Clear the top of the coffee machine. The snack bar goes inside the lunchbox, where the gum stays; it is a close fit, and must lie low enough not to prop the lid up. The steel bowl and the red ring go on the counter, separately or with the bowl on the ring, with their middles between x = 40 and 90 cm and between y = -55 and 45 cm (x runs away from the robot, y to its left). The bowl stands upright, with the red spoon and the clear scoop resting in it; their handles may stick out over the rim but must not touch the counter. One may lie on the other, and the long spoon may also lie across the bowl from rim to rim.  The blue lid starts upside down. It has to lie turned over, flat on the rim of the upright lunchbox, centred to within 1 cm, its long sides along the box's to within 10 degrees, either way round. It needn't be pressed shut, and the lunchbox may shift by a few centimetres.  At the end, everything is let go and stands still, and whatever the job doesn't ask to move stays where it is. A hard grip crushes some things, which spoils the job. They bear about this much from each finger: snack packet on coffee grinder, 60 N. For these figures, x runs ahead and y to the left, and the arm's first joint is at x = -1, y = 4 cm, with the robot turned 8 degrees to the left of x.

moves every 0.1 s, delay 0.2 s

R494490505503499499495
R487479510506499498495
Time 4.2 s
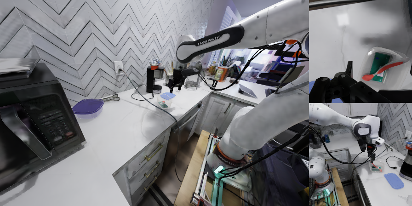C532 R544577417503600500420502440087e615488324

R474459520512498497487
R464442528516498495491
R456432533518497494483
R453427536519497493490
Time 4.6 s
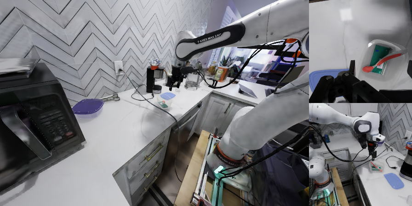C532 R540571421503600507422507438077e614488324

R449429540519498492482
R446432544520498492490
R442437548520498492484
R439442551520498492492
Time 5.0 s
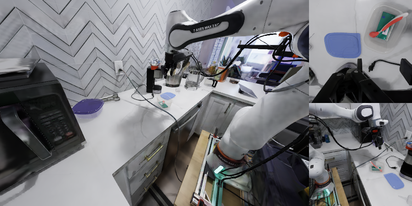C532 R527549430507596529426524438057e608487328

R436446553520499493485
R434449555520499493491
R438455551518499494487
R442460547516500494494
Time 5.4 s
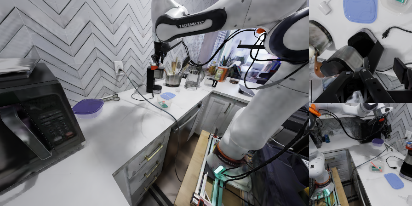C532 R510531444512586550431543442040e596488337

R454469538513500496493
R464475530510501497500
R478483519506502498500
R488488510503502499500
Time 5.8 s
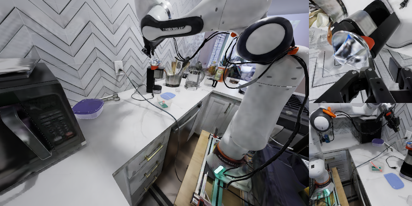C532 R493520458515575565436557449028e582493348

R495491504
R498493501
R499494500
R500495500
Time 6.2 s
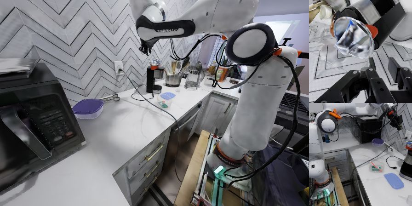C532 R490519460515573566435558450028e578496351

R499497500
hold
hold
hold
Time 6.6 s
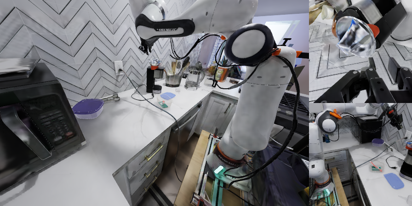C532 R490517460516573566435559451028e577496351

R502509507
R504517515
R506527524
R508534532
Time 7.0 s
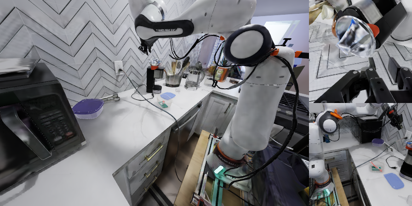C532 R490519461517573566436559451028e576497352

R507530529
R507529526
R507526523
R507522520
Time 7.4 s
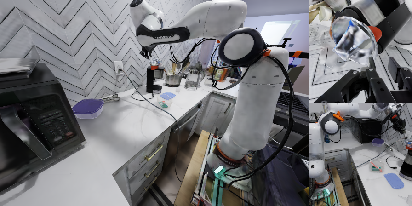C532 R492527469518573566436559452028e575498355

R507519518
R507517517
R507516516
R507516515
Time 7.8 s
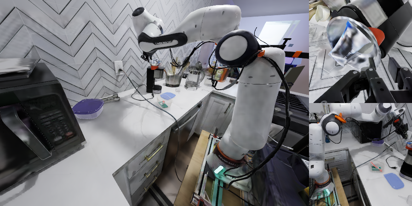C532 R493533474518573566436559451028e575499357

R507515515
R506511511
R504507507
R503504504501499502472
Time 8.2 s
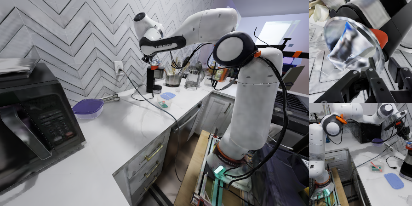C532 R494537478518573566436559451028e574500359

R503502502501499502472
R503502502501499502475
R503502502501499502484
R504502502501499502492
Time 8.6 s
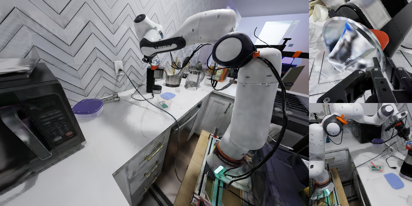C532 R494538479518573566436559451012e574500359

R505502501501499501492
R505503500500500501492
R505503500
R504503501
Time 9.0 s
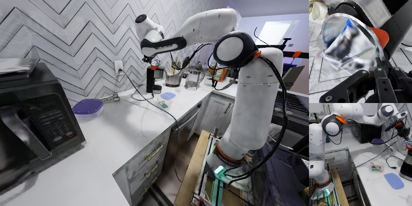C532 R494538479516573567435559452008e575500359

R504503501
R504503501
R503494500
R502485500
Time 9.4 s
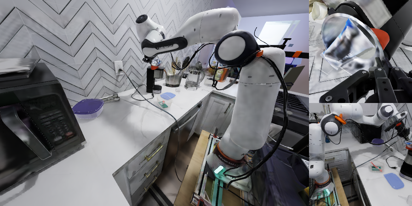C532 R494538479516573567435559452008e576499358

R500475494
R496465486
R492461480
R490462476
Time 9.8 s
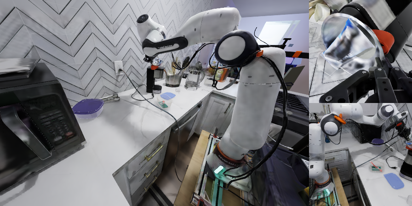C532 R496536480517572567434559453008e576499358

R489472479498498499492
R489481483498497499492
R490487488498497499492
R491490490498498498492
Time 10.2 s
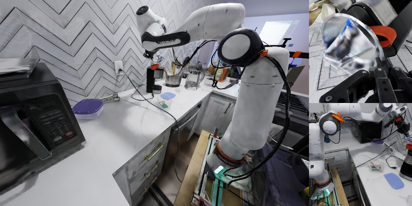C532 R496529477517572568433559454008e577498356

R492491491497498498492
R491490491497498498492
R491491493
R492493496
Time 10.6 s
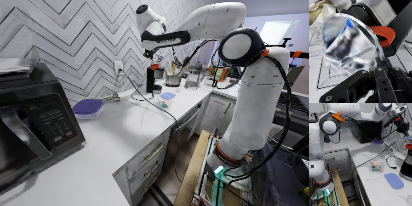C532 R496528475517572567435559453008e577498356

R495497500
R497501503
R498502504
R499502503
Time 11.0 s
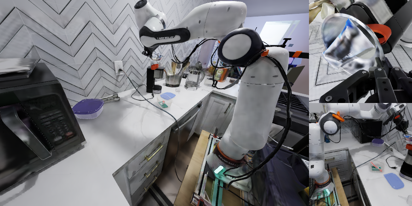C532 R494525474517573566436559451008e576498356

hold
R502499500
R502498499
R502499499
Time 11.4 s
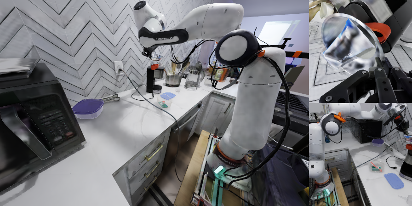C532 R493526474517573566436559451008e575499357

R502499499
R502500499
R502500499
R502500499
R502500499
R497500486501498501492
R491500473501497501492
R479500449501494501492
R469501429501491501492
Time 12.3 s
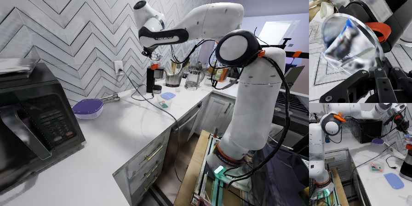C532 R493526474516573566436559451008e575498356

R465507415501490501492
R466513409501490501492
R470526413502491500492
R474537418503492500492
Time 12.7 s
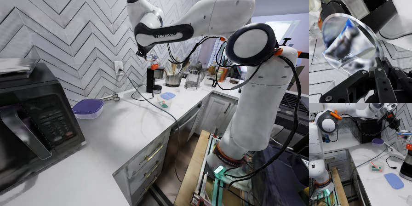C532 R480526451508574566442558443008e578495348

R476550426503492501492
R476558433504492501492
R477562437504492502492
R476563438504491502492
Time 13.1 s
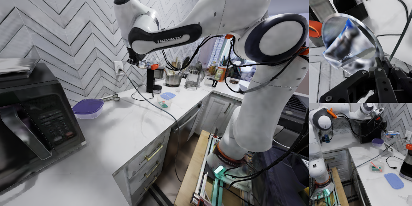C532 R470539426503575566448558437008e581492341

R476563438503491503492
R475563438503491503492
R476568443503492503492
R476573448503493503492
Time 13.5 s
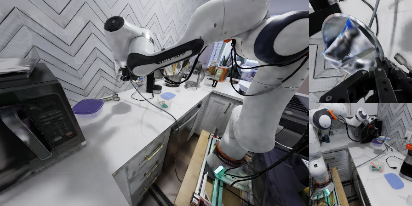C532 R462559406497575566454558433008e580492338

R478581458502496503492
R479586465502498503492
R481579474501499503492
R483570479501499503492
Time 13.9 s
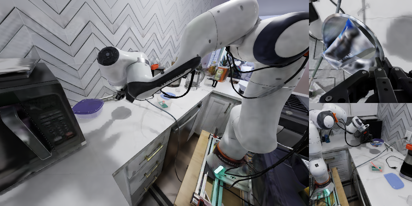C532 R457582391494574567458559431008e575495338

R485552486501499504492
R488538491501499504492
R490528494501499504492
R492524496501499504492
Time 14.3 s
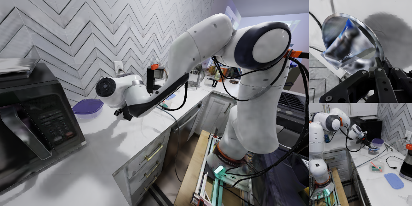C532 R455601386494574567459560431008e567499340

R493523497501499504492
R494523497501499504492
R494518497501499503492
R494512497501499503492
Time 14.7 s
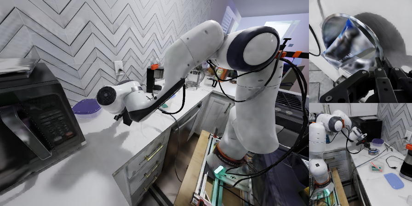C532 R454607386494574567458559431008e564501342

R494506497501499503492
R494505497501500504492
R494505497501500504516
R494505497501500504516
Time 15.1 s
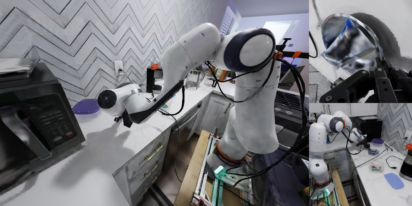C532 R454609386494574567459560431008e563502342

R496505497500499503516
R498505498500499501508
R500503500
hold
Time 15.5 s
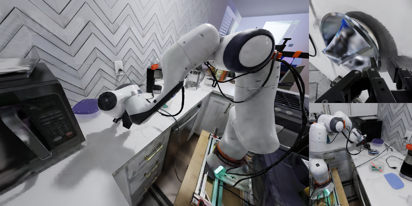C532 R453609385492573568457559432024e562502342

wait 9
R502489491
R503480482
R506469483494506501505
R511462488488512502505
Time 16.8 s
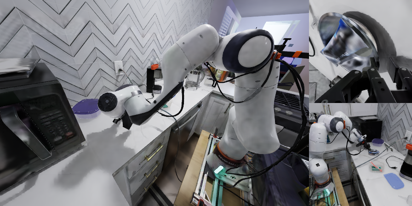C532 R452609385491573568457559431024e562502342

R514461507479520503512
R513463523472524504509
R511467535467527504515
R508470540465529505508
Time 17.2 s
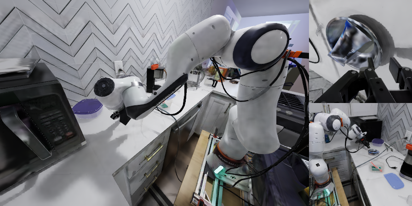C532 R455599383496583556442544431038e567499341

R506473538464529505515
R503474535464528506509
R499479527468523505512
R496484521472519504505
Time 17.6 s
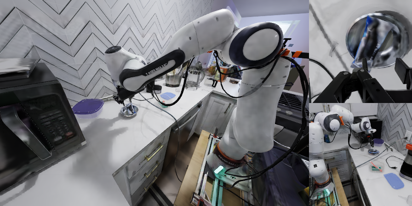C532 R460589397502597525418516444055e571498347

R493493509480511502500
R491499500487504501500
R490502494491500500500
R492502491493499499500
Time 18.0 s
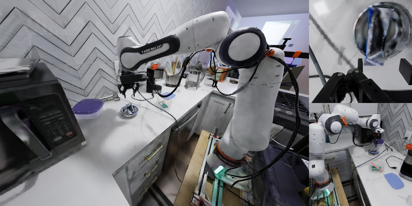C532 R461585404500600506410503457060e570499352

R494500492494498499500
R494499492495498499500
R495499494496498500500
R496500496
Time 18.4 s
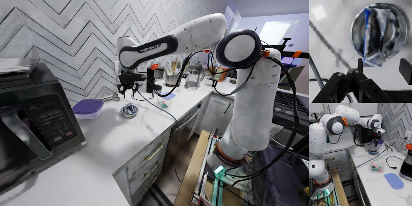C532 R460585403500600503409501458060e569500353

R498501499
hold
hold
R502499501
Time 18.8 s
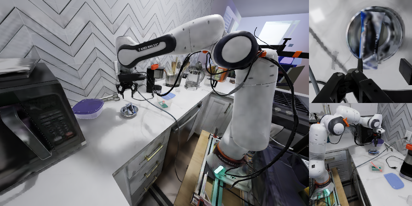C532 R459585402500600500410500457060e568501354

R502499500
R502499500
hold
hold
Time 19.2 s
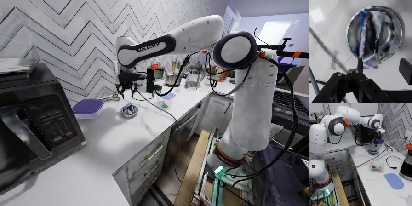C532 R459585402500600500410500457060e568502354

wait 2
R503512497
R504524494
R505538491
R505547489
R503542491
R502537493
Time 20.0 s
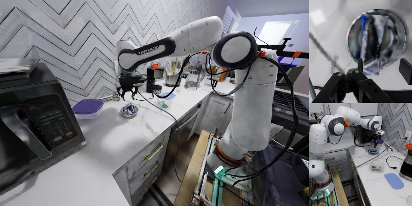C532 R460591401501600499410500456060e568502354

R501532495
R499528497
R498526498502502501500
R498525500502502501500
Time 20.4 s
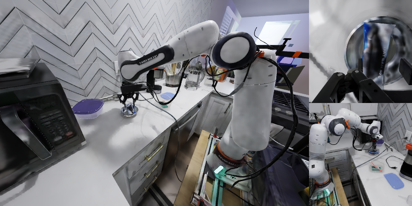C532 R461602398501600498411500455060e567502355

R497525501503502501500
R497519502503502501500
R497513502503502501500
R497507503503502501470
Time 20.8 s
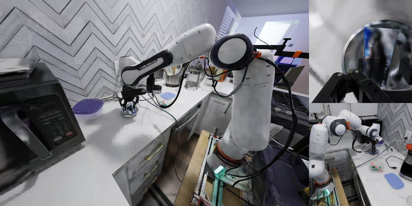C532 R462608397501600497411500455060e566503356

R497505503504502501470
R497504503504502501473
R497504503504502501482
R498504503503502501485
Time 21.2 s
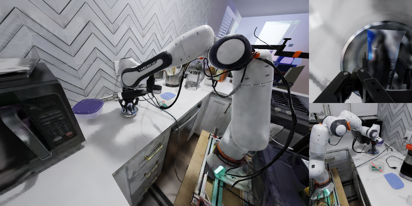C532 R461609398501600497411499455045e566503356

R500504502502501500485
R502504501501501500485
R502504501
R502504501
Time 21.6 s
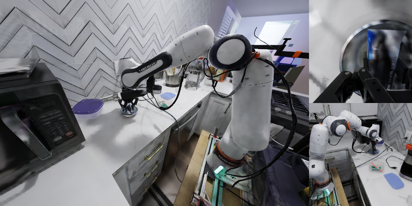C532 R460609398500600499410499456045e566503356

R503504501
R503504501
R503495501
R503486501
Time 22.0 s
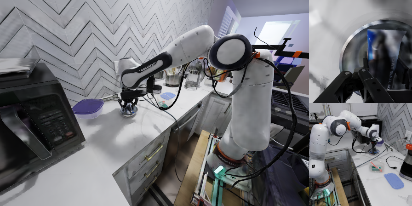C532 R460609398499600499410499457045e566503355

R503473501
R503461500
R503455499
R502453498
R501463497
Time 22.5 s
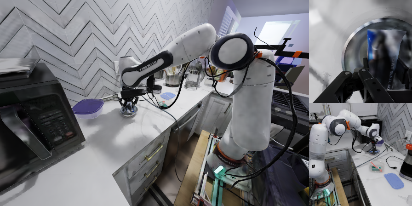C532 R461604399499600501410499457045e567502354

R500475496
R499484496
R499488496
R499489496
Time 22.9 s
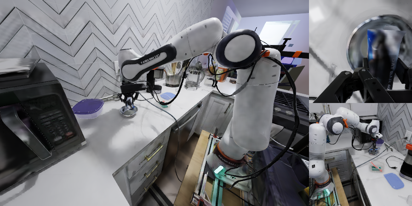C532 R461598399499600502410500457045e569500353

R499489496
R498489496
R498492496
R498496497
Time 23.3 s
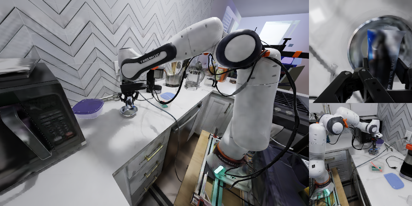C532 R461596399500600501409500458045e569500353

hold
hold
hold
hold
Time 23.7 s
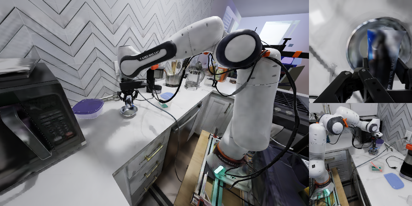C532 R461595398500600500410500457045e569500353

hold
hold
hold
hold
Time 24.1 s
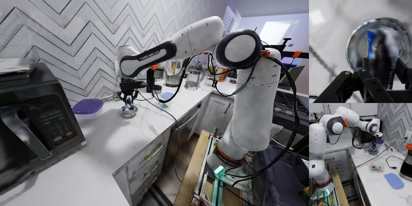C532 R461595398500600500410500457045e569500352

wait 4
R512498495
R525496489
R550495477
R572493468501501500490
R587501461503502501490
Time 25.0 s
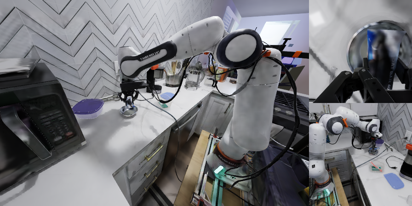C532 R463596396501600498410500457045e571499351

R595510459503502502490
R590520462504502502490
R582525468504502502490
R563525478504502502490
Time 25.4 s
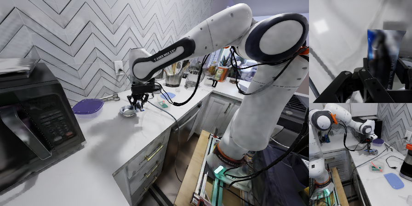C532 R482597386502600497409500458045e584492341

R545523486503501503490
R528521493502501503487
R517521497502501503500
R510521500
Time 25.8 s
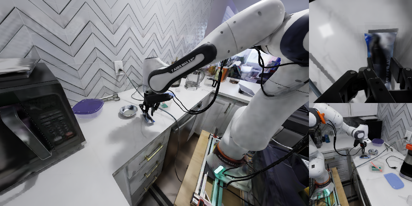C532 R500605378502600498409501459030e595488331

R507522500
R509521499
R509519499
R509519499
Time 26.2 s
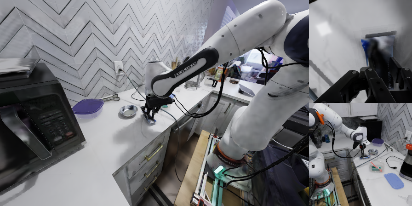C532 R500607378499600500409499459030e596488331

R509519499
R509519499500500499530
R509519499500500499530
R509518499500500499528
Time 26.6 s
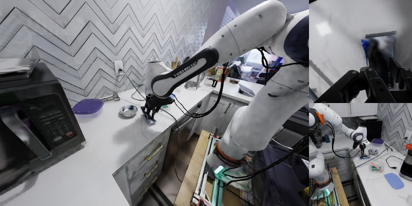C532 R500608378499600500409499459031e596488331

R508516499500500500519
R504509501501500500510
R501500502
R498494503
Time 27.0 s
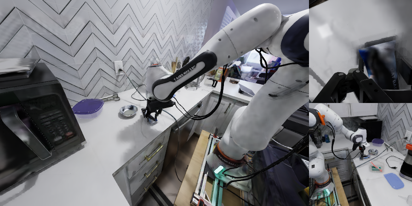C532 R503614377501600499409500459060e595488332

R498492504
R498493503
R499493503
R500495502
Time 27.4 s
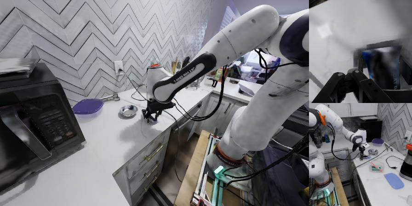C532 R502614377500600499409500459059e595488332

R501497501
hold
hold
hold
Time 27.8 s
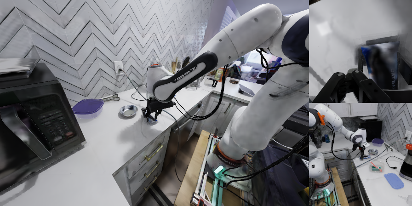C532 R502612378499600500409500459059e595488331

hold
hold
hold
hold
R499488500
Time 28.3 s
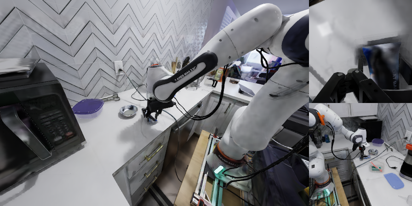C532 R502612378500600500409500459059e595488331

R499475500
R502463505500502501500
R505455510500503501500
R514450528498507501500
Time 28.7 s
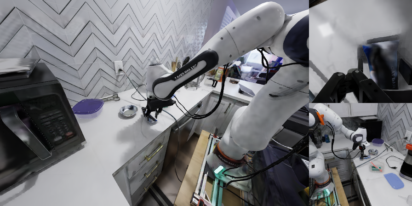C532 R502609378501600500409501459059e597488330

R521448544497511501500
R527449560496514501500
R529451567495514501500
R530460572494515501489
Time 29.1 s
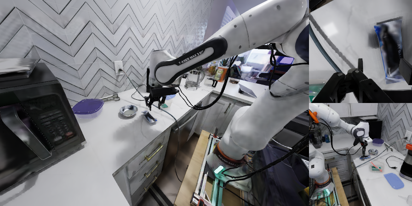C532 R507594388501600500405501468059e602487328

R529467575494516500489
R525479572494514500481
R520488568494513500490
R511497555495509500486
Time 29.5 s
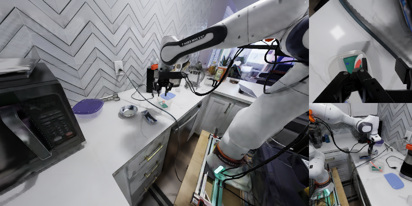C532 R520579410501600496401500487048e603487330

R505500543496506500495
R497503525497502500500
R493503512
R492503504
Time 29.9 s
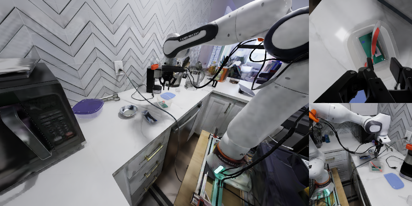C532 R527576427501600493400501500033e600488337

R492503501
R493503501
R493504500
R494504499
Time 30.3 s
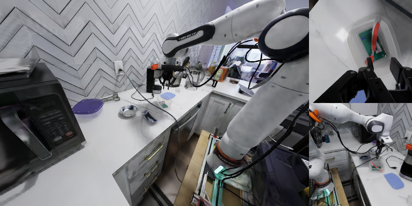C532 R527576429501600493400501501033e598488339

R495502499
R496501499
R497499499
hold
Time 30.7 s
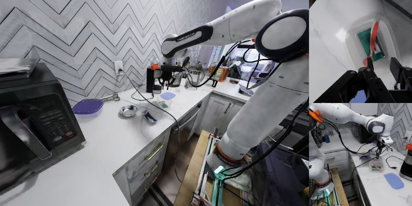C532 R526577429501600492400501499033e597488341

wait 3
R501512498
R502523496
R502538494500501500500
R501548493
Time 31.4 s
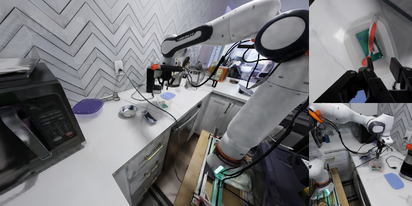C532 R525577429501600491400500499033e597489341

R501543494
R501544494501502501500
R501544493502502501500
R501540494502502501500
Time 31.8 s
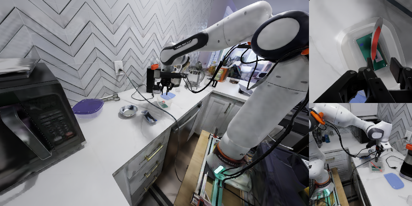C532 R526589427501599490400501499033e595489343

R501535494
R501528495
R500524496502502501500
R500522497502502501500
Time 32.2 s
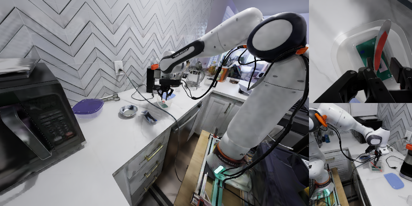C532 R526600426501599489400501499033e594490344

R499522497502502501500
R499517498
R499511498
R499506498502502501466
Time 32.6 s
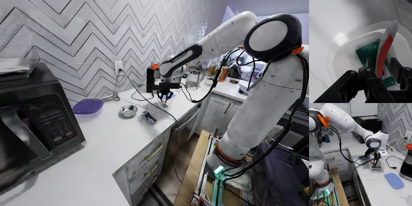C532 R526606425501599490400501499033e593490346

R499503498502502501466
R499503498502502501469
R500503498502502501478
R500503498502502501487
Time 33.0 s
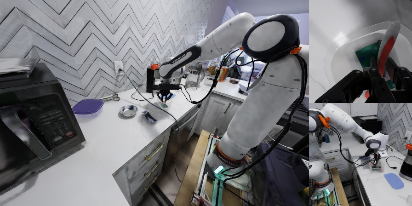C532 R526607425501599490400501499013e592490346

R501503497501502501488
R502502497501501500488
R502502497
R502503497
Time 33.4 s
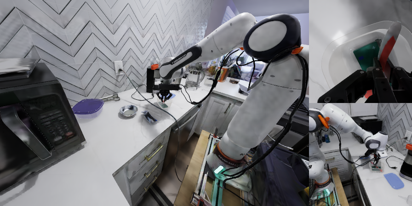C532 R525607426500600491400500501012e593490346

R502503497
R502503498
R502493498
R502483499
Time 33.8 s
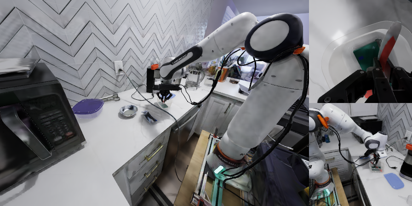C532 R525607425499600492400500501012e593490345

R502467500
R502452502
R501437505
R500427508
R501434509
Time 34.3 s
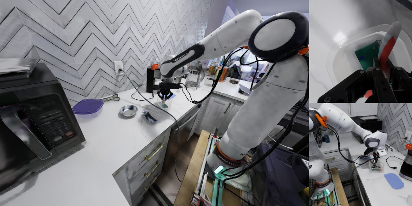C532 R526602424500600491400500501012e595489343

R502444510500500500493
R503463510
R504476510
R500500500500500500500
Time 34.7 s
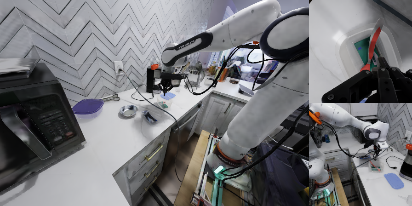C532 R525586424499600492400499501000e598488338

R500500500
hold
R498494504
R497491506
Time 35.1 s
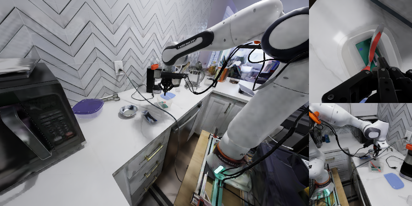C532 R526587422500600491400500501000e599488338

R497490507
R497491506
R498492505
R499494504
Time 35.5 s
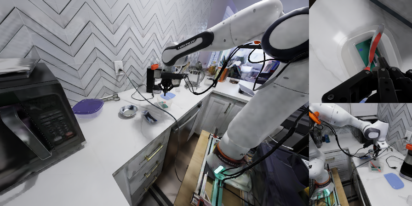C532 R525586423499600491400499501000e599488338

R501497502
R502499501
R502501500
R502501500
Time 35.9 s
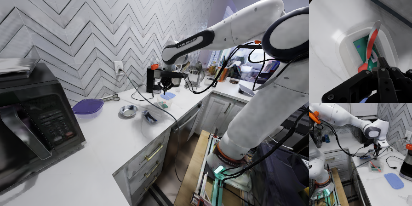C532 R525584424498600493400498501000e599488338

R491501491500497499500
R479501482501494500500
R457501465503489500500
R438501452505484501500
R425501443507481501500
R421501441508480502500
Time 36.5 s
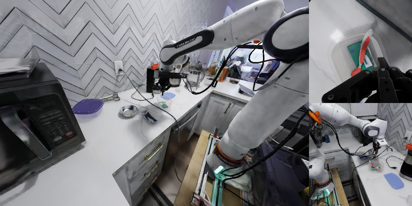C532 R516584416499600493400498492000e598488337

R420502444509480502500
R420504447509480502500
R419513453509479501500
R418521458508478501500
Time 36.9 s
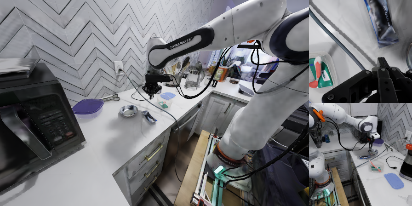C532 R492583396497600500404497472000e593489336

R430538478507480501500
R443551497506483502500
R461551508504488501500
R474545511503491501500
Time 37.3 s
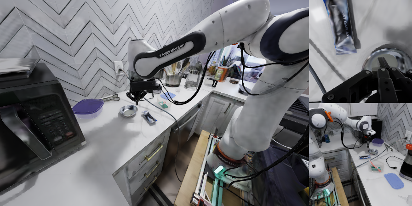C532 R474589385496600507411499454000e585491338

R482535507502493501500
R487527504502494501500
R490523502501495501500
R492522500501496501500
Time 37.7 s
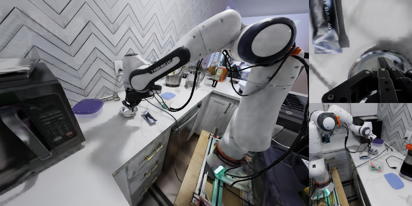C532 R468602388496600509414501449000e577494344

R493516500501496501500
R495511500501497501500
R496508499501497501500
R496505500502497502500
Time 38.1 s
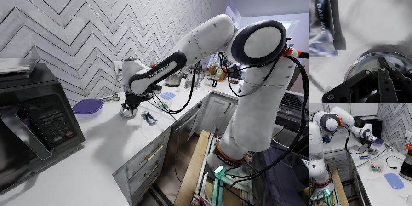C532 R467607388496600508414501448000e575496346

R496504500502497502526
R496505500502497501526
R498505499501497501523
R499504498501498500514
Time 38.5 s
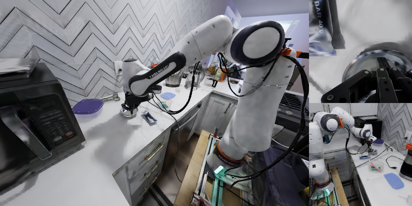C532 R466608388495599509415500447011e574496346

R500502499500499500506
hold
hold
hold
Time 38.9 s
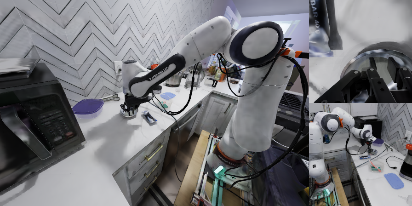C532 R466609388494599509416500446026e574496346

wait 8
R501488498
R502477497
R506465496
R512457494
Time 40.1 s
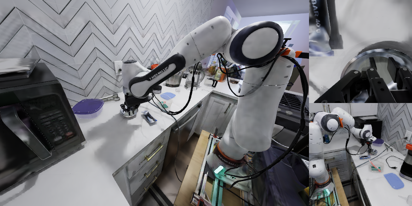C532 R465608388494599510416500446026e575496346

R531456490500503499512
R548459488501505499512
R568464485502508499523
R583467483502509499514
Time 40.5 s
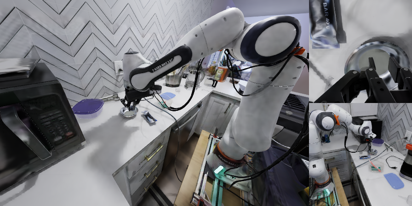C532 R469596387493599510415499448037e582492340

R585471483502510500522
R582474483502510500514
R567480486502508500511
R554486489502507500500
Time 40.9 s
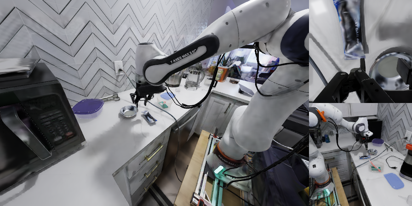C532 R486587383493599512412499453057e596488331

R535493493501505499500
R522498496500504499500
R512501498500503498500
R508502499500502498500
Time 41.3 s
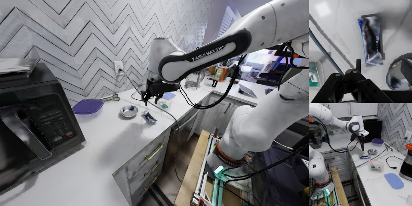C532 R499582380492599514410499457064e610488321

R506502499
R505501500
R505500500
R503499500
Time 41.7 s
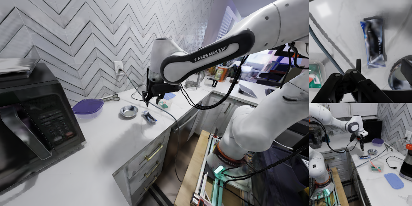C532 R501583380493599514409499458064e611488320

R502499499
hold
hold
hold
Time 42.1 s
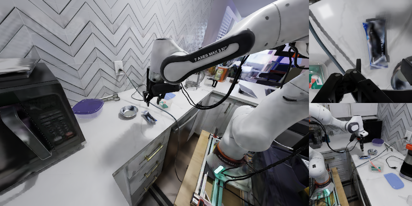C532 R502583380494599514409500459064e611488320

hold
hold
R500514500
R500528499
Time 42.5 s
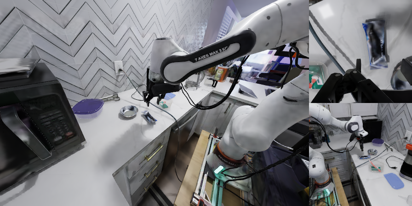C532 R502583380494599514409500459064e611488320

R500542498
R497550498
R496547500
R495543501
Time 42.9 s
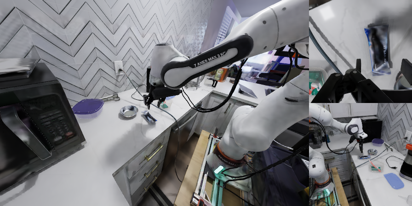C532 R504589378495599513409501459064e610488320

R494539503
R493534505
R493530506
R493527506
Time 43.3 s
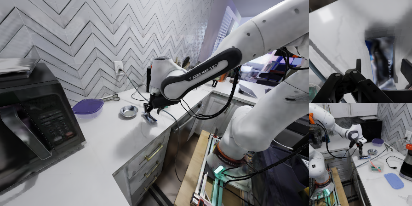C532 R504603377495599513408501460064e605487323

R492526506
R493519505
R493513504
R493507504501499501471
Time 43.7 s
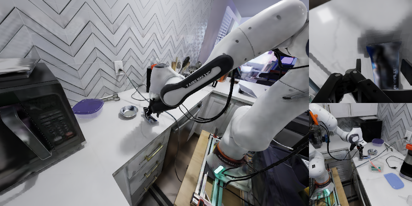C532 R504609378495599513408501460064e602487326

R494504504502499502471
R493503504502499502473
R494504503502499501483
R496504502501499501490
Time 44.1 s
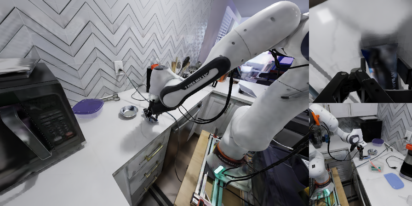C532 R503610379495599513408500460049e601487327

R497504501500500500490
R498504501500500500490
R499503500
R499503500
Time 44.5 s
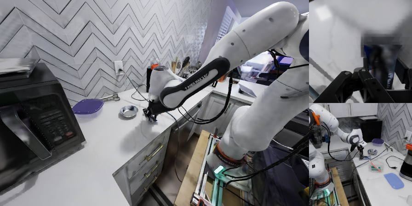C532 R502610379494599514409500459045e600487327

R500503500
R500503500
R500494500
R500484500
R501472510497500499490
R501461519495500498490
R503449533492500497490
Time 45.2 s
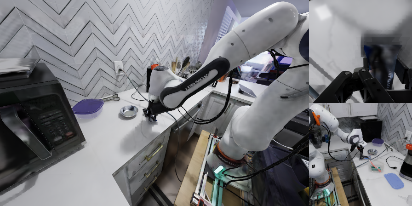C532 R502610380494599515409500460045e600487327

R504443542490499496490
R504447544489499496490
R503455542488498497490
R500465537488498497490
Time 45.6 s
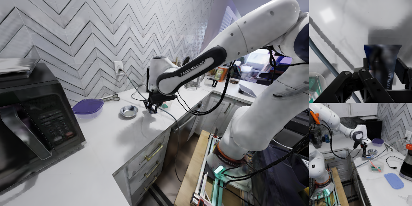C532 R504597392498600509408502462045e600487330

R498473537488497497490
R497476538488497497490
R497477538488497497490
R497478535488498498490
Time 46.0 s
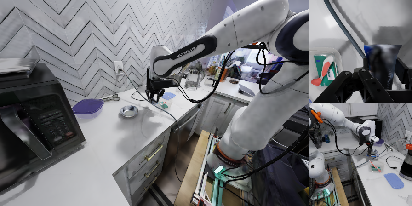C532 R506591404501600502407502463045e597488334

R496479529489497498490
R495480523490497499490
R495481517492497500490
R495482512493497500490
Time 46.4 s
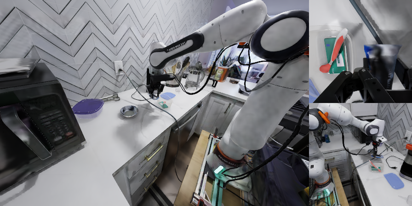C532 R507588417506600494407503463045e590490343

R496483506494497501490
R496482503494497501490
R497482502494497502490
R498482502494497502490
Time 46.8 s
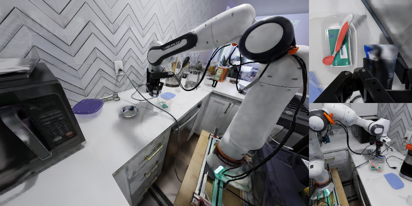C532 R506587422507599491407503463045e587492348

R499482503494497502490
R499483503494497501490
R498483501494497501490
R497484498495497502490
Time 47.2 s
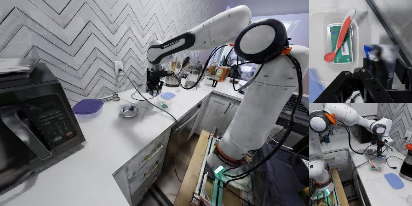C532 R507586425508599489407503463045e586493350

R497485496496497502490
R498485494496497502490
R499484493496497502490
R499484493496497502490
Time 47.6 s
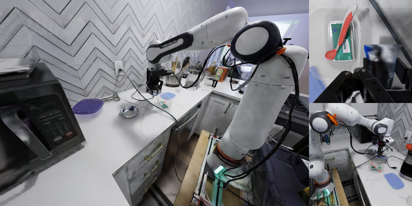C532 R506586426508599488407503463045e584493351

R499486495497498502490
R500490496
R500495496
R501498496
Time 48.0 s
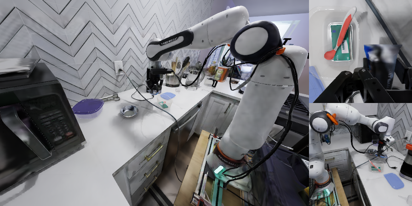C532 R506583425507599485408501461045e585493351

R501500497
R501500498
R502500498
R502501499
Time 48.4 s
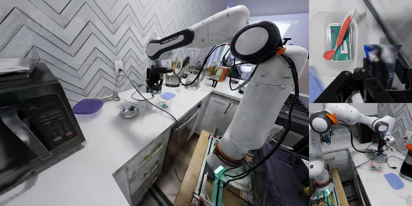C532 R505582425507599485408500461045e585493351

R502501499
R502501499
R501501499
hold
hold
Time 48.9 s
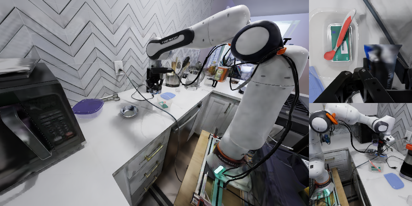C532 R506582424507599485408500461045e585493351

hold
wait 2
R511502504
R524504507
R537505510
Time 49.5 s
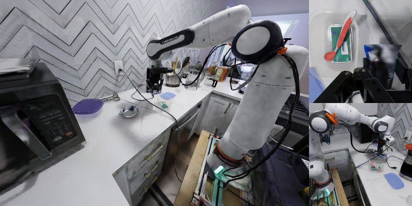C532 R506582424507599485408500461045e586493350

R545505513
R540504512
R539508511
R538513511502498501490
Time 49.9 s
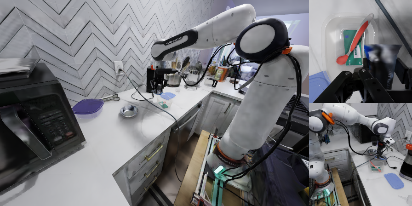C532 R518583427507598483407500462045e589492349

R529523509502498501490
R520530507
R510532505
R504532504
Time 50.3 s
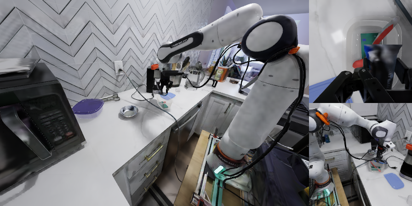C532 R527588429506598483407499462045e592490347

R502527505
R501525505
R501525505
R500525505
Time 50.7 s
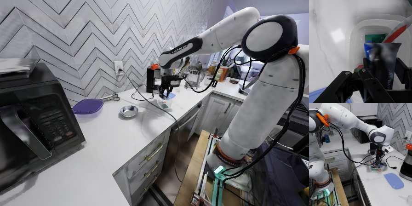C532 R528596428505599485407499462044e592490347

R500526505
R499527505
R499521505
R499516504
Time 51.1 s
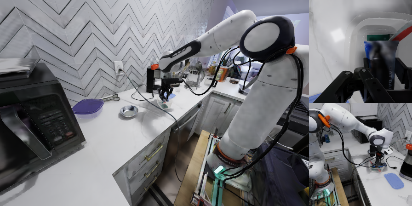C532 R528600428505599485407499462044e592491348

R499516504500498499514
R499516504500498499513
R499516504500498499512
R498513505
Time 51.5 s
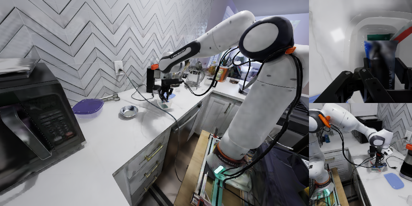C532 R528601428505599485407499462047e591491348

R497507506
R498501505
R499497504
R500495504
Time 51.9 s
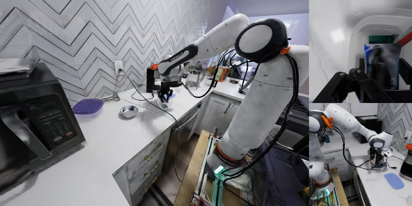C532 R528606428506599485408500461055e590492350

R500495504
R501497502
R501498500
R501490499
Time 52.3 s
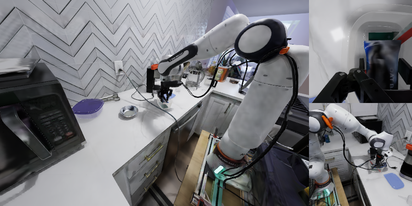C532 R528605430506599486408500461055e590492350

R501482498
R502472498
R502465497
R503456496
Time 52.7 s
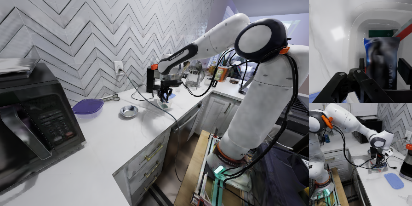C532 R527603430506599486408500460055e590492350

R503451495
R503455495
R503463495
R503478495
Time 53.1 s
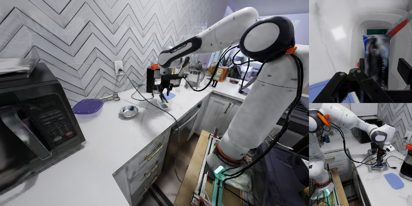C532 R527591431506599486408500460055e592491347

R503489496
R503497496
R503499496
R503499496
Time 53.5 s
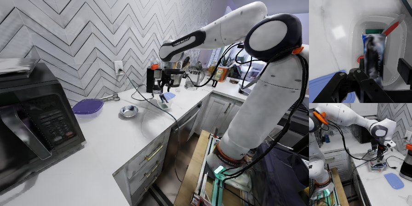C532 R527583431505599486409499460055e594490346

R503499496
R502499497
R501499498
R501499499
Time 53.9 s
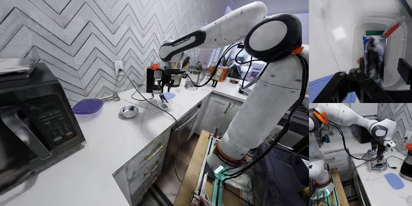C532 R528584430506599485409500460055e594490346

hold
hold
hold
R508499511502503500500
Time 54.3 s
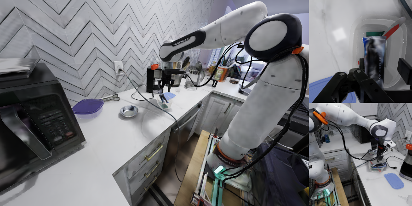C532 R528584430506599485408500460055e594490346

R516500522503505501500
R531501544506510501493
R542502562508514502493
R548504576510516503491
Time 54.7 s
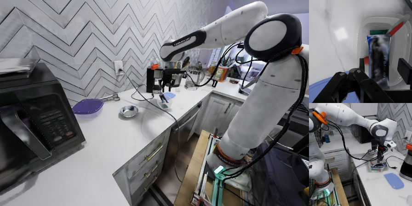C532 R531583433507599486407501464055e594490346

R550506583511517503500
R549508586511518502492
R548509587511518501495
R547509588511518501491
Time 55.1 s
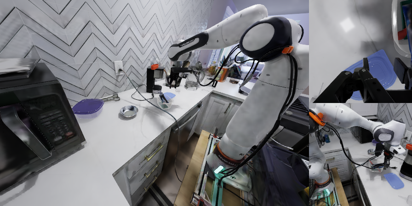C532 R550582456502600496402502483043e596491351

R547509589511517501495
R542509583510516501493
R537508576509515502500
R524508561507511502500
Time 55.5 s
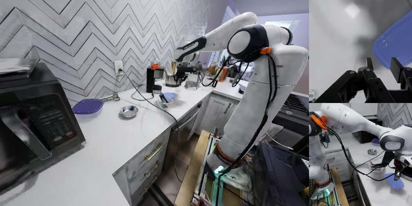C532 R565582476502600505400502499034e595493358

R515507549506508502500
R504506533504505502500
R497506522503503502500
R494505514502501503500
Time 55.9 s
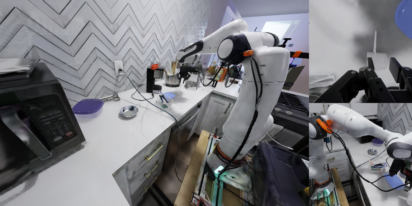C532 R577583493504599512401503512031e594497367

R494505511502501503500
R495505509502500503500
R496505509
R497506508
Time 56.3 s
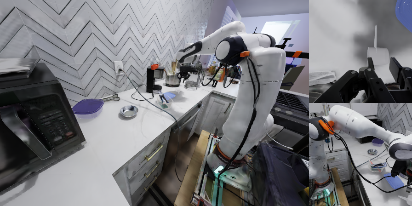C532 R576583494504599512401502513031e593499369

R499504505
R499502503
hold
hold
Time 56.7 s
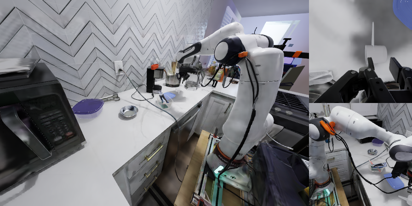C532 R575585496502599514401500514031e593499370

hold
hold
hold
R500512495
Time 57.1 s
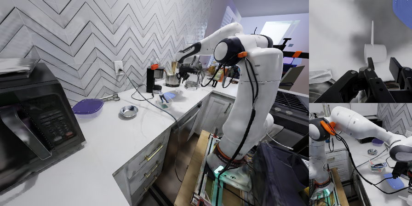C532 R575585497502599514401500513031e593499370

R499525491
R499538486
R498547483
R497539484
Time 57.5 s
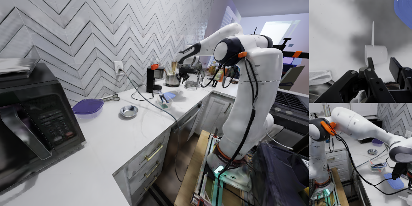C532 R575589496502599514401500513031e592500370

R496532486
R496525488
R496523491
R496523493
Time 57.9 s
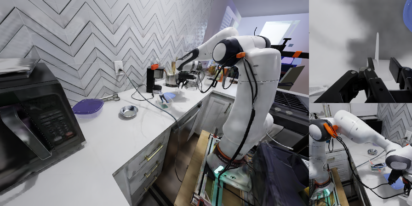C532 R576600494502599514401500513031e591500371

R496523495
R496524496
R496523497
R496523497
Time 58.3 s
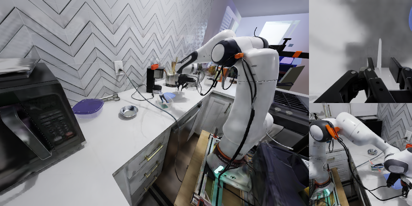C532 R576605493502599514401500513031e591501372

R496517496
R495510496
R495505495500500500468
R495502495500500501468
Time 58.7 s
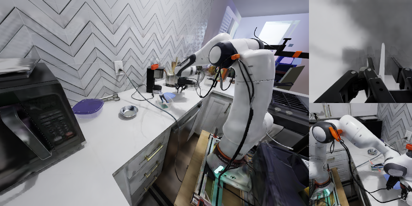C532 R576611494502599514401501513031e590503374

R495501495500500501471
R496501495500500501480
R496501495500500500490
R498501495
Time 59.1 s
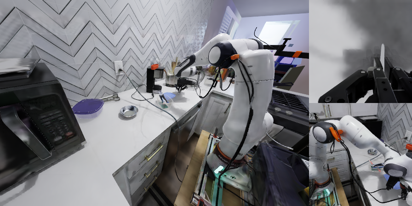C532 R575612494502599514401500513002e590503374

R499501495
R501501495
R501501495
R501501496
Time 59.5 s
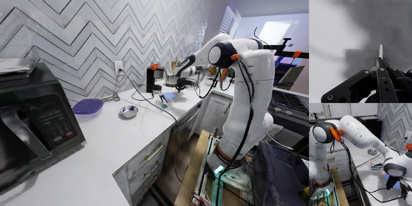C532 R574612494502599514401500512002e590503374

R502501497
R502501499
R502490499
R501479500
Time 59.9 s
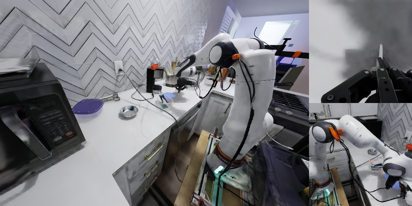C532 R574612493501599514401500513002e590502373

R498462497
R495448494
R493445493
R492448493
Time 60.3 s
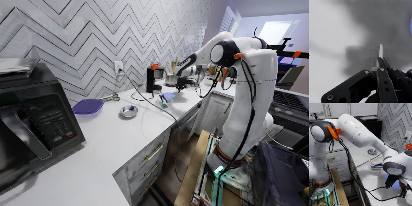C532 R574606492502599514401500513002e591500371

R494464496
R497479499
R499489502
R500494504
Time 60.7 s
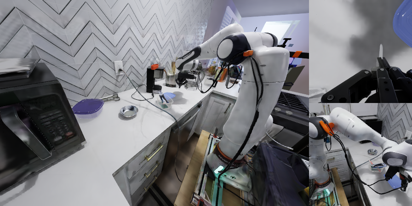C532 R572595489501599515401499513002e593497366

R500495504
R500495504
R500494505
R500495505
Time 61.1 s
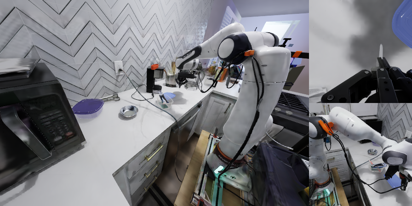C532 R572594489501599514401499513002e593497366

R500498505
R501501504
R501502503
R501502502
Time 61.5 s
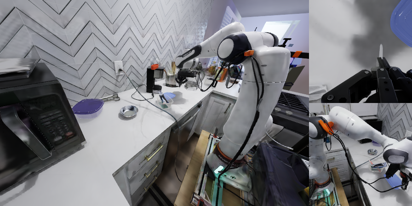C532 R572593489502599514401500513002e593497366

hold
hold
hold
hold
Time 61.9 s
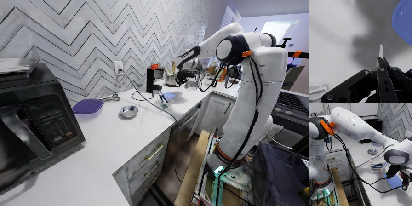C532 R572593490502599514401501513002e592498367

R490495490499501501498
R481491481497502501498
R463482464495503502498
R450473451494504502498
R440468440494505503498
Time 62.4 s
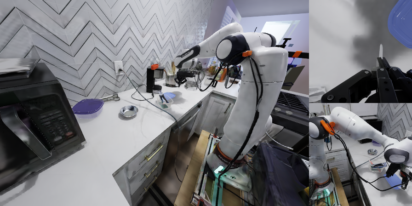C532 R568592487502599511401501515002e592497365

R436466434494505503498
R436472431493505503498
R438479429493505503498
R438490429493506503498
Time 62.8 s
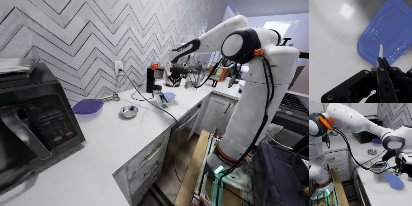C532 R550584473501600505402500519002e591495359

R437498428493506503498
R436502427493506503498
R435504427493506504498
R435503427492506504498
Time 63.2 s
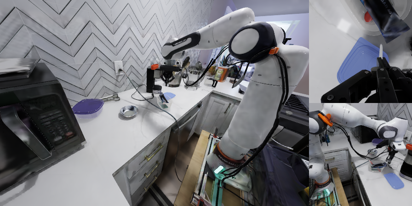C532 R526580451500600497403501525002e589493353

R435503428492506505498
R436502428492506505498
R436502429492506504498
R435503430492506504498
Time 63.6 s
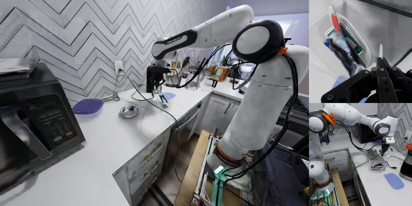C532 R507581433497600491405500530002e587492350

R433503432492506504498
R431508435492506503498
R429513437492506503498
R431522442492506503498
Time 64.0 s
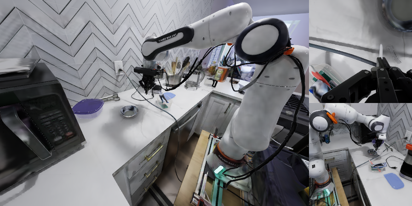C532 R485582409494599484406500535002e582493348

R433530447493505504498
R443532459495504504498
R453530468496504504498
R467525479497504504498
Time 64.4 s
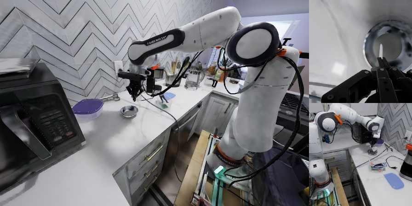C532 R467589391493598479408502539002e575496348

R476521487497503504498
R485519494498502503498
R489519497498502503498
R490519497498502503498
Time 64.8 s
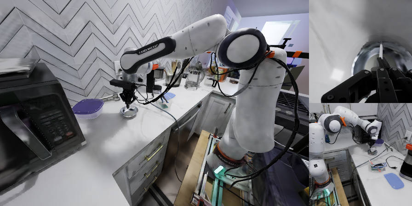C532 R461596387493597478408502540002e569499350

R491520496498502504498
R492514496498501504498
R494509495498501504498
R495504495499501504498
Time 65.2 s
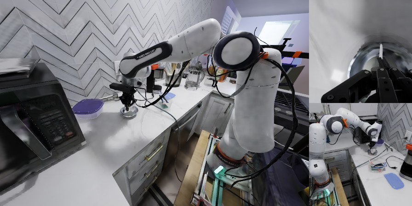C532 R459602387493597477409503541002e567501351

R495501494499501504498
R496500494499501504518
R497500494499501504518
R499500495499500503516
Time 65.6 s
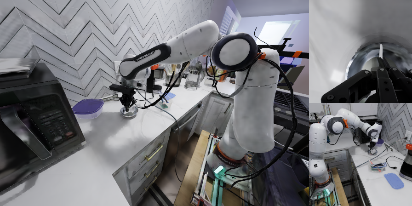C532 R459604387492597477409502541003e566502351

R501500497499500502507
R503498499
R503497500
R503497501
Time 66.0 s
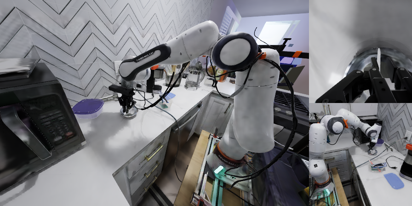C532 R457604386490597477409501542020e566501351

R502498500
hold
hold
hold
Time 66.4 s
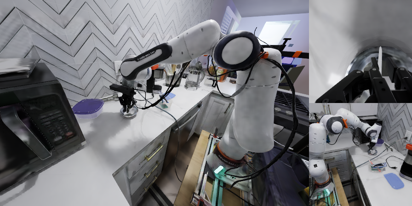C532 R458603386489597476409500542020e567501351

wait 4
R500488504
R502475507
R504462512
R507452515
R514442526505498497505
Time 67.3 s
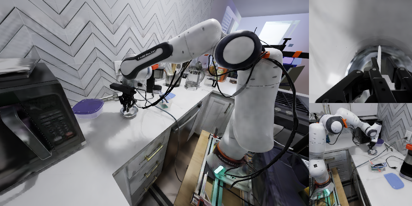C532 R458600387488597477409499542020e569500350

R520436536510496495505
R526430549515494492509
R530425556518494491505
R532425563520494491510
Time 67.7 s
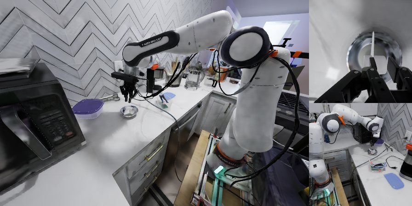C532 R461584394489598482408497540025e573498349

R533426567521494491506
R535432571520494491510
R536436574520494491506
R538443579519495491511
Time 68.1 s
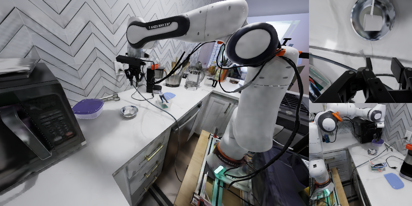C532 R472559414496600504405495532037e577496349

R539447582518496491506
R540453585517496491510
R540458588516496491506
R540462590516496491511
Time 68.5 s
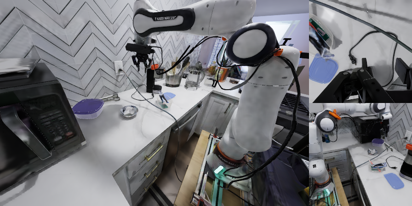C532 R484542437500597523403495525048e578496351

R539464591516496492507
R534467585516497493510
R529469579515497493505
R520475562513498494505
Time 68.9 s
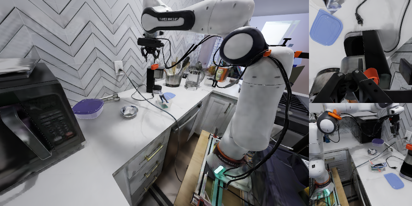C532 R496532459504594535402497520060e578497355

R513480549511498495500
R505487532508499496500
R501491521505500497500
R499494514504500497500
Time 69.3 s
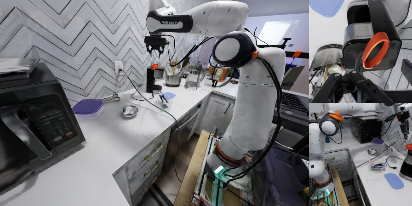C532 R504525476506589545401498517066e577499359

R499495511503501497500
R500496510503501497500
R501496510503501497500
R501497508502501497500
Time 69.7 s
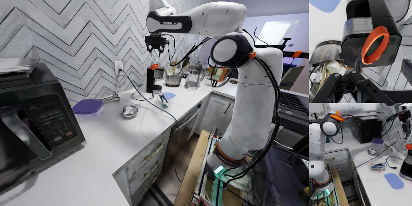C532 R504524478506588546401498516066e576500361

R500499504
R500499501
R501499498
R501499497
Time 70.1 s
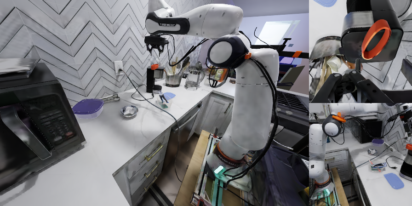C532 R504524480508587548401500517066e575501362

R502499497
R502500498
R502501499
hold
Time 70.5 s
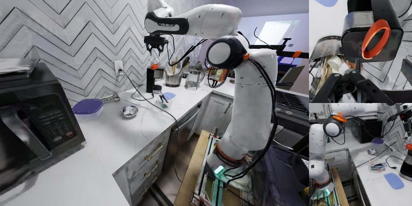C532 R503524480509587548401500517066e574502362

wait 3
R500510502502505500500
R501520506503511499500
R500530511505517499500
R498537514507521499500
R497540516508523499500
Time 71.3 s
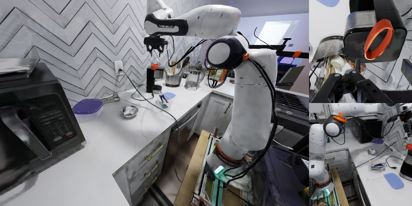C532 R505526481512586549402502522066e573502362

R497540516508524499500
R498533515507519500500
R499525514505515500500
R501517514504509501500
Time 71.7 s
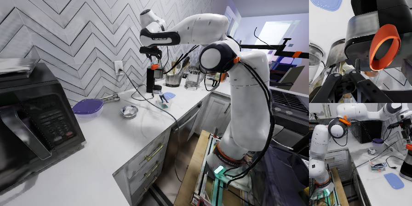C532 R505540485526582550410503543066e568507365

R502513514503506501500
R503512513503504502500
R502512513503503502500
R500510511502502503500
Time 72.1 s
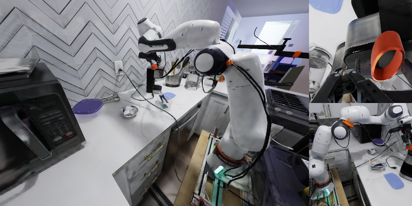C532 R506545487531581549413503549066e566509367

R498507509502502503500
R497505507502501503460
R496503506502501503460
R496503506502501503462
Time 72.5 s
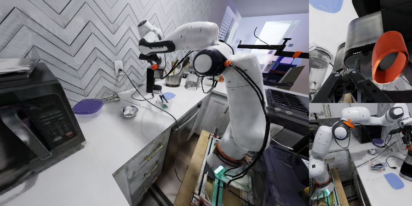C532 R507547489532581549413504550064e565510368

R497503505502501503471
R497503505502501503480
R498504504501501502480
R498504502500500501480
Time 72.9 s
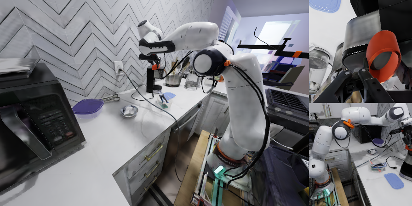C532 R507547490531581550414502550045e565510368

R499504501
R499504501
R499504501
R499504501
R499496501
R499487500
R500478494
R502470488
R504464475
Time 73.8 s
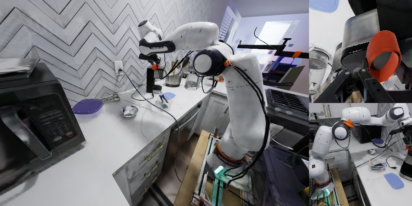C532 R507546491530581551414500551045e566510368

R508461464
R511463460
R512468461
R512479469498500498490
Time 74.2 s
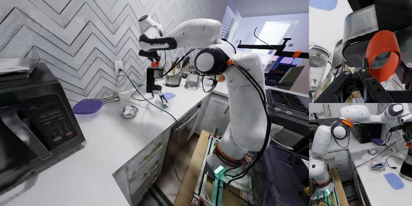C532 R506538487528581552414498550045e567508366

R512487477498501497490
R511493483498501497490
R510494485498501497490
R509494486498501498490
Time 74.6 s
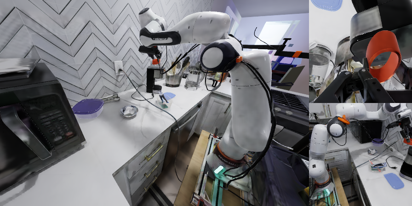C532 R507534483528581552413498550045e569505363

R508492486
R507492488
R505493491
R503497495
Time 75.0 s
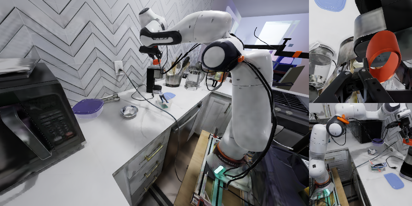C532 R508534481529581551414499550045e570504362

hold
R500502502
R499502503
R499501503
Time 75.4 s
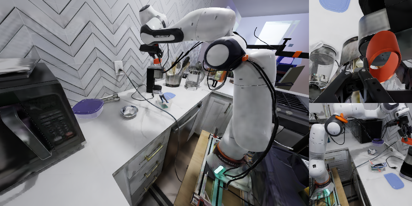C532 R509532478529581550414500551045e571502360

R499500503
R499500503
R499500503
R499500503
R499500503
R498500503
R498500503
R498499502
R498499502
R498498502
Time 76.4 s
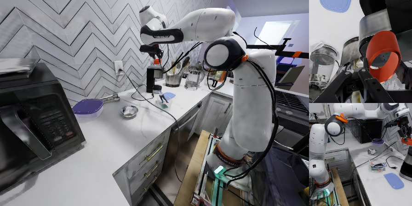C532 R509533479530581550414501551045e571503360

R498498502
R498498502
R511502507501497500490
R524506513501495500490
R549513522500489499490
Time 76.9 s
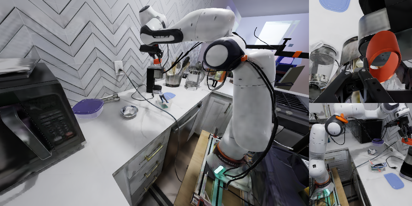C532 R509532480529581551414500551045e572502361

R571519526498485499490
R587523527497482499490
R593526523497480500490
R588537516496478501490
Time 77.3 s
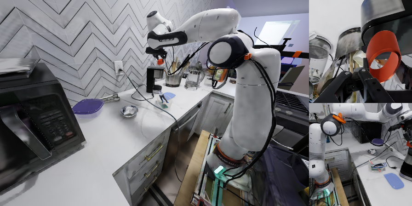C532 R521535491526579555410500543045e577500360

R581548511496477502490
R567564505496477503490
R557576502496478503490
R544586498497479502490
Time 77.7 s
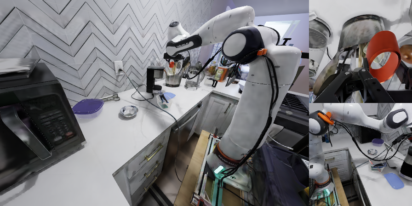C532 R552546505515579559402502522045e590494358

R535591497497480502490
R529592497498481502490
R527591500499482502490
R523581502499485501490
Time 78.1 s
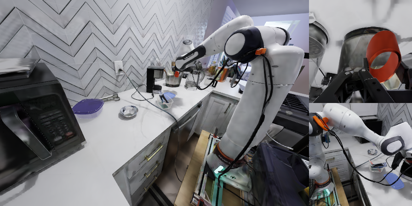C532 R565572508502581559400501502045e593495361

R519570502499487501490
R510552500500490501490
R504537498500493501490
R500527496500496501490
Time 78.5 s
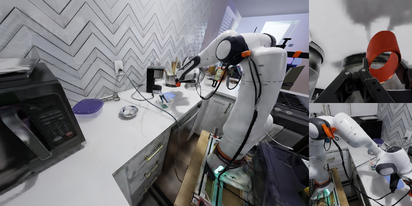C532 R573593510495581558400501490045e593498368

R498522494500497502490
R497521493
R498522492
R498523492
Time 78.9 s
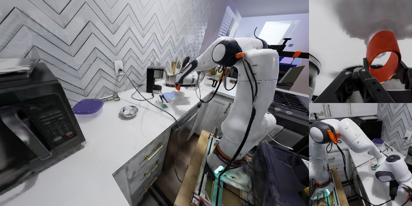C532 R574603511493581558401501486045e593502374

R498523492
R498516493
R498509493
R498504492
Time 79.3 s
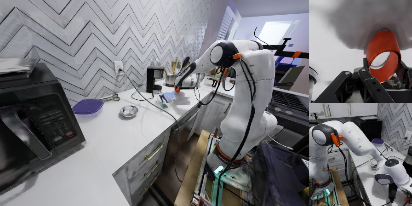C532 R574609511492581558401501486045e593504377

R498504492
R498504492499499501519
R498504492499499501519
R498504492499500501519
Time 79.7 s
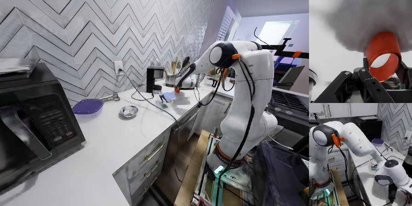C532 R574610512492581558401501485045e593504377

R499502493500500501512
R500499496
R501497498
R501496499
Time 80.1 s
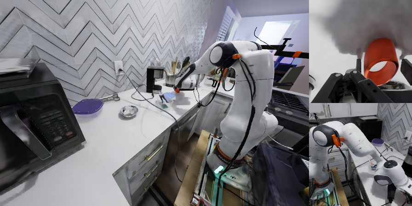C532 R573612510491581558401500485064e593504377

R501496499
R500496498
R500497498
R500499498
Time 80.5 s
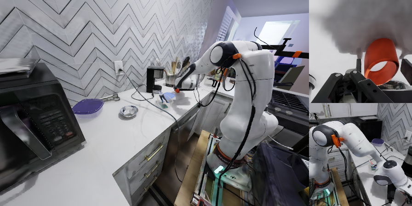C532 R573611510491581558401500485064e593504377

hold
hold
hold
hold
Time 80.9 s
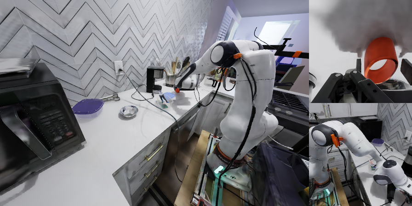C532 R573611509491581558401500485064e593503376

hold
R501490493
R502480486
R500469476499500499500
R499463468497499499500
R487457454492497497500
R478453443486496496500
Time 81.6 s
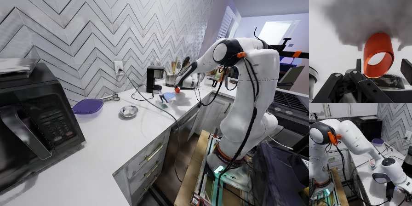C532 R573604506491580559401500484064e594500370

R468449432483496495500
R463446427481495495500
R461450423480495494500
R461455423480496494500
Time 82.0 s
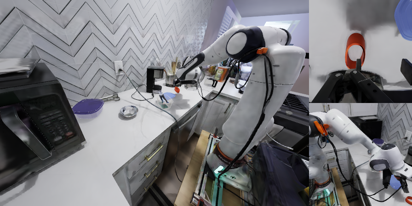C532 R564592492490588547403501477064e597493357

R458463425482496493500
R455470428483496493500
R453478430484497492500
R451482432484497492500
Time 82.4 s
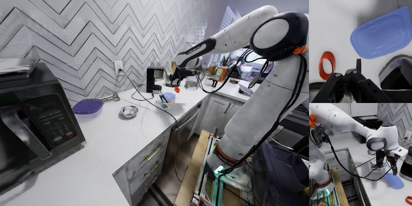C532 R550579466491596526405500468064e601488342

R455486439485498493500
R457487446487499494500
R467489461490501495500
R475491473492502496500
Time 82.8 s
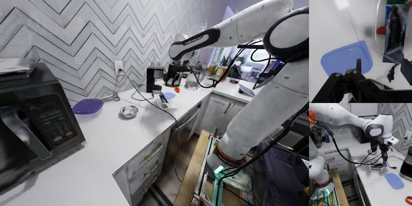C532 R532573440497600507409500459064e602488337

R486494489495503497500
R493496500497504498500
R497498507499505499500
R497499508499505499500
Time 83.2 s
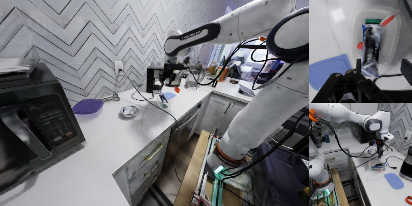C532 R527572431499600501410499457064e601488336

R497499509499505499500
R497499509499505499500
R497499508499504499500
R498499507500503499500
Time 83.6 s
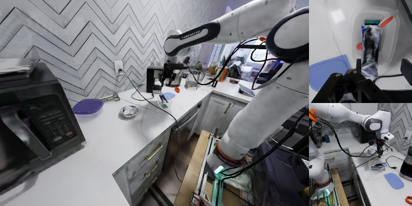C532 R527571431499600500409499458064e601488337

R499500504
hold
hold
hold
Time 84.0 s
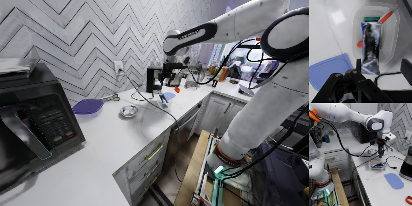C532 R526571433500600500408499461064e599488339

R502499499
R502499500
R502499500
R502499500
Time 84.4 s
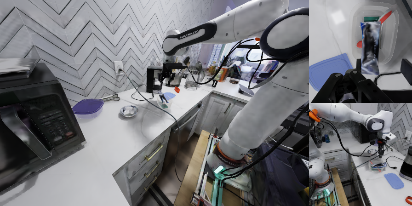C532 R525571433500600499408499461064e599488339

R502499500
R502499500
R502499499
hold
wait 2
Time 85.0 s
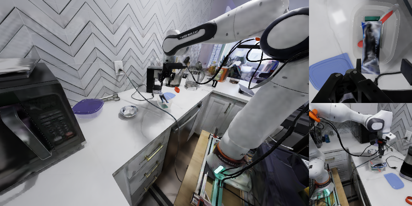C532 R526571433500600500408500461064e599488339

hold
R501502499
R501502499
R502515500503499505500
R503529501506499510500
R503541501509498516500
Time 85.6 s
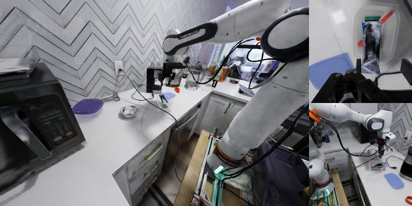C532 R526571433500600500408500461064e600488338

R504548499511497519500
R505541497510496517500
R504535496509497515495
R501530497508497514495
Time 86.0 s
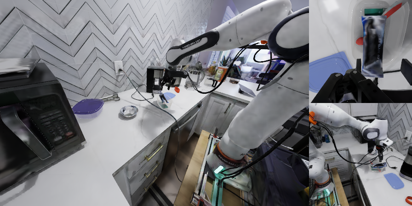C532 R527585435486599510409491460064e603487335

R498525499506497511500
R497522502504498507500
R495520504503498505500
R492519507502498504500
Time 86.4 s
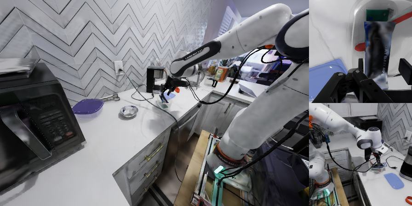C532 R528594433477596515410485458058e605487334

R491521509502498503500
R491523511
R492517511
R494511510
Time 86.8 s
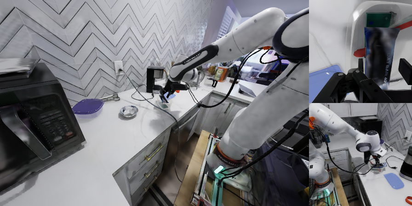C532 R527598433476596515411484457058e604487335

R495505509501499502476
R496502509501499502476
R496500509501499502479
R496500509501499502488
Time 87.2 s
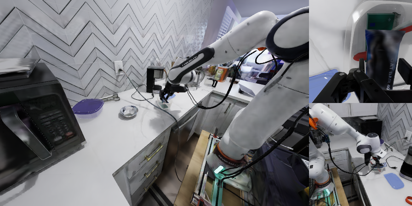C532 R526602434476596515411485457051e602488337

R496500508501499502490
R497501507501500501490
R497501505501500501490
R498501503
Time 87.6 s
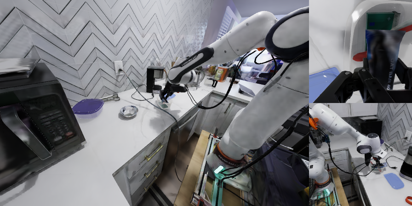C532 R525602435474595516412483456044e602488338

hold
hold
hold
R501492498
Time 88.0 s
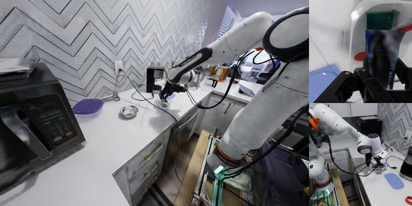C532 R525602436474595517412483456044e601488338

R501483498
R501472497498500497490
R502463493496500495490
R505456488493502489490
R507452485491503484490
R508456485492504483490
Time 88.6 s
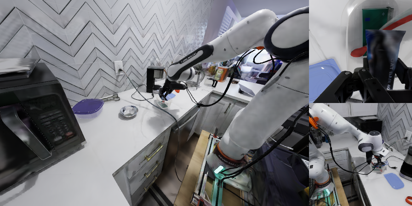C532 R523595436476596513412484455044e602488337

R508461488493505484490
R509475493496505488490
R510486498498504491490
R510494501499504494490
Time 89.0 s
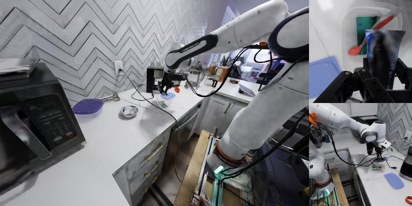C532 R523584431488599505410492457044e602488336

R510498501500504495490
R509498501500504495490
R509497500500503495490
R506496500500503496490
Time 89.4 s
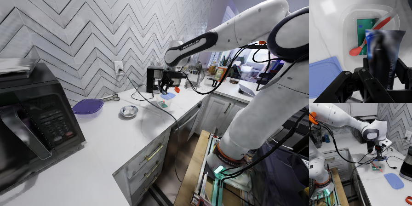C532 R524583431490599504410493457044e602488336

R504496500
R502498500
hold
hold
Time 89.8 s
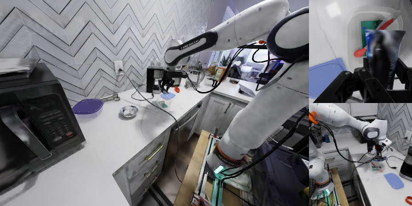C532 R525582431494600504409496460044e601488336

hold
R494501486
R487502473500500498490
R476504449499500496490
R468505429498500494490
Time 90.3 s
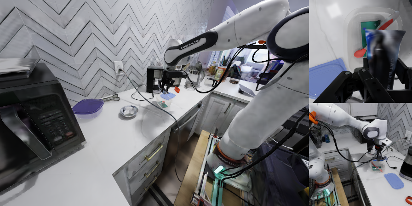C532 R524582430495600504408497460044e601488336

R464507414498501493490
R465509408498501493490
R471522412499501495490
R477535417499501497490
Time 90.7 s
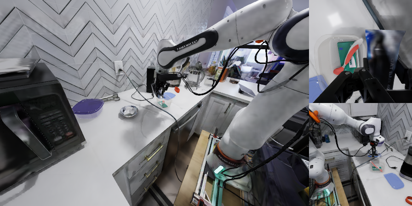C532 R511585407503600501408503461044e599488333

R486544431
R489548443
R493544462
R495538475500501503490
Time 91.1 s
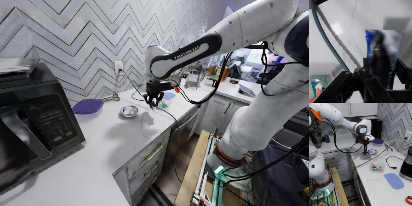C532 R504595384508600500408508461044e598488331

R497532486500501503490
R497528492500500503490
R498526495500500503490
R498526496
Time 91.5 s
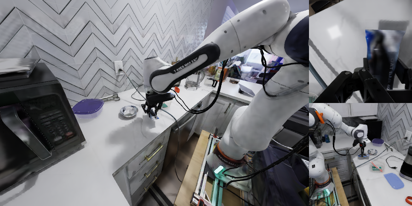C532 R503605379508600500408508462044e596488331

R498519496
R498512497
R498506497
R499503497
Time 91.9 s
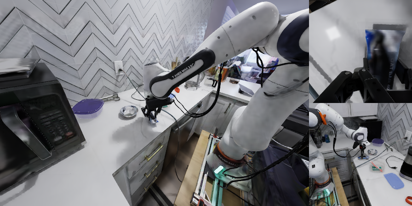C532 R503610378508600499408507462044e594488333

R499503497501500503516
R499503497501500503516
R500502497501500502516
R502501498500500501508
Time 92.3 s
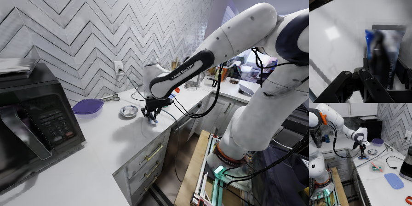C532 R502611378507600500408506462048e593488333

R502499500
R503498501
R502498501
hold
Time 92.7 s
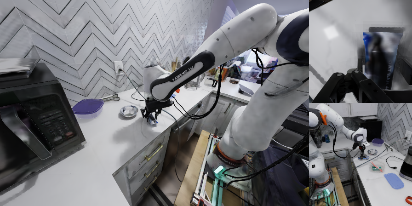C532 R502612377506600500408506462061e593488333

hold
hold
hold
hold
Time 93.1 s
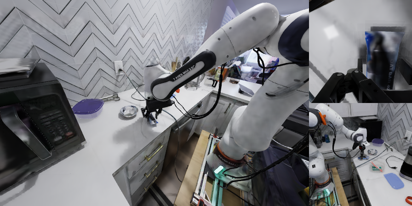C532 R503611378506600500408505462061e595488332

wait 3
R499488500
R498476500
R500462504500501500500
R503452509499503500500
R513444526498508500494
R522440541496514500494
R530442558495518500489
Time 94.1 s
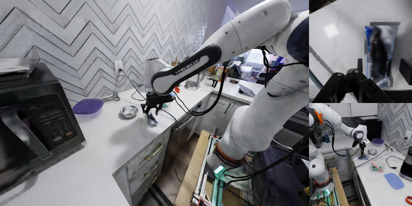C532 R503602380504600501407504464060e598488330

R535446568495520501494
R537460575494520501488
R537471578494520500493
R534483574494518500489
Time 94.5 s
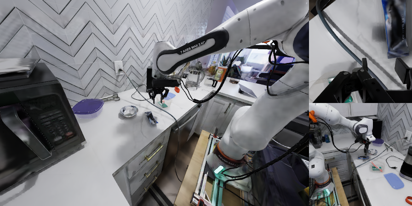C532 R512585397502600498402501483047e604487329

R528491569494516499495
R519497555495512499494
R512499543495509499500
R504500526496505498500
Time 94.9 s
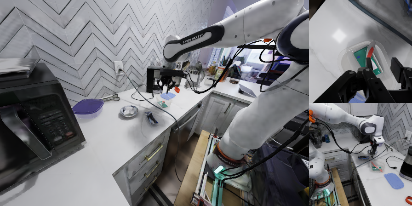C532 R524579419498600495400498502035e603487333

R500500514497502498500
R498499507497500498500
R498499504497500498500
R498499503
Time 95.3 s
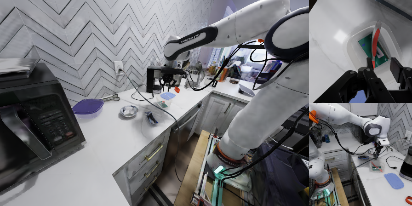C532 R527579426498600493400498509034e600488337

R498499503
R498500503
R499501503
R499501502
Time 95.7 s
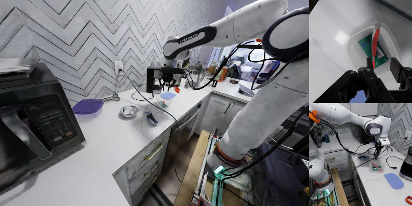C532 R527579427499600492400499509034e600488338

hold
hold
R500499498
R501499498
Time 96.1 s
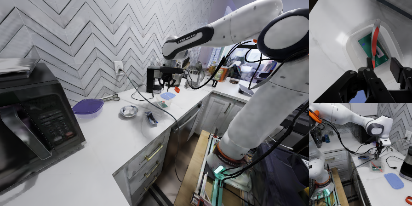C532 R526579428500600490400500509034e598488340

R501499499
R502499499
R502499499
R501499499
R501499498
R501499498
R501510502495499503500
R501522506489497506500
R501534509484497508495
R501542513482496508495
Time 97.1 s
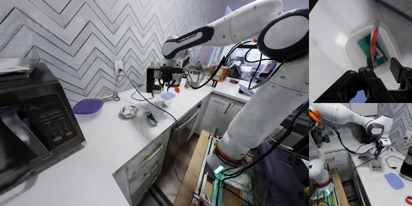C532 R526580427497599487400498507034e597489342

R499540512487497505500
R496535510492498502500
R494530504496499500500
R493526501
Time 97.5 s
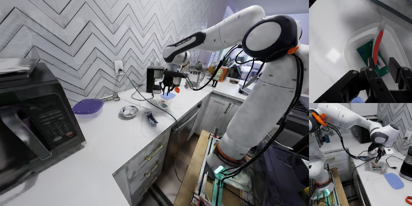C532 R528590428490596473400491505029e594490347

R493525500
R493527499
R493529497
R494531496
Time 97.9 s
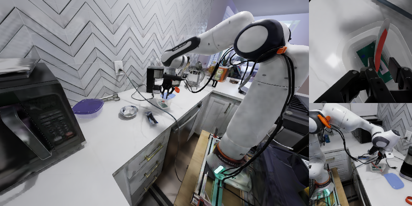C532 R527596427491595469400492505029e592492351

R494531496
R495530496
R496523498
R496516499
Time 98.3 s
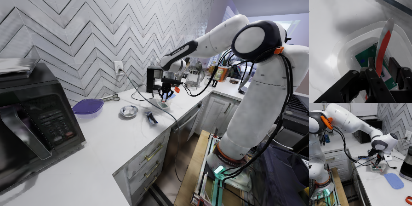C532 R526604425491595469400492504029e590492352

R497510501
R497508502
R497507502503501500471
R497507502503501500471
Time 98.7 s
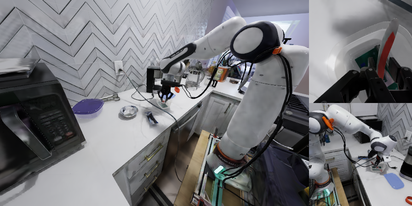C532 R526606425491595469400492504029e590492353

R498507501502501500474
R499505500501501500483
R500504500501501500487
R501504500500501499487
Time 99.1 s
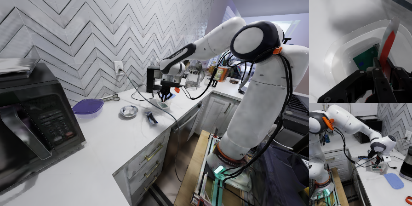C532 R525607425490595470400491504013e590492353

R501504500500501499487
R501504500
R501504500
R501504500
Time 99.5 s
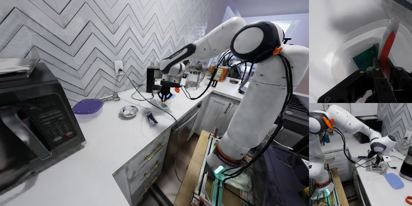C532 R524607425490595471400491504013e590492352

R501504500
R501496500
R501489500
R501482500
R501474500
R500462499
R499452498
R499443498
R499439498
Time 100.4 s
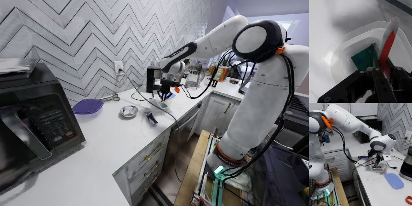C532 R523602425489595472401490505013e591492351

R500445499
R502453499
R505468500499500497490
R506480500499500496490
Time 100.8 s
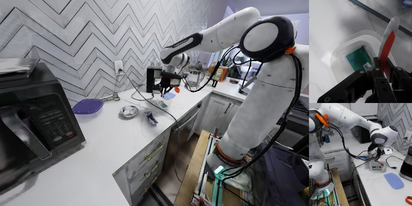C532 R521589425488595471401489505013e593490348

R507487501499500496490
R507489500499500496490
R507489501499499496490
R507489501499499496490
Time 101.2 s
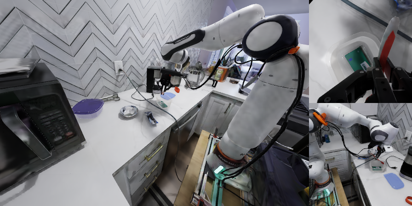C532 R521585424487595472401488505013e594490347

R505490501499500497490
R503494501
R502497501
hold
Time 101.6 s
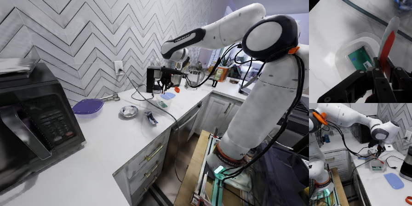C532 R522583424490595471401491505013e594490347

hold
R500502500
R499502500
hold
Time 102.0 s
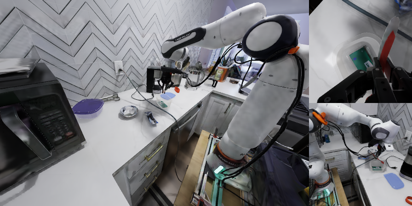C532 R523583424491595471400492505013e594490347

hold
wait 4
R487498494503500498490
R474496488505500497490
R453493478508500494490
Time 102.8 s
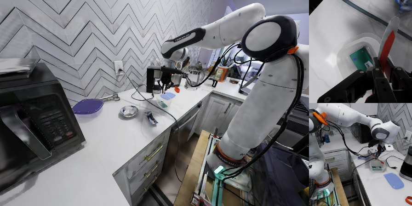C532 R522583424491595470400492506013e593490347

R437491471511500492490
R427494468513500490490
R422497468513501490490
R421505473511501492490
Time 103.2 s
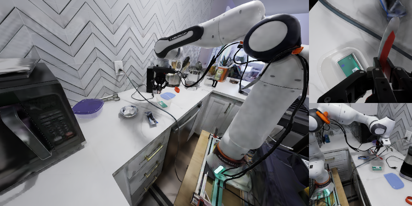C532 R507580415499598478400500505013e590491346

R420510477509501494490
R420517482508501495490
R419520483507501495490
R422521484506501495490
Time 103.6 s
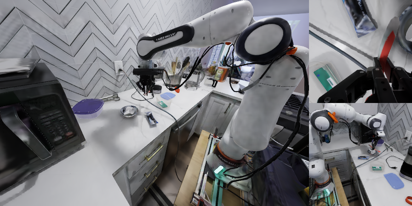C532 R487580406506599488400507506013e581494347

R425520484505501495490
R440515488504501495490
R452511492503500496490
R470505498
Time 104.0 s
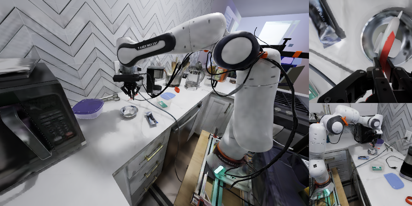C532 R463587398512599496401512507013e565503352

R483500501
R493497502
R497496501
R499496500
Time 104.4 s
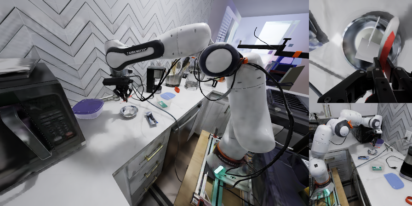C532 R455590398513599497401514507013e557509354

R500498500
hold
hold
hold
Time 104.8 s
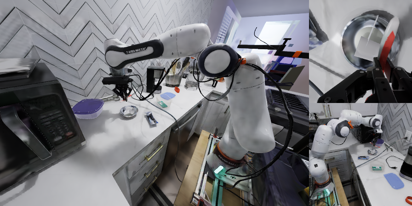C532 R455588398514599497401514507013e557510354

hold
hold
hold
hold
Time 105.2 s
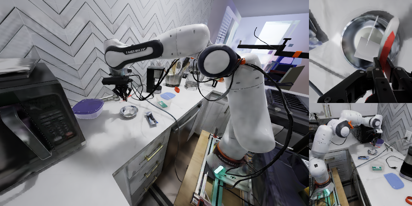C532 R455589397514599497401514507013e556510354

R497507494499497499490
R493515488499494498490
R490523484498491498490
R488527484498489497490
R490521489499490498490
R492517494499492499490
R494514497500494500490
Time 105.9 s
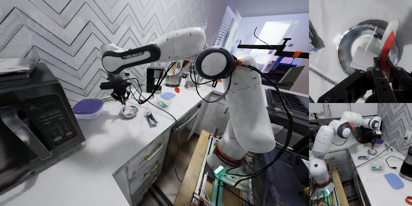C532 R453595393517598496401517501013e554512355

R496512499500496501490
R496513499500496501490
R496510500500497502490
R496511500501497502490
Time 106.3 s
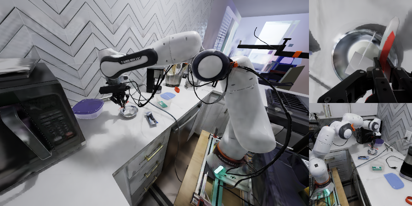C532 R453599391519598496402519498013e552515355

R497511500501497502490
R498511500501497502490
R499512499501497502490
R500513499501497502490
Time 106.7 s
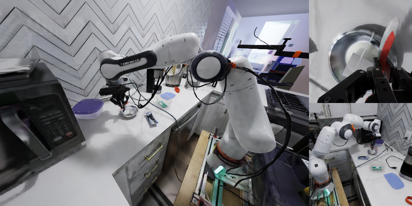C532 R452602391519598496402519497013e551516355

R501513500501497502490
R501510500501497502490
R501507500501497502490
R501505500501497502490
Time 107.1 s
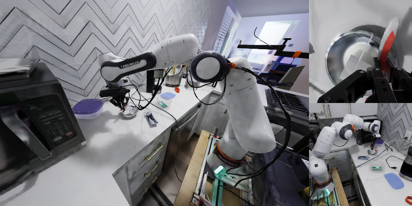C532 R452605391519598496402519497013e551516355

R501504501501497502490
R501503501501497502514
R501503501501497502507
R502502500501498501507
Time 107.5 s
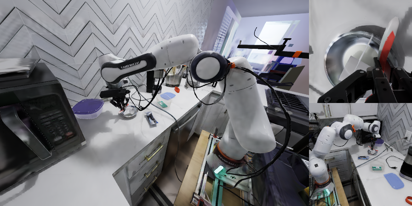C532 R452605391519598496402519497013e551516355

R503500500
R503498500
R503497500
R502497500
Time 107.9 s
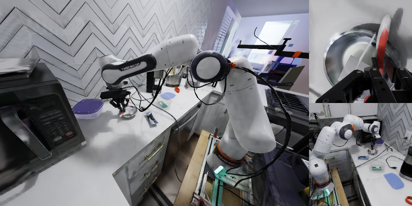C532 R452607391518598497402517495019e551515355

hold
hold
hold
R499502499
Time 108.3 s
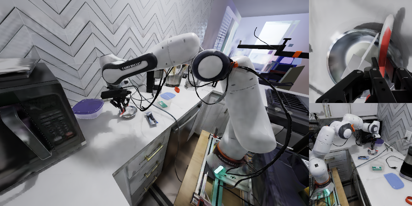C532 R452605391518598498402518495019e552514355

R498501499
R498501500
hold
hold
hold
R498501500
R498501500
R498501500
R498501500
R498501500
R498501500
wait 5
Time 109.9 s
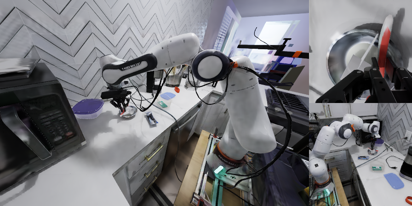C532 R452606391518598498402518495019e551515355

hold
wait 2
R499489500
R497479500
R499469499
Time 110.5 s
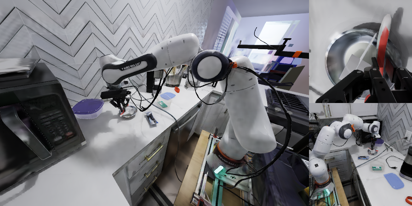C532 R452606391517598497402517495019e551515355

R502463498
R521465493501496501509
R540468490503491503509
R566472484505487505518
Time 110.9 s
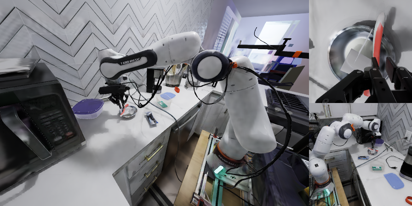C532 R450598392516599498401516495020e552514354

R564480486504489505511
R582483483506488506509
R594485480507486508513
R606486476508483510512
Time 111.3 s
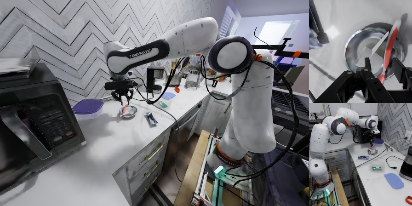C532 R459590390511599502402511486040e564503349

R609487474508484509518
R609492473507485508509
R591499477506488506511
R571500483505490506500
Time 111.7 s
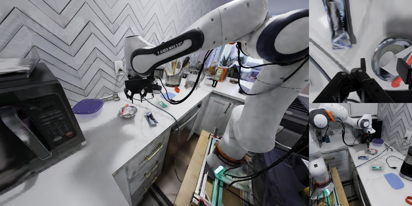C532 R480583386501600509404504472056e588490337

R546502489504493504500
R528503493503496503500
R516505496502497502500
R510505497
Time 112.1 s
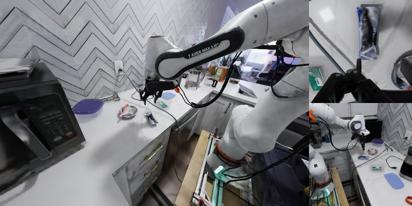C532 R498582381496599513407501464063e607487326

R508505498
R507504499
R507503499
R506501499
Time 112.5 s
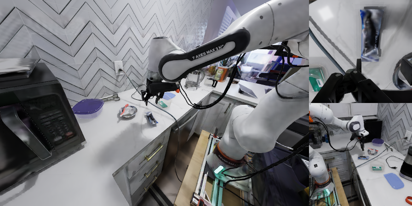C532 R500583380494599513407500463063e610487324

R504499500
R502499500
hold
hold
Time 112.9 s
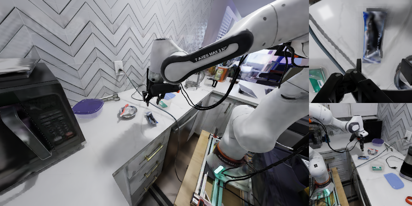C532 R502583380494599514408499462063e612487323

hold
R498501500
R498501500
R498501500
R498501500
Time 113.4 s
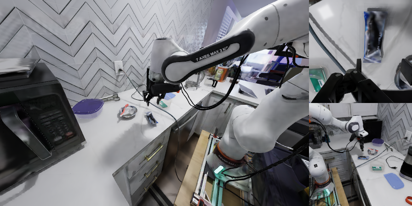C532 R502583380494599514408499462063e612488323

hold
hold
R498514501
R498528501
R499541500
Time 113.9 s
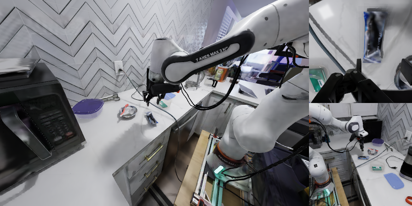C532 R502583380494599514408500462063e612488323

R500549500
R501544500
R501539500
R501535501
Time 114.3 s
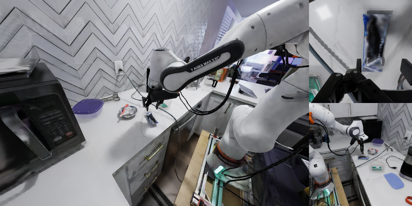C532 R501594380493599513408499461063e608487325

R500530502502502499500
R500526503502502499500
R500523504502502499500
R499522505502502500500
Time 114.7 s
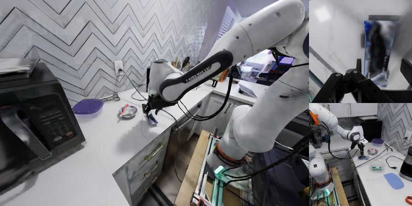C532 R501606380494599512408499461063e602487328

R500515504502502500500
R500509503502502499500
R501503502502502499471
R500500501502502500471
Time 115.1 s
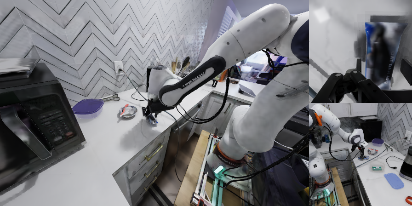C532 R501611381494599512408499461063e599488330

R500499501503502500474
R500499501502502500483
R501499501502501499490
R501499500501500500490
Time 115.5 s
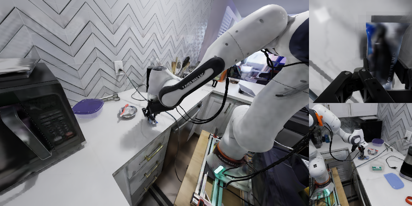C532 R501612381494599513407499462044e599488331

R501499500501500500490
hold
hold
hold
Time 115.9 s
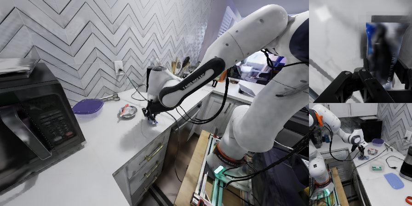C532 R501611381494599514407500463044e599488331

hold
R501490499
R500480500
R501469508498500499490
R503461516495499497490
R504454530492499496490
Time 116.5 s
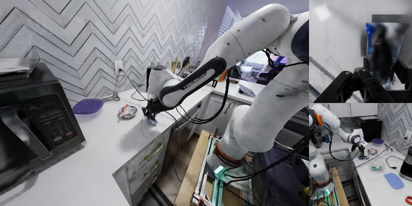C532 R501609382493599515407500463044e600487330

R504451542489498495490
R503458546487497495490
R502465545487497495490
R498475541487496496490
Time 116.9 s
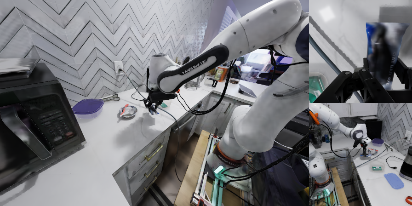C532 R503597390496599511407501464044e602487330

R496483541487496496490
R495487542487496495490
R495489543487496495490
R494490540488496496490
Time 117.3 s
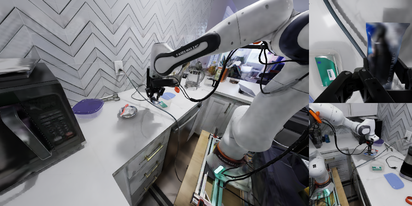C532 R505588403500600503407501463044e599488334

R493492535489496497490
R493493529490497498490
R493494523491497498490
R494494518492497499490
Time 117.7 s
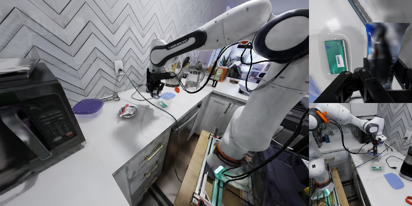C532 R506585416504600495408502462044e592490342

R494496512493497499490
R495496509493497500490
R496496508493497500490
R496496509493497500490
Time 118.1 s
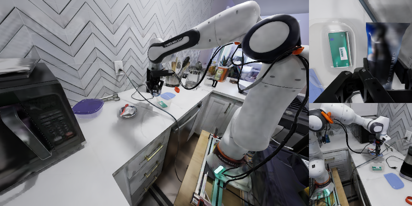C532 R506583421506600492408502462044e588491346

R497496510494497500490
R497497510494497500490
R496498508494497500490
R496498505494497500490
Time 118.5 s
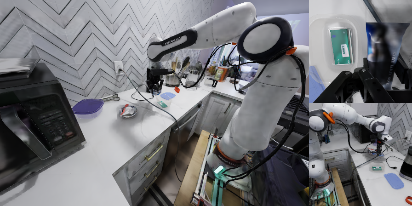C532 R506582423506599491408502461044e587492348

R496499502494497501490
R496499501495497501490
R497499500495498501490
R497499500495498501490
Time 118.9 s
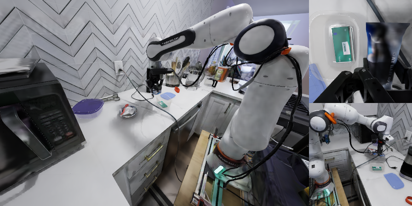C532 R506582425507599490408502461044e585493349

R497499501496498501490
R498500501
hold
hold
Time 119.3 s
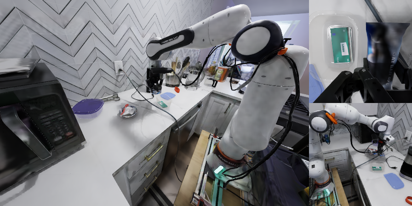C532 R505582425506599486409500459044e584493350

hold
hold
hold
R513501502
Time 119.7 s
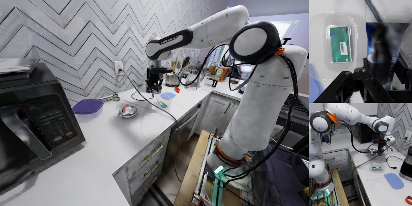C532 R505582425506599485409500459044e584493351

R525502506
R538504509
R548505509500501500490
R545504505
R544508503
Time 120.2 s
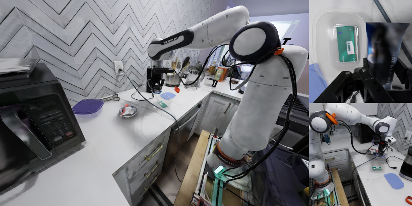C532 R510583428506599484409500459044e585493351

R542513502
R532523501503500500490
R523531500504500500490
R513534498504500500490
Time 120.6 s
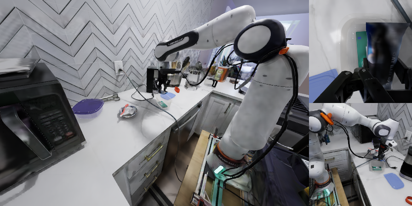C532 R523586431506598482408499460044e589492350

R508533497504499500490
R506529499504499500490
R504525500504499500490
R503523501503499500490
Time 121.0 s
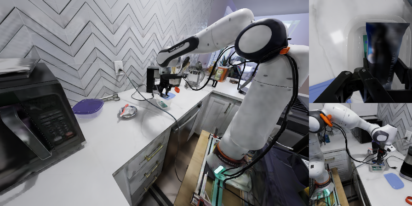C532 R526595430506598482408499461044e590492350

R503522501503499500490
R502522501503499500490
R502523501503499501490
R501517501503499501490
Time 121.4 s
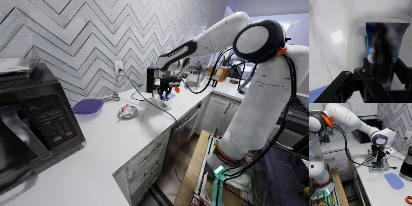C532 R526600430507598483408499461044e589492351

R501512500
R501507500503499501514
R500505500503499501511
R501504500503499501512
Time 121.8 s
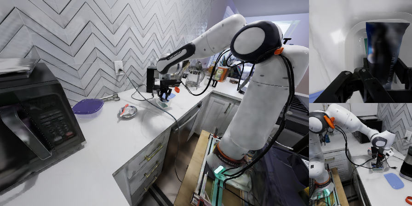C532 R527603431507598483408500461044e588493352

R501503498
R502502498
R502499497
R502498498
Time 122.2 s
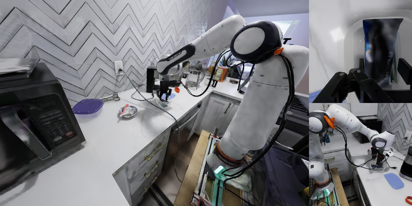C532 R526605431506599485408499460056e588493351

R501497499
R501498499
hold
hold
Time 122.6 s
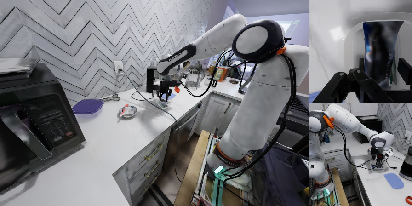C532 R527604430506599486409499459056e589492351

R500492501
R500483501
R500473501
R500465500
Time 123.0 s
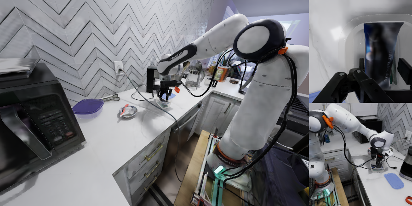C532 R527604430506599486409500459056e589492350

R500456500
R500450500498502498500
R500455500498502498500
R500462501498502498500
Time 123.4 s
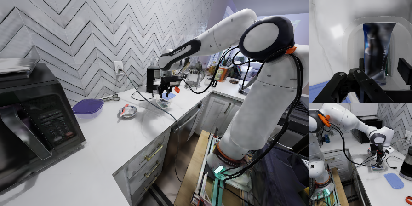C532 R527595430505599487409499459056e592491347

R500476501498502498500
R500488501498502498500
R501495501498502497500
R501498501498502497500
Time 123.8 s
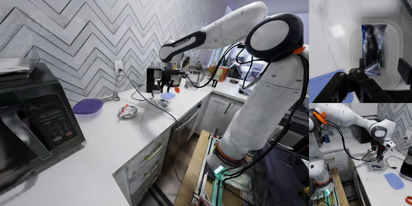C532 R527584430504599487409499458056e594490345

R500498501498503498500
R500498501498503498500
R499498502498502498500
R499499503
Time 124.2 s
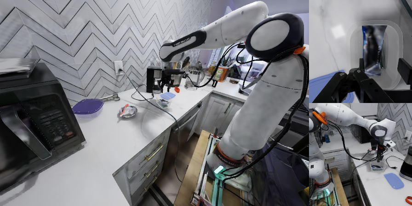C532 R527584430505599487409499459056e594490345

R498501504
R499502503
R500502502
hold
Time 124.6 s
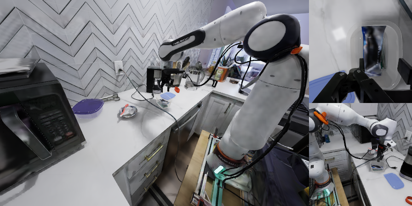C532 R527583430506599485408500460056e593490346

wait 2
R500499499
hold
R503501511504497503500
R506502524508494506500
R512506550516489511508
R519511569521484515508
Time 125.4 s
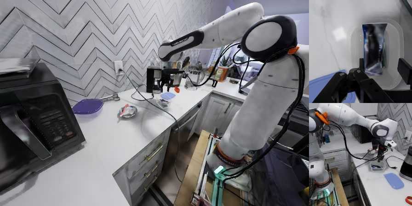C532 R527583433505599487409500460056e593490347

R525514579525481517511
R527515582527479518505
R522514574525480517507
R518513566523482515500
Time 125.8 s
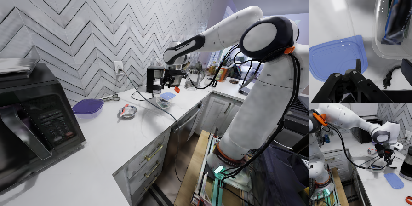C532 R531585454493599507415497448067e594490349

R512511551518486512500
R508510540515489509500
R504507524510492505500
R501504512507495502500
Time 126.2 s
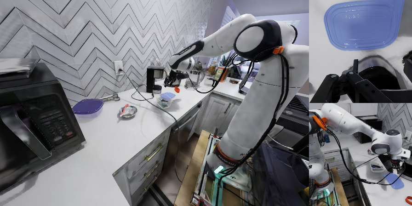C532 R538588475474593526425497434072e594491352

R500501505505497501500
R499500503504498501500
R499500502503498501500
R499500502503498501500
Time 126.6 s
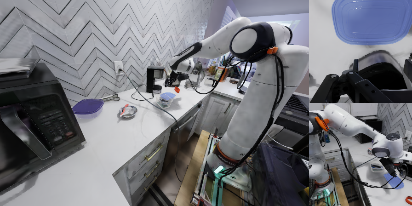C532 R538589478472592528427499432072e594492354

hold
R500502499
R500502498
R499501498
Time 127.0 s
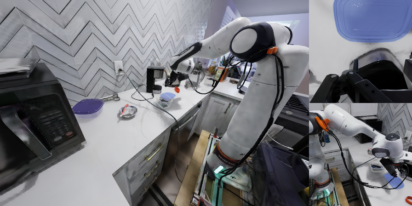C532 R538589479471591530428500430072e594492354

R499500498
hold
hold
hold
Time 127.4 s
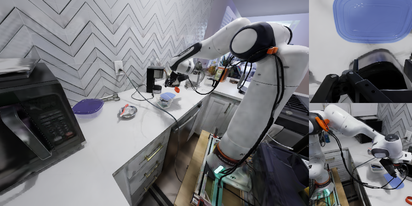C532 R538590479471591530428500430072e593492354

hold
R494509502500499500500
R487518504500497500500
R480529507500495500500
R476537511500494500500
R476538514500495499500
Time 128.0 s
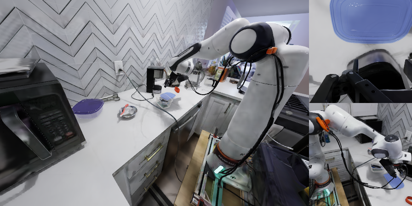C532 R536591478470591530430500429072e592493355

R477536517500495499500
R481528517500497499500
R484522517
R487518516
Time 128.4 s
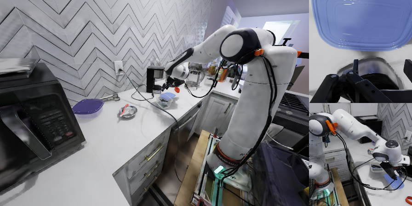C532 R530603479468591527434500425072e587496361

R489517515
R490517515
R490518515
R490518515
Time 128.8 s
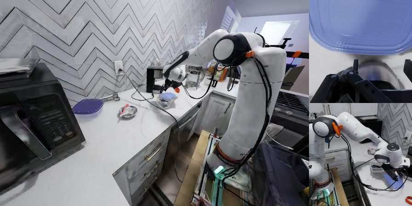C532 R528608481469591527434500425072e584499364

R490518515
R492514513
R494509512
R501505506500498501495
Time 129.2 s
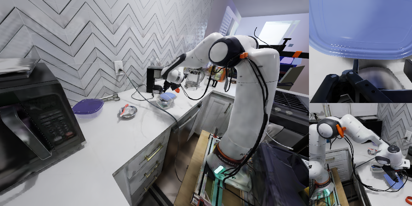C532 R526613483469591527434500425072e582501367

R507504499500497501495
R512504494499496501495
R515503489499496500500
R520500484499493500495
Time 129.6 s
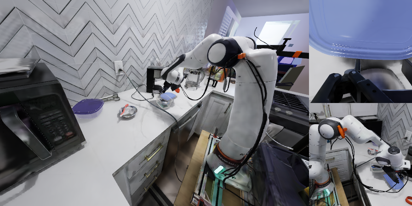C532 R527614483468591527436500424067e582501368

R523497479499491501500
R528496474499487501492
R532496469499484501495
R533496465498482501495
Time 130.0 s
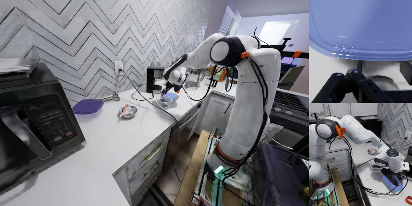C532 R533614480466590526441502419061e585499366

R533497463497480501500
R532497463497479501500
R531497464498479501500
R532497466498479501500
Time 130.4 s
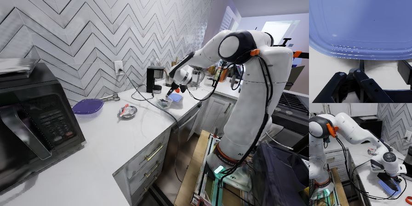C532 R543614472462591519457501410056e591496362

R532497468498479501500
R534497471498479501500
R536497473498479501500
R539497476498479500500
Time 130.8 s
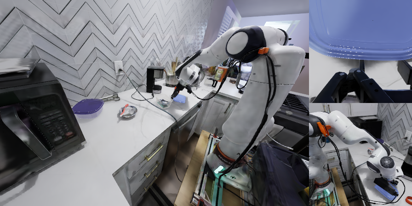C532 R553614464459591511477501403056e596493359

R540497478499479500500
R542497481499479499500
R542497483498478499500
R544497485498478499500
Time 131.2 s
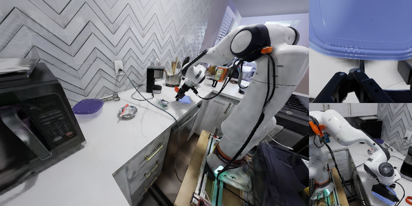C532 R564614459457590503497501400056e599492357

R544497488498478499500
R545497493498479499500
R545497497498479499500
R541498501498480499500
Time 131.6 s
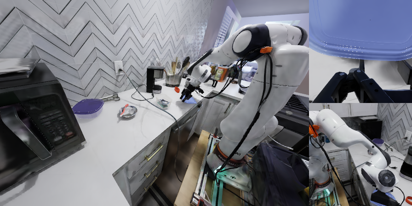C532 R575614455458590495516502401056e602492357

R539500504498482499500
R527501505497487499500
R517502504497492498500
R509488503497495498500
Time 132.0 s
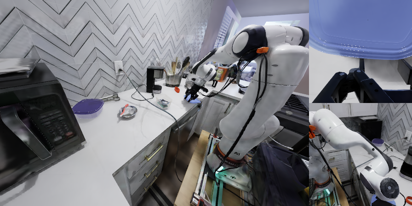C532 R586613454459590488533503406056e604492358

R505474501497497498500
R504465501497498498500
R504461499497499498500
R505470498497501498500
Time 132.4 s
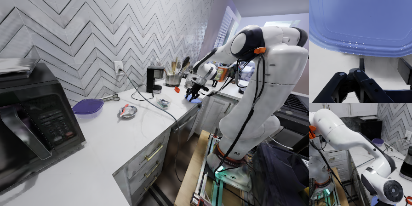C532 R587609455459590486539503408056e604493359

R506481497497501498500
R507490496496501497500
R508495496496501497500
R508497497496502497500
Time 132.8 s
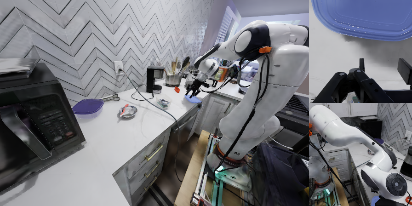C532 R586603455459590486540504408056e605492356

R507497497496502497500
R506496499496501498500
R504496500
R503498502
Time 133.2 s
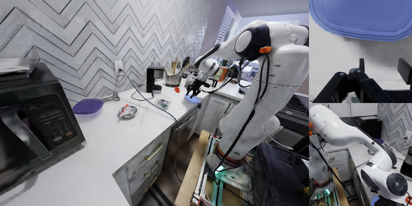C532 R587602454460590484539501408056e605492356

R502501502
R501503501
R500503501
R499503501
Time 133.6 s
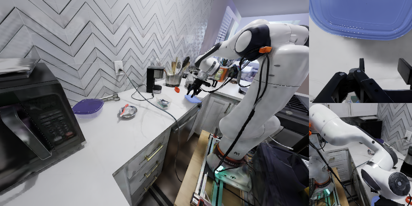C532 R588601454461590483538500408056e605492356

R499501501
hold
hold
hold
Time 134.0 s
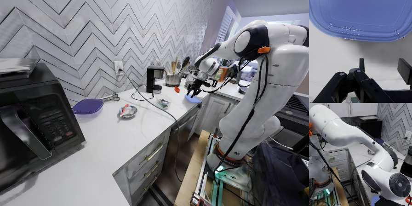C532 R588602454461590483538499408056e605492357

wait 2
R498505507501504500500
R496510514501507500500
R494515520501511500500
R492519524501513500500
R491520521501510501500
R490519517501507501500
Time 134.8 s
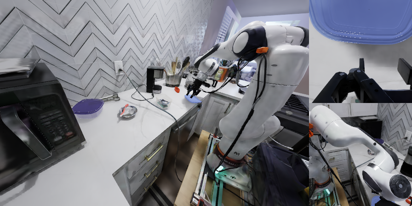C532 R588604457461591484534498406056e605492358

R490517512502504501500
R489516509502503500500
R489515507502503500500
R489514505502503500500
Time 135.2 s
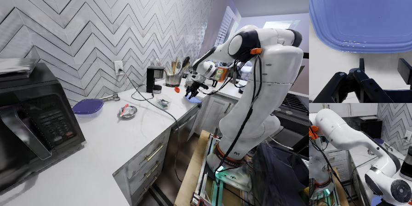C532 R587609460460590486529498404056e603494363

R491511504502503501500
R494508504502503501500
R502505504503501501500
R509503505503500501500
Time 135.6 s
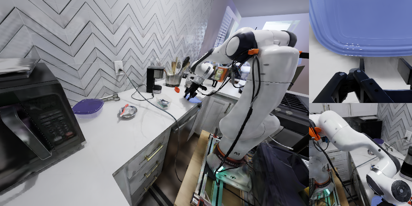C532 R585612460460591485529497404056e603495364

R515502506503498501500
R520502507503497501500
R523502507502495501500
R524502506501493501500
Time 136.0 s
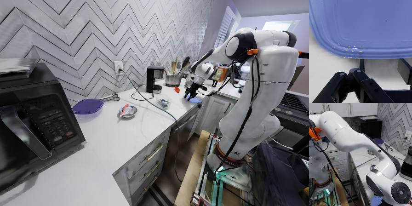C532 R587613461460591486529498404056e603495365

R524502505501492500500
R523502506501492500500
R516502504501493500500
R510502503501495500500
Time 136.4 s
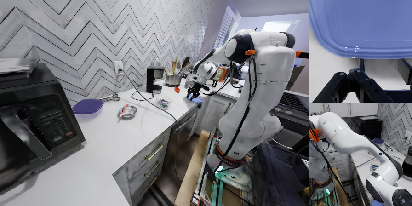C532 R594613462460591485534499406056e604496367

R504489501501497500500
R501476500
R500467499
R500462498
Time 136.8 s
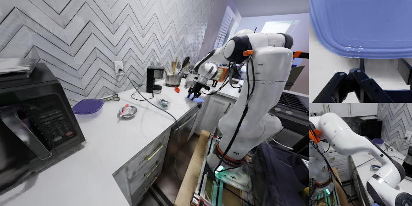C532 R595611463461591483537499407056e604497368

R501471496
R501482496
R502492495
R502498495
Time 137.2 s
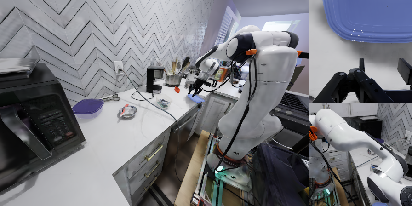C532 R595603464461591484539500408056e605495365

R502499496
R502499496
R501499496
R500499496
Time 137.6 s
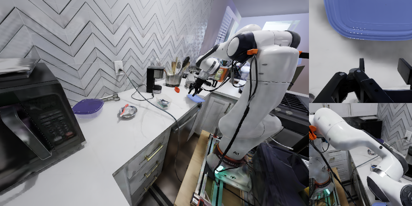C532 R595602464461591484538500408056e605495365

R499499496
R499499497
R499499498
hold
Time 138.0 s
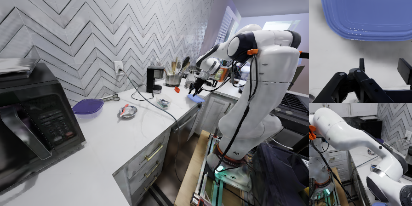C532 R596602463461591484538500407056e605495364

hold
hold
hold
hold
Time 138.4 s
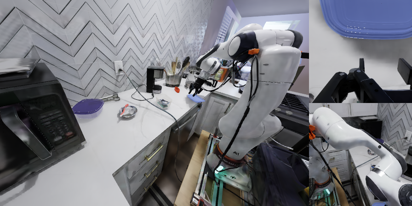C532 R595602462461591484538500407056e605495364

hold
R507500500496509501500
R515499499491518503500
R525498496485530506500
R532496495480540509500
R536496496477546510493
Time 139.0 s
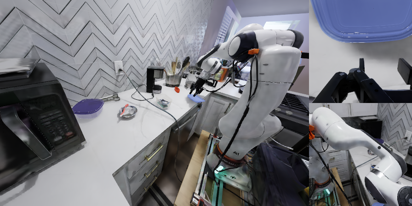C532 R599601461458589483524493403056e606495364

R537497498476548510493
R536497499476549511493
R534498499476549511500
R534497499476549511495
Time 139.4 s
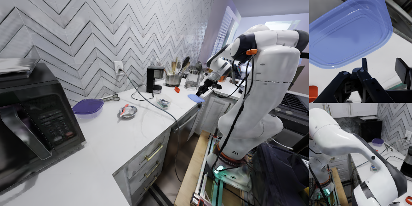C532 R612600458444582488477471407048e610495364

R534496499476549511500
R535496499476549511494
R535495499476549511500
R535494498476550511495
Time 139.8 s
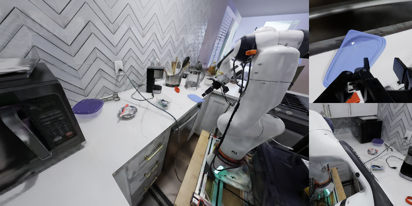C532 R622600457435576499443450434043e614495364

R535492498477550511500
R535492499478549510500
R534491499479548509500
R527492500484539507500
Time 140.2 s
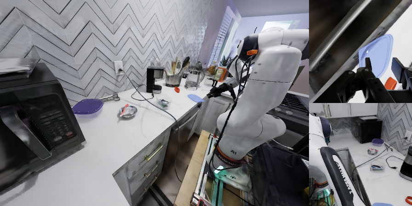C532 R636599455432572515427432491038e617494361

R520493501488531506500
R511494503493520504500
R505496505497512503500
R502497506500506501500
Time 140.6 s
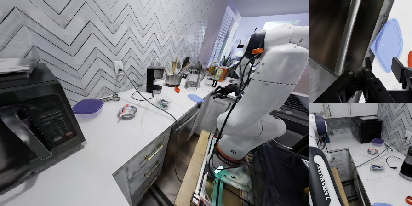C532 R643598453435571525433430524038e618492356

R502498506501504501500
R502498507502503501500
R502497507502503501500
R502498505
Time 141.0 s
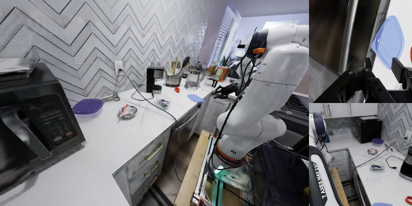C532 R644598453435571527435430530038e618492355

R501499503
hold
hold
hold
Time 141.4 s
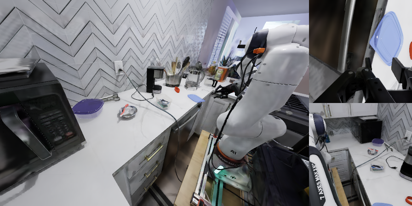C532 R644597454436571530436429530038e618492355

hold
hold
hold
hold
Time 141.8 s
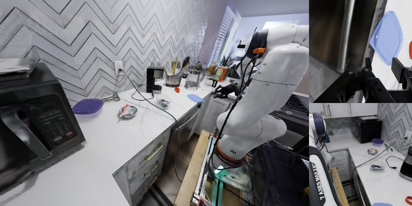C532 R644597455436570530436429530038e618492355

R498505499503500506500
R496510499506500513500
R495516497509498519500
R496522497510497522500
R497526498511497523500
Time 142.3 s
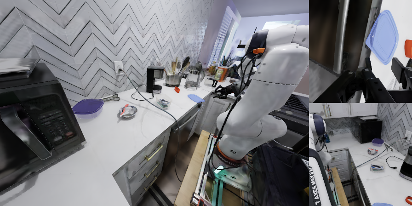C532 R642597455431564534442423529038e619493356

R497527500511497523500
R497526502512497523500
R498524504512497523500
R499523504513496523500
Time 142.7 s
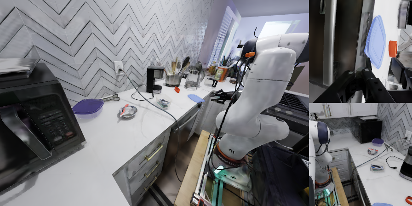C532 R640603453417539541466408519038e625499368

R499522504513496523500
R496521506512497522500
R493520507511497520500
R485516511508497513500
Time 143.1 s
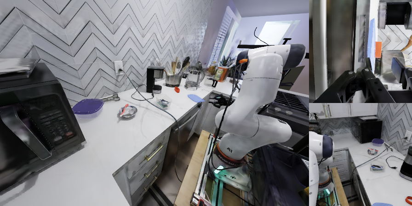C532 R637609453411513544489401508038e632509379

R478511514506496507500
R477505514504496503500
R479500512504497501500
R483500510503498500500
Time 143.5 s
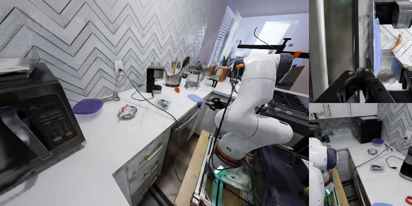C532 R632613455410502544500400503038e636516385

R484501509
R489502506
R493503503
R497502501
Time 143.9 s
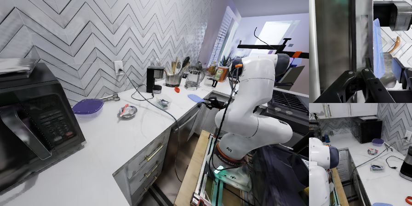C532 R626612459410499543501400501038e635517386

R499502500
R500502500
R499502499
R500502499500499499462
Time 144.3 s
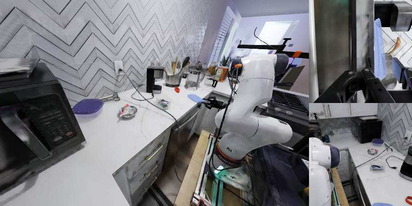C532 R626612459410499543501400500038e634517386

R500502499500499500462
R501501499500500500465
R501501499500500500474
R501501499500500500483
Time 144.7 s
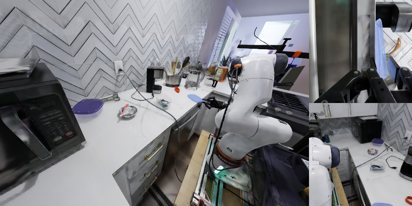C532 R625613459409500542500400500021e634517386

R500501500500500501490
R500500500500500501490
R500500500500500501490
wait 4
R500488500
R500475500
R500465500
R500458500
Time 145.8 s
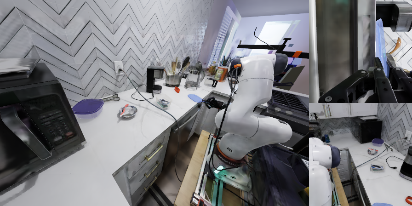C532 R626612459410499543500400500009e633516386

R499465499
R498475497
R497485495
R497492495497499500490
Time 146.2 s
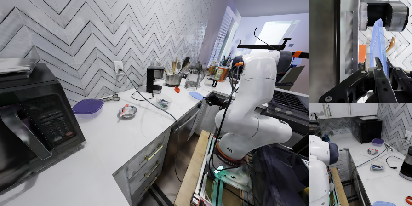C532 R626604461410499543500400498009e632513383

R498495495497499499490
R499497497
hold
hold
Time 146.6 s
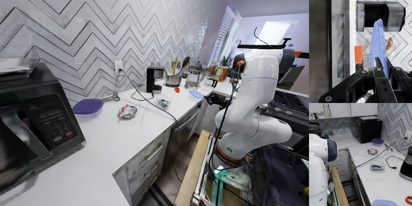C532 R626602459410498543501400499009e631511382

hold
R500502501
hold
hold
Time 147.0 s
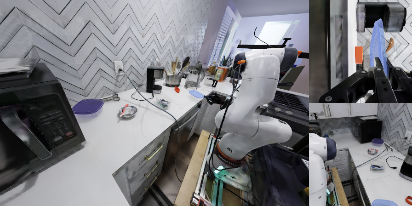C532 R626601459409500542500400501009e631510381

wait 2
R493488498497496499490
R485475497494492497490
R470451494488486493490
R460432492484481489490
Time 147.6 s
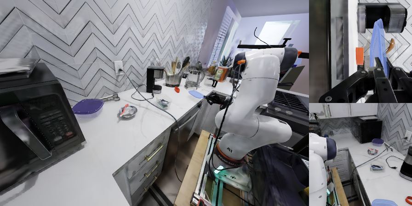C532 R625601459409501541500400502009e630508379

R451418491481477484490
R448412490480475480490
R446416488479475475490
R446424487480475471490
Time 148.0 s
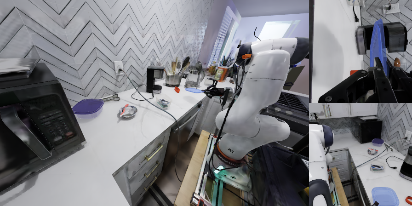C532 R612583455403515519488402518009e622499369

R447436488481475466490
R447446490483474463490
R449456491484474460490
R451462491485473459490
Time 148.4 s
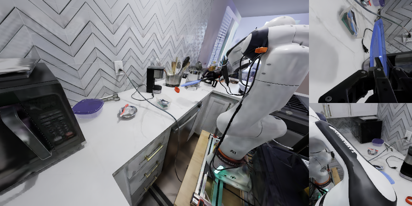C532 R593556449414549483449419529009e613492355

R454471492488472458490
R457476494490471457490
R459484496493471457490
R460489497495470457490
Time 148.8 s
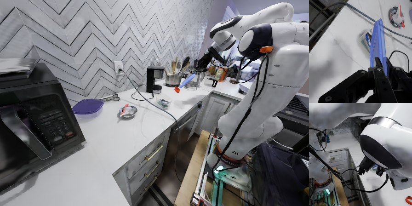C532 R578546444445573460417448519009e607491355

R460496496499470458490
R460499495502470458490
R461504493506470460490
R461508490510470461490
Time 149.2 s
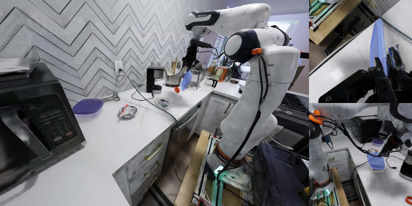C532 R564541439504587451401497486009e594496363

R463514486514471463490
R465518482518472465490
R468526479522471468490
R471532475525470470490
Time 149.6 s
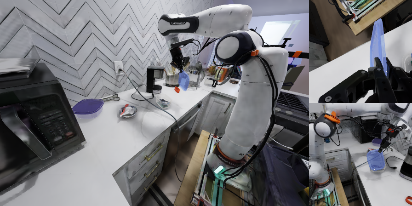C532 R553543436547583470414535462009e583498361

R476537472527469472490
R480540470528468474490
R484544471529465477490
R486547472528463480490
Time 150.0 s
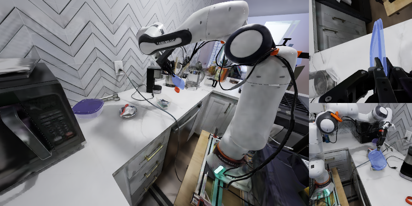C532 R538552429576563516449573455009e579495349

R488549474527460484490
R489549475526458486490
R491548476524457489490
R491547477523456491490
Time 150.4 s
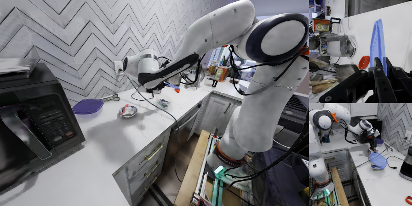C532 R528566421569537562480592467009e582492340

R494540481518462494490
R496532484514468496490
R500518491508480497490
R502506496504490498490
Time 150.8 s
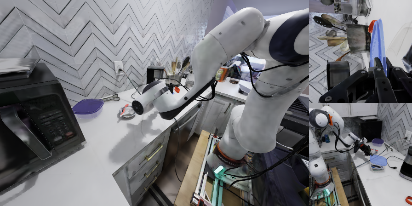C532 R524580415538516591497599484009e585490334

R502499499502496499490
R500496501
R499497501
hold
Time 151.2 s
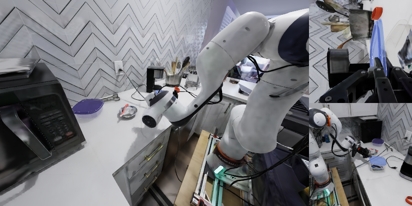C532 R524582414530513594499599487009e587490332

hold
hold
hold
hold
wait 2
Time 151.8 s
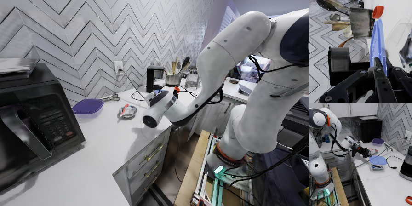C532 R524582414530512595499599488009e588490332

hold
hold
hold
hold
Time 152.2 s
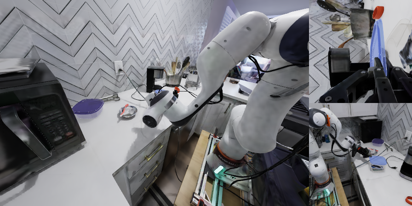C532 R524582414530512595499599488009e588490332

R501507503
R502514505
R502520508
R502526509
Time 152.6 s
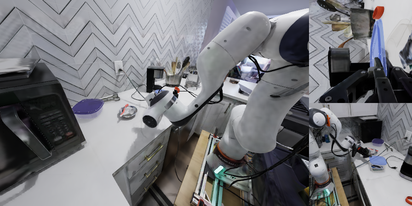C532 R524582414530512595500599488009e587490333

R501526507
R500525505
R499519503501501503491
R498513503501501503491
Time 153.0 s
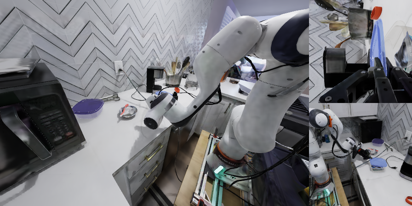C532 R525586416530512595502599487009e585490334

R498508503501501503490
R498505503501501503491
R498505503501501503514
R498505502501502503506
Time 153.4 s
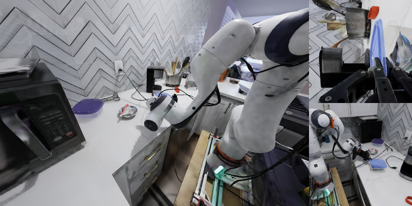C532 R525589416529512595502599487009e583491336

R498505502501502502506
R498504502
R499502501
hold
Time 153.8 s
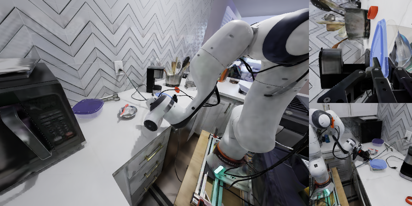C532 R525591417530512595500599487015e582491336

R500497499
R500497498
R500497498
R501498498
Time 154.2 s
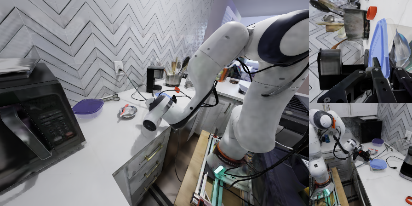C532 R525591417531512594499599488015e581492337

hold
R501499492
R500498486
R500497479
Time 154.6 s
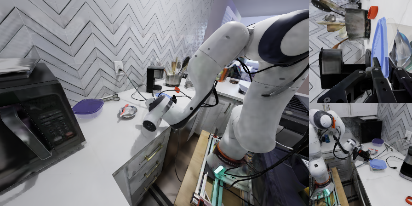C532 R524590416530511595500599488015e580492337

R501497475
R501496473
R501494473
R502483480
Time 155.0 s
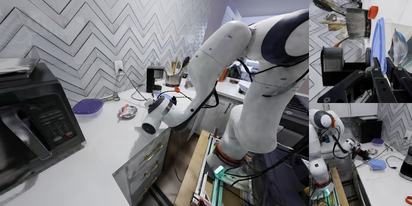C532 R523590412530511595500599489015e580492335

R502473487
R500469497488501505521
R497469504478501507521
R493470510469500510540
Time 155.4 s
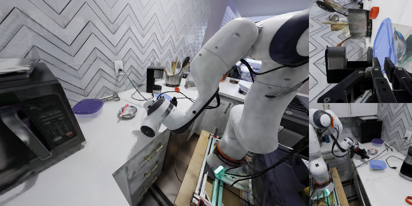C532 R522586407530512595499599488018e585491332

R492470515465499512531
R493474515468498512535
R494479512472498511526
R496488506482498507518
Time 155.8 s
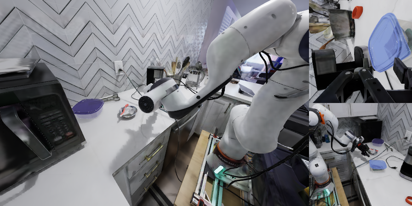C532 R520578411529543585487590459052e598488328

R496496501489497503509
R497502498494497501500
R497504497496497500500
R498503498497498500500
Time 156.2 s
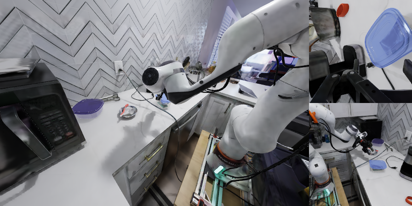C532 R519575413526555579482583448070e605487326

R499503498497498500500
R500502499497498500500
hold
hold
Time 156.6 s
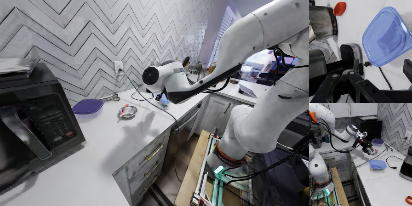C532 R518575412525557578482582446070e605487326

R502498498
R501498498
R502499498
hold
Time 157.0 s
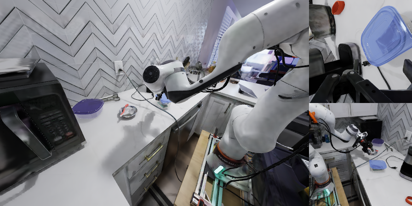C532 R518576413524558578483581445070e606487326

hold
hold
hold
hold
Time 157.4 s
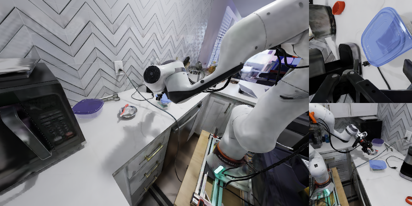C532 R519575412524558578483582445070e606487325

hold
R503508509500500500481
R507516518500500500481
R511524528501500500460
R513528536501500499469
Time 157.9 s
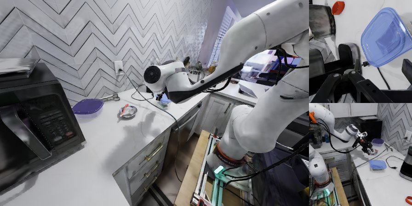C532 R519576413524558578483581444062e606487325

R508523529502500500479
R505523524502501501475
R502523520502501501484
R500524515502500501487
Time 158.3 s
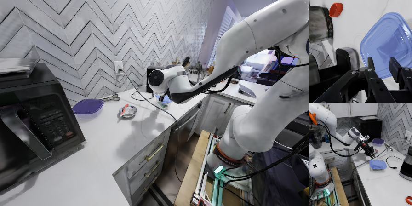C532 R524583421525559577484581444027e604487327

R499526513502500501494
R497526509
R497525507
R496518506
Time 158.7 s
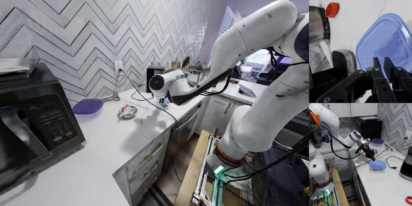C532 R525590423525559577484581443014e601487330

R496511507
R496506507503501502500
R496505506
R496498503
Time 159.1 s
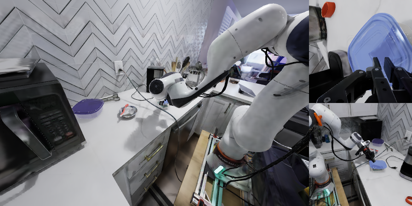C532 R525593423525559577484581443014e599488331

R495491500
R494483496
R492476492
R490469485501500500522
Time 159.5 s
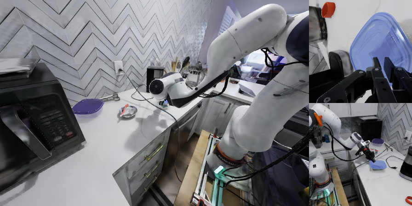C532 R525592424524558577483581444014e600487331

R490465479501501499522
R490463475501501498540
R490463474501501498531
R492467476501501498535
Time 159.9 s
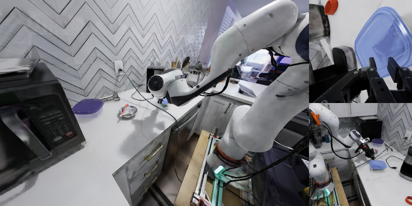C532 R521585419523558578482581445034e603487328

R493471479500501498527
R497480486500501497518
R499487491500501497510
R501492495500501497500
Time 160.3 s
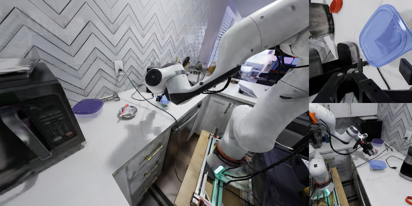C532 R519578414522558578482581445064e605487326

R502494496
R501494496
R501494496
R500495497
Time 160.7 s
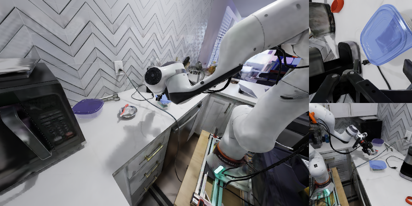C532 R519577413523558578482582445070e606487325

R500497498
hold
hold
hold
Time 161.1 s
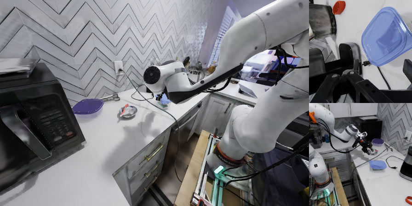C532 R519575412524557578483582445070e606487325

hold
hold
hold
hold
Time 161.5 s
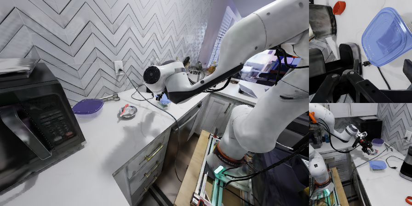C532 R519575412524557578483582445070e606487325

hold
hold
hold
hold
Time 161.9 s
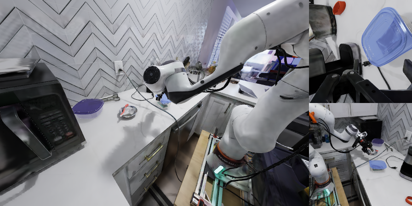C532 R519575412524557578483582445070e606487325

hold
hold
hold
hold
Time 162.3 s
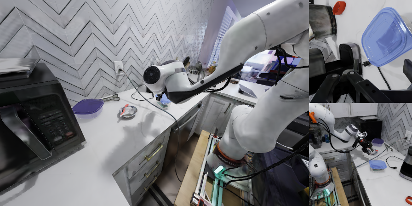C532 R519575412525557578483582445070e606487325

done
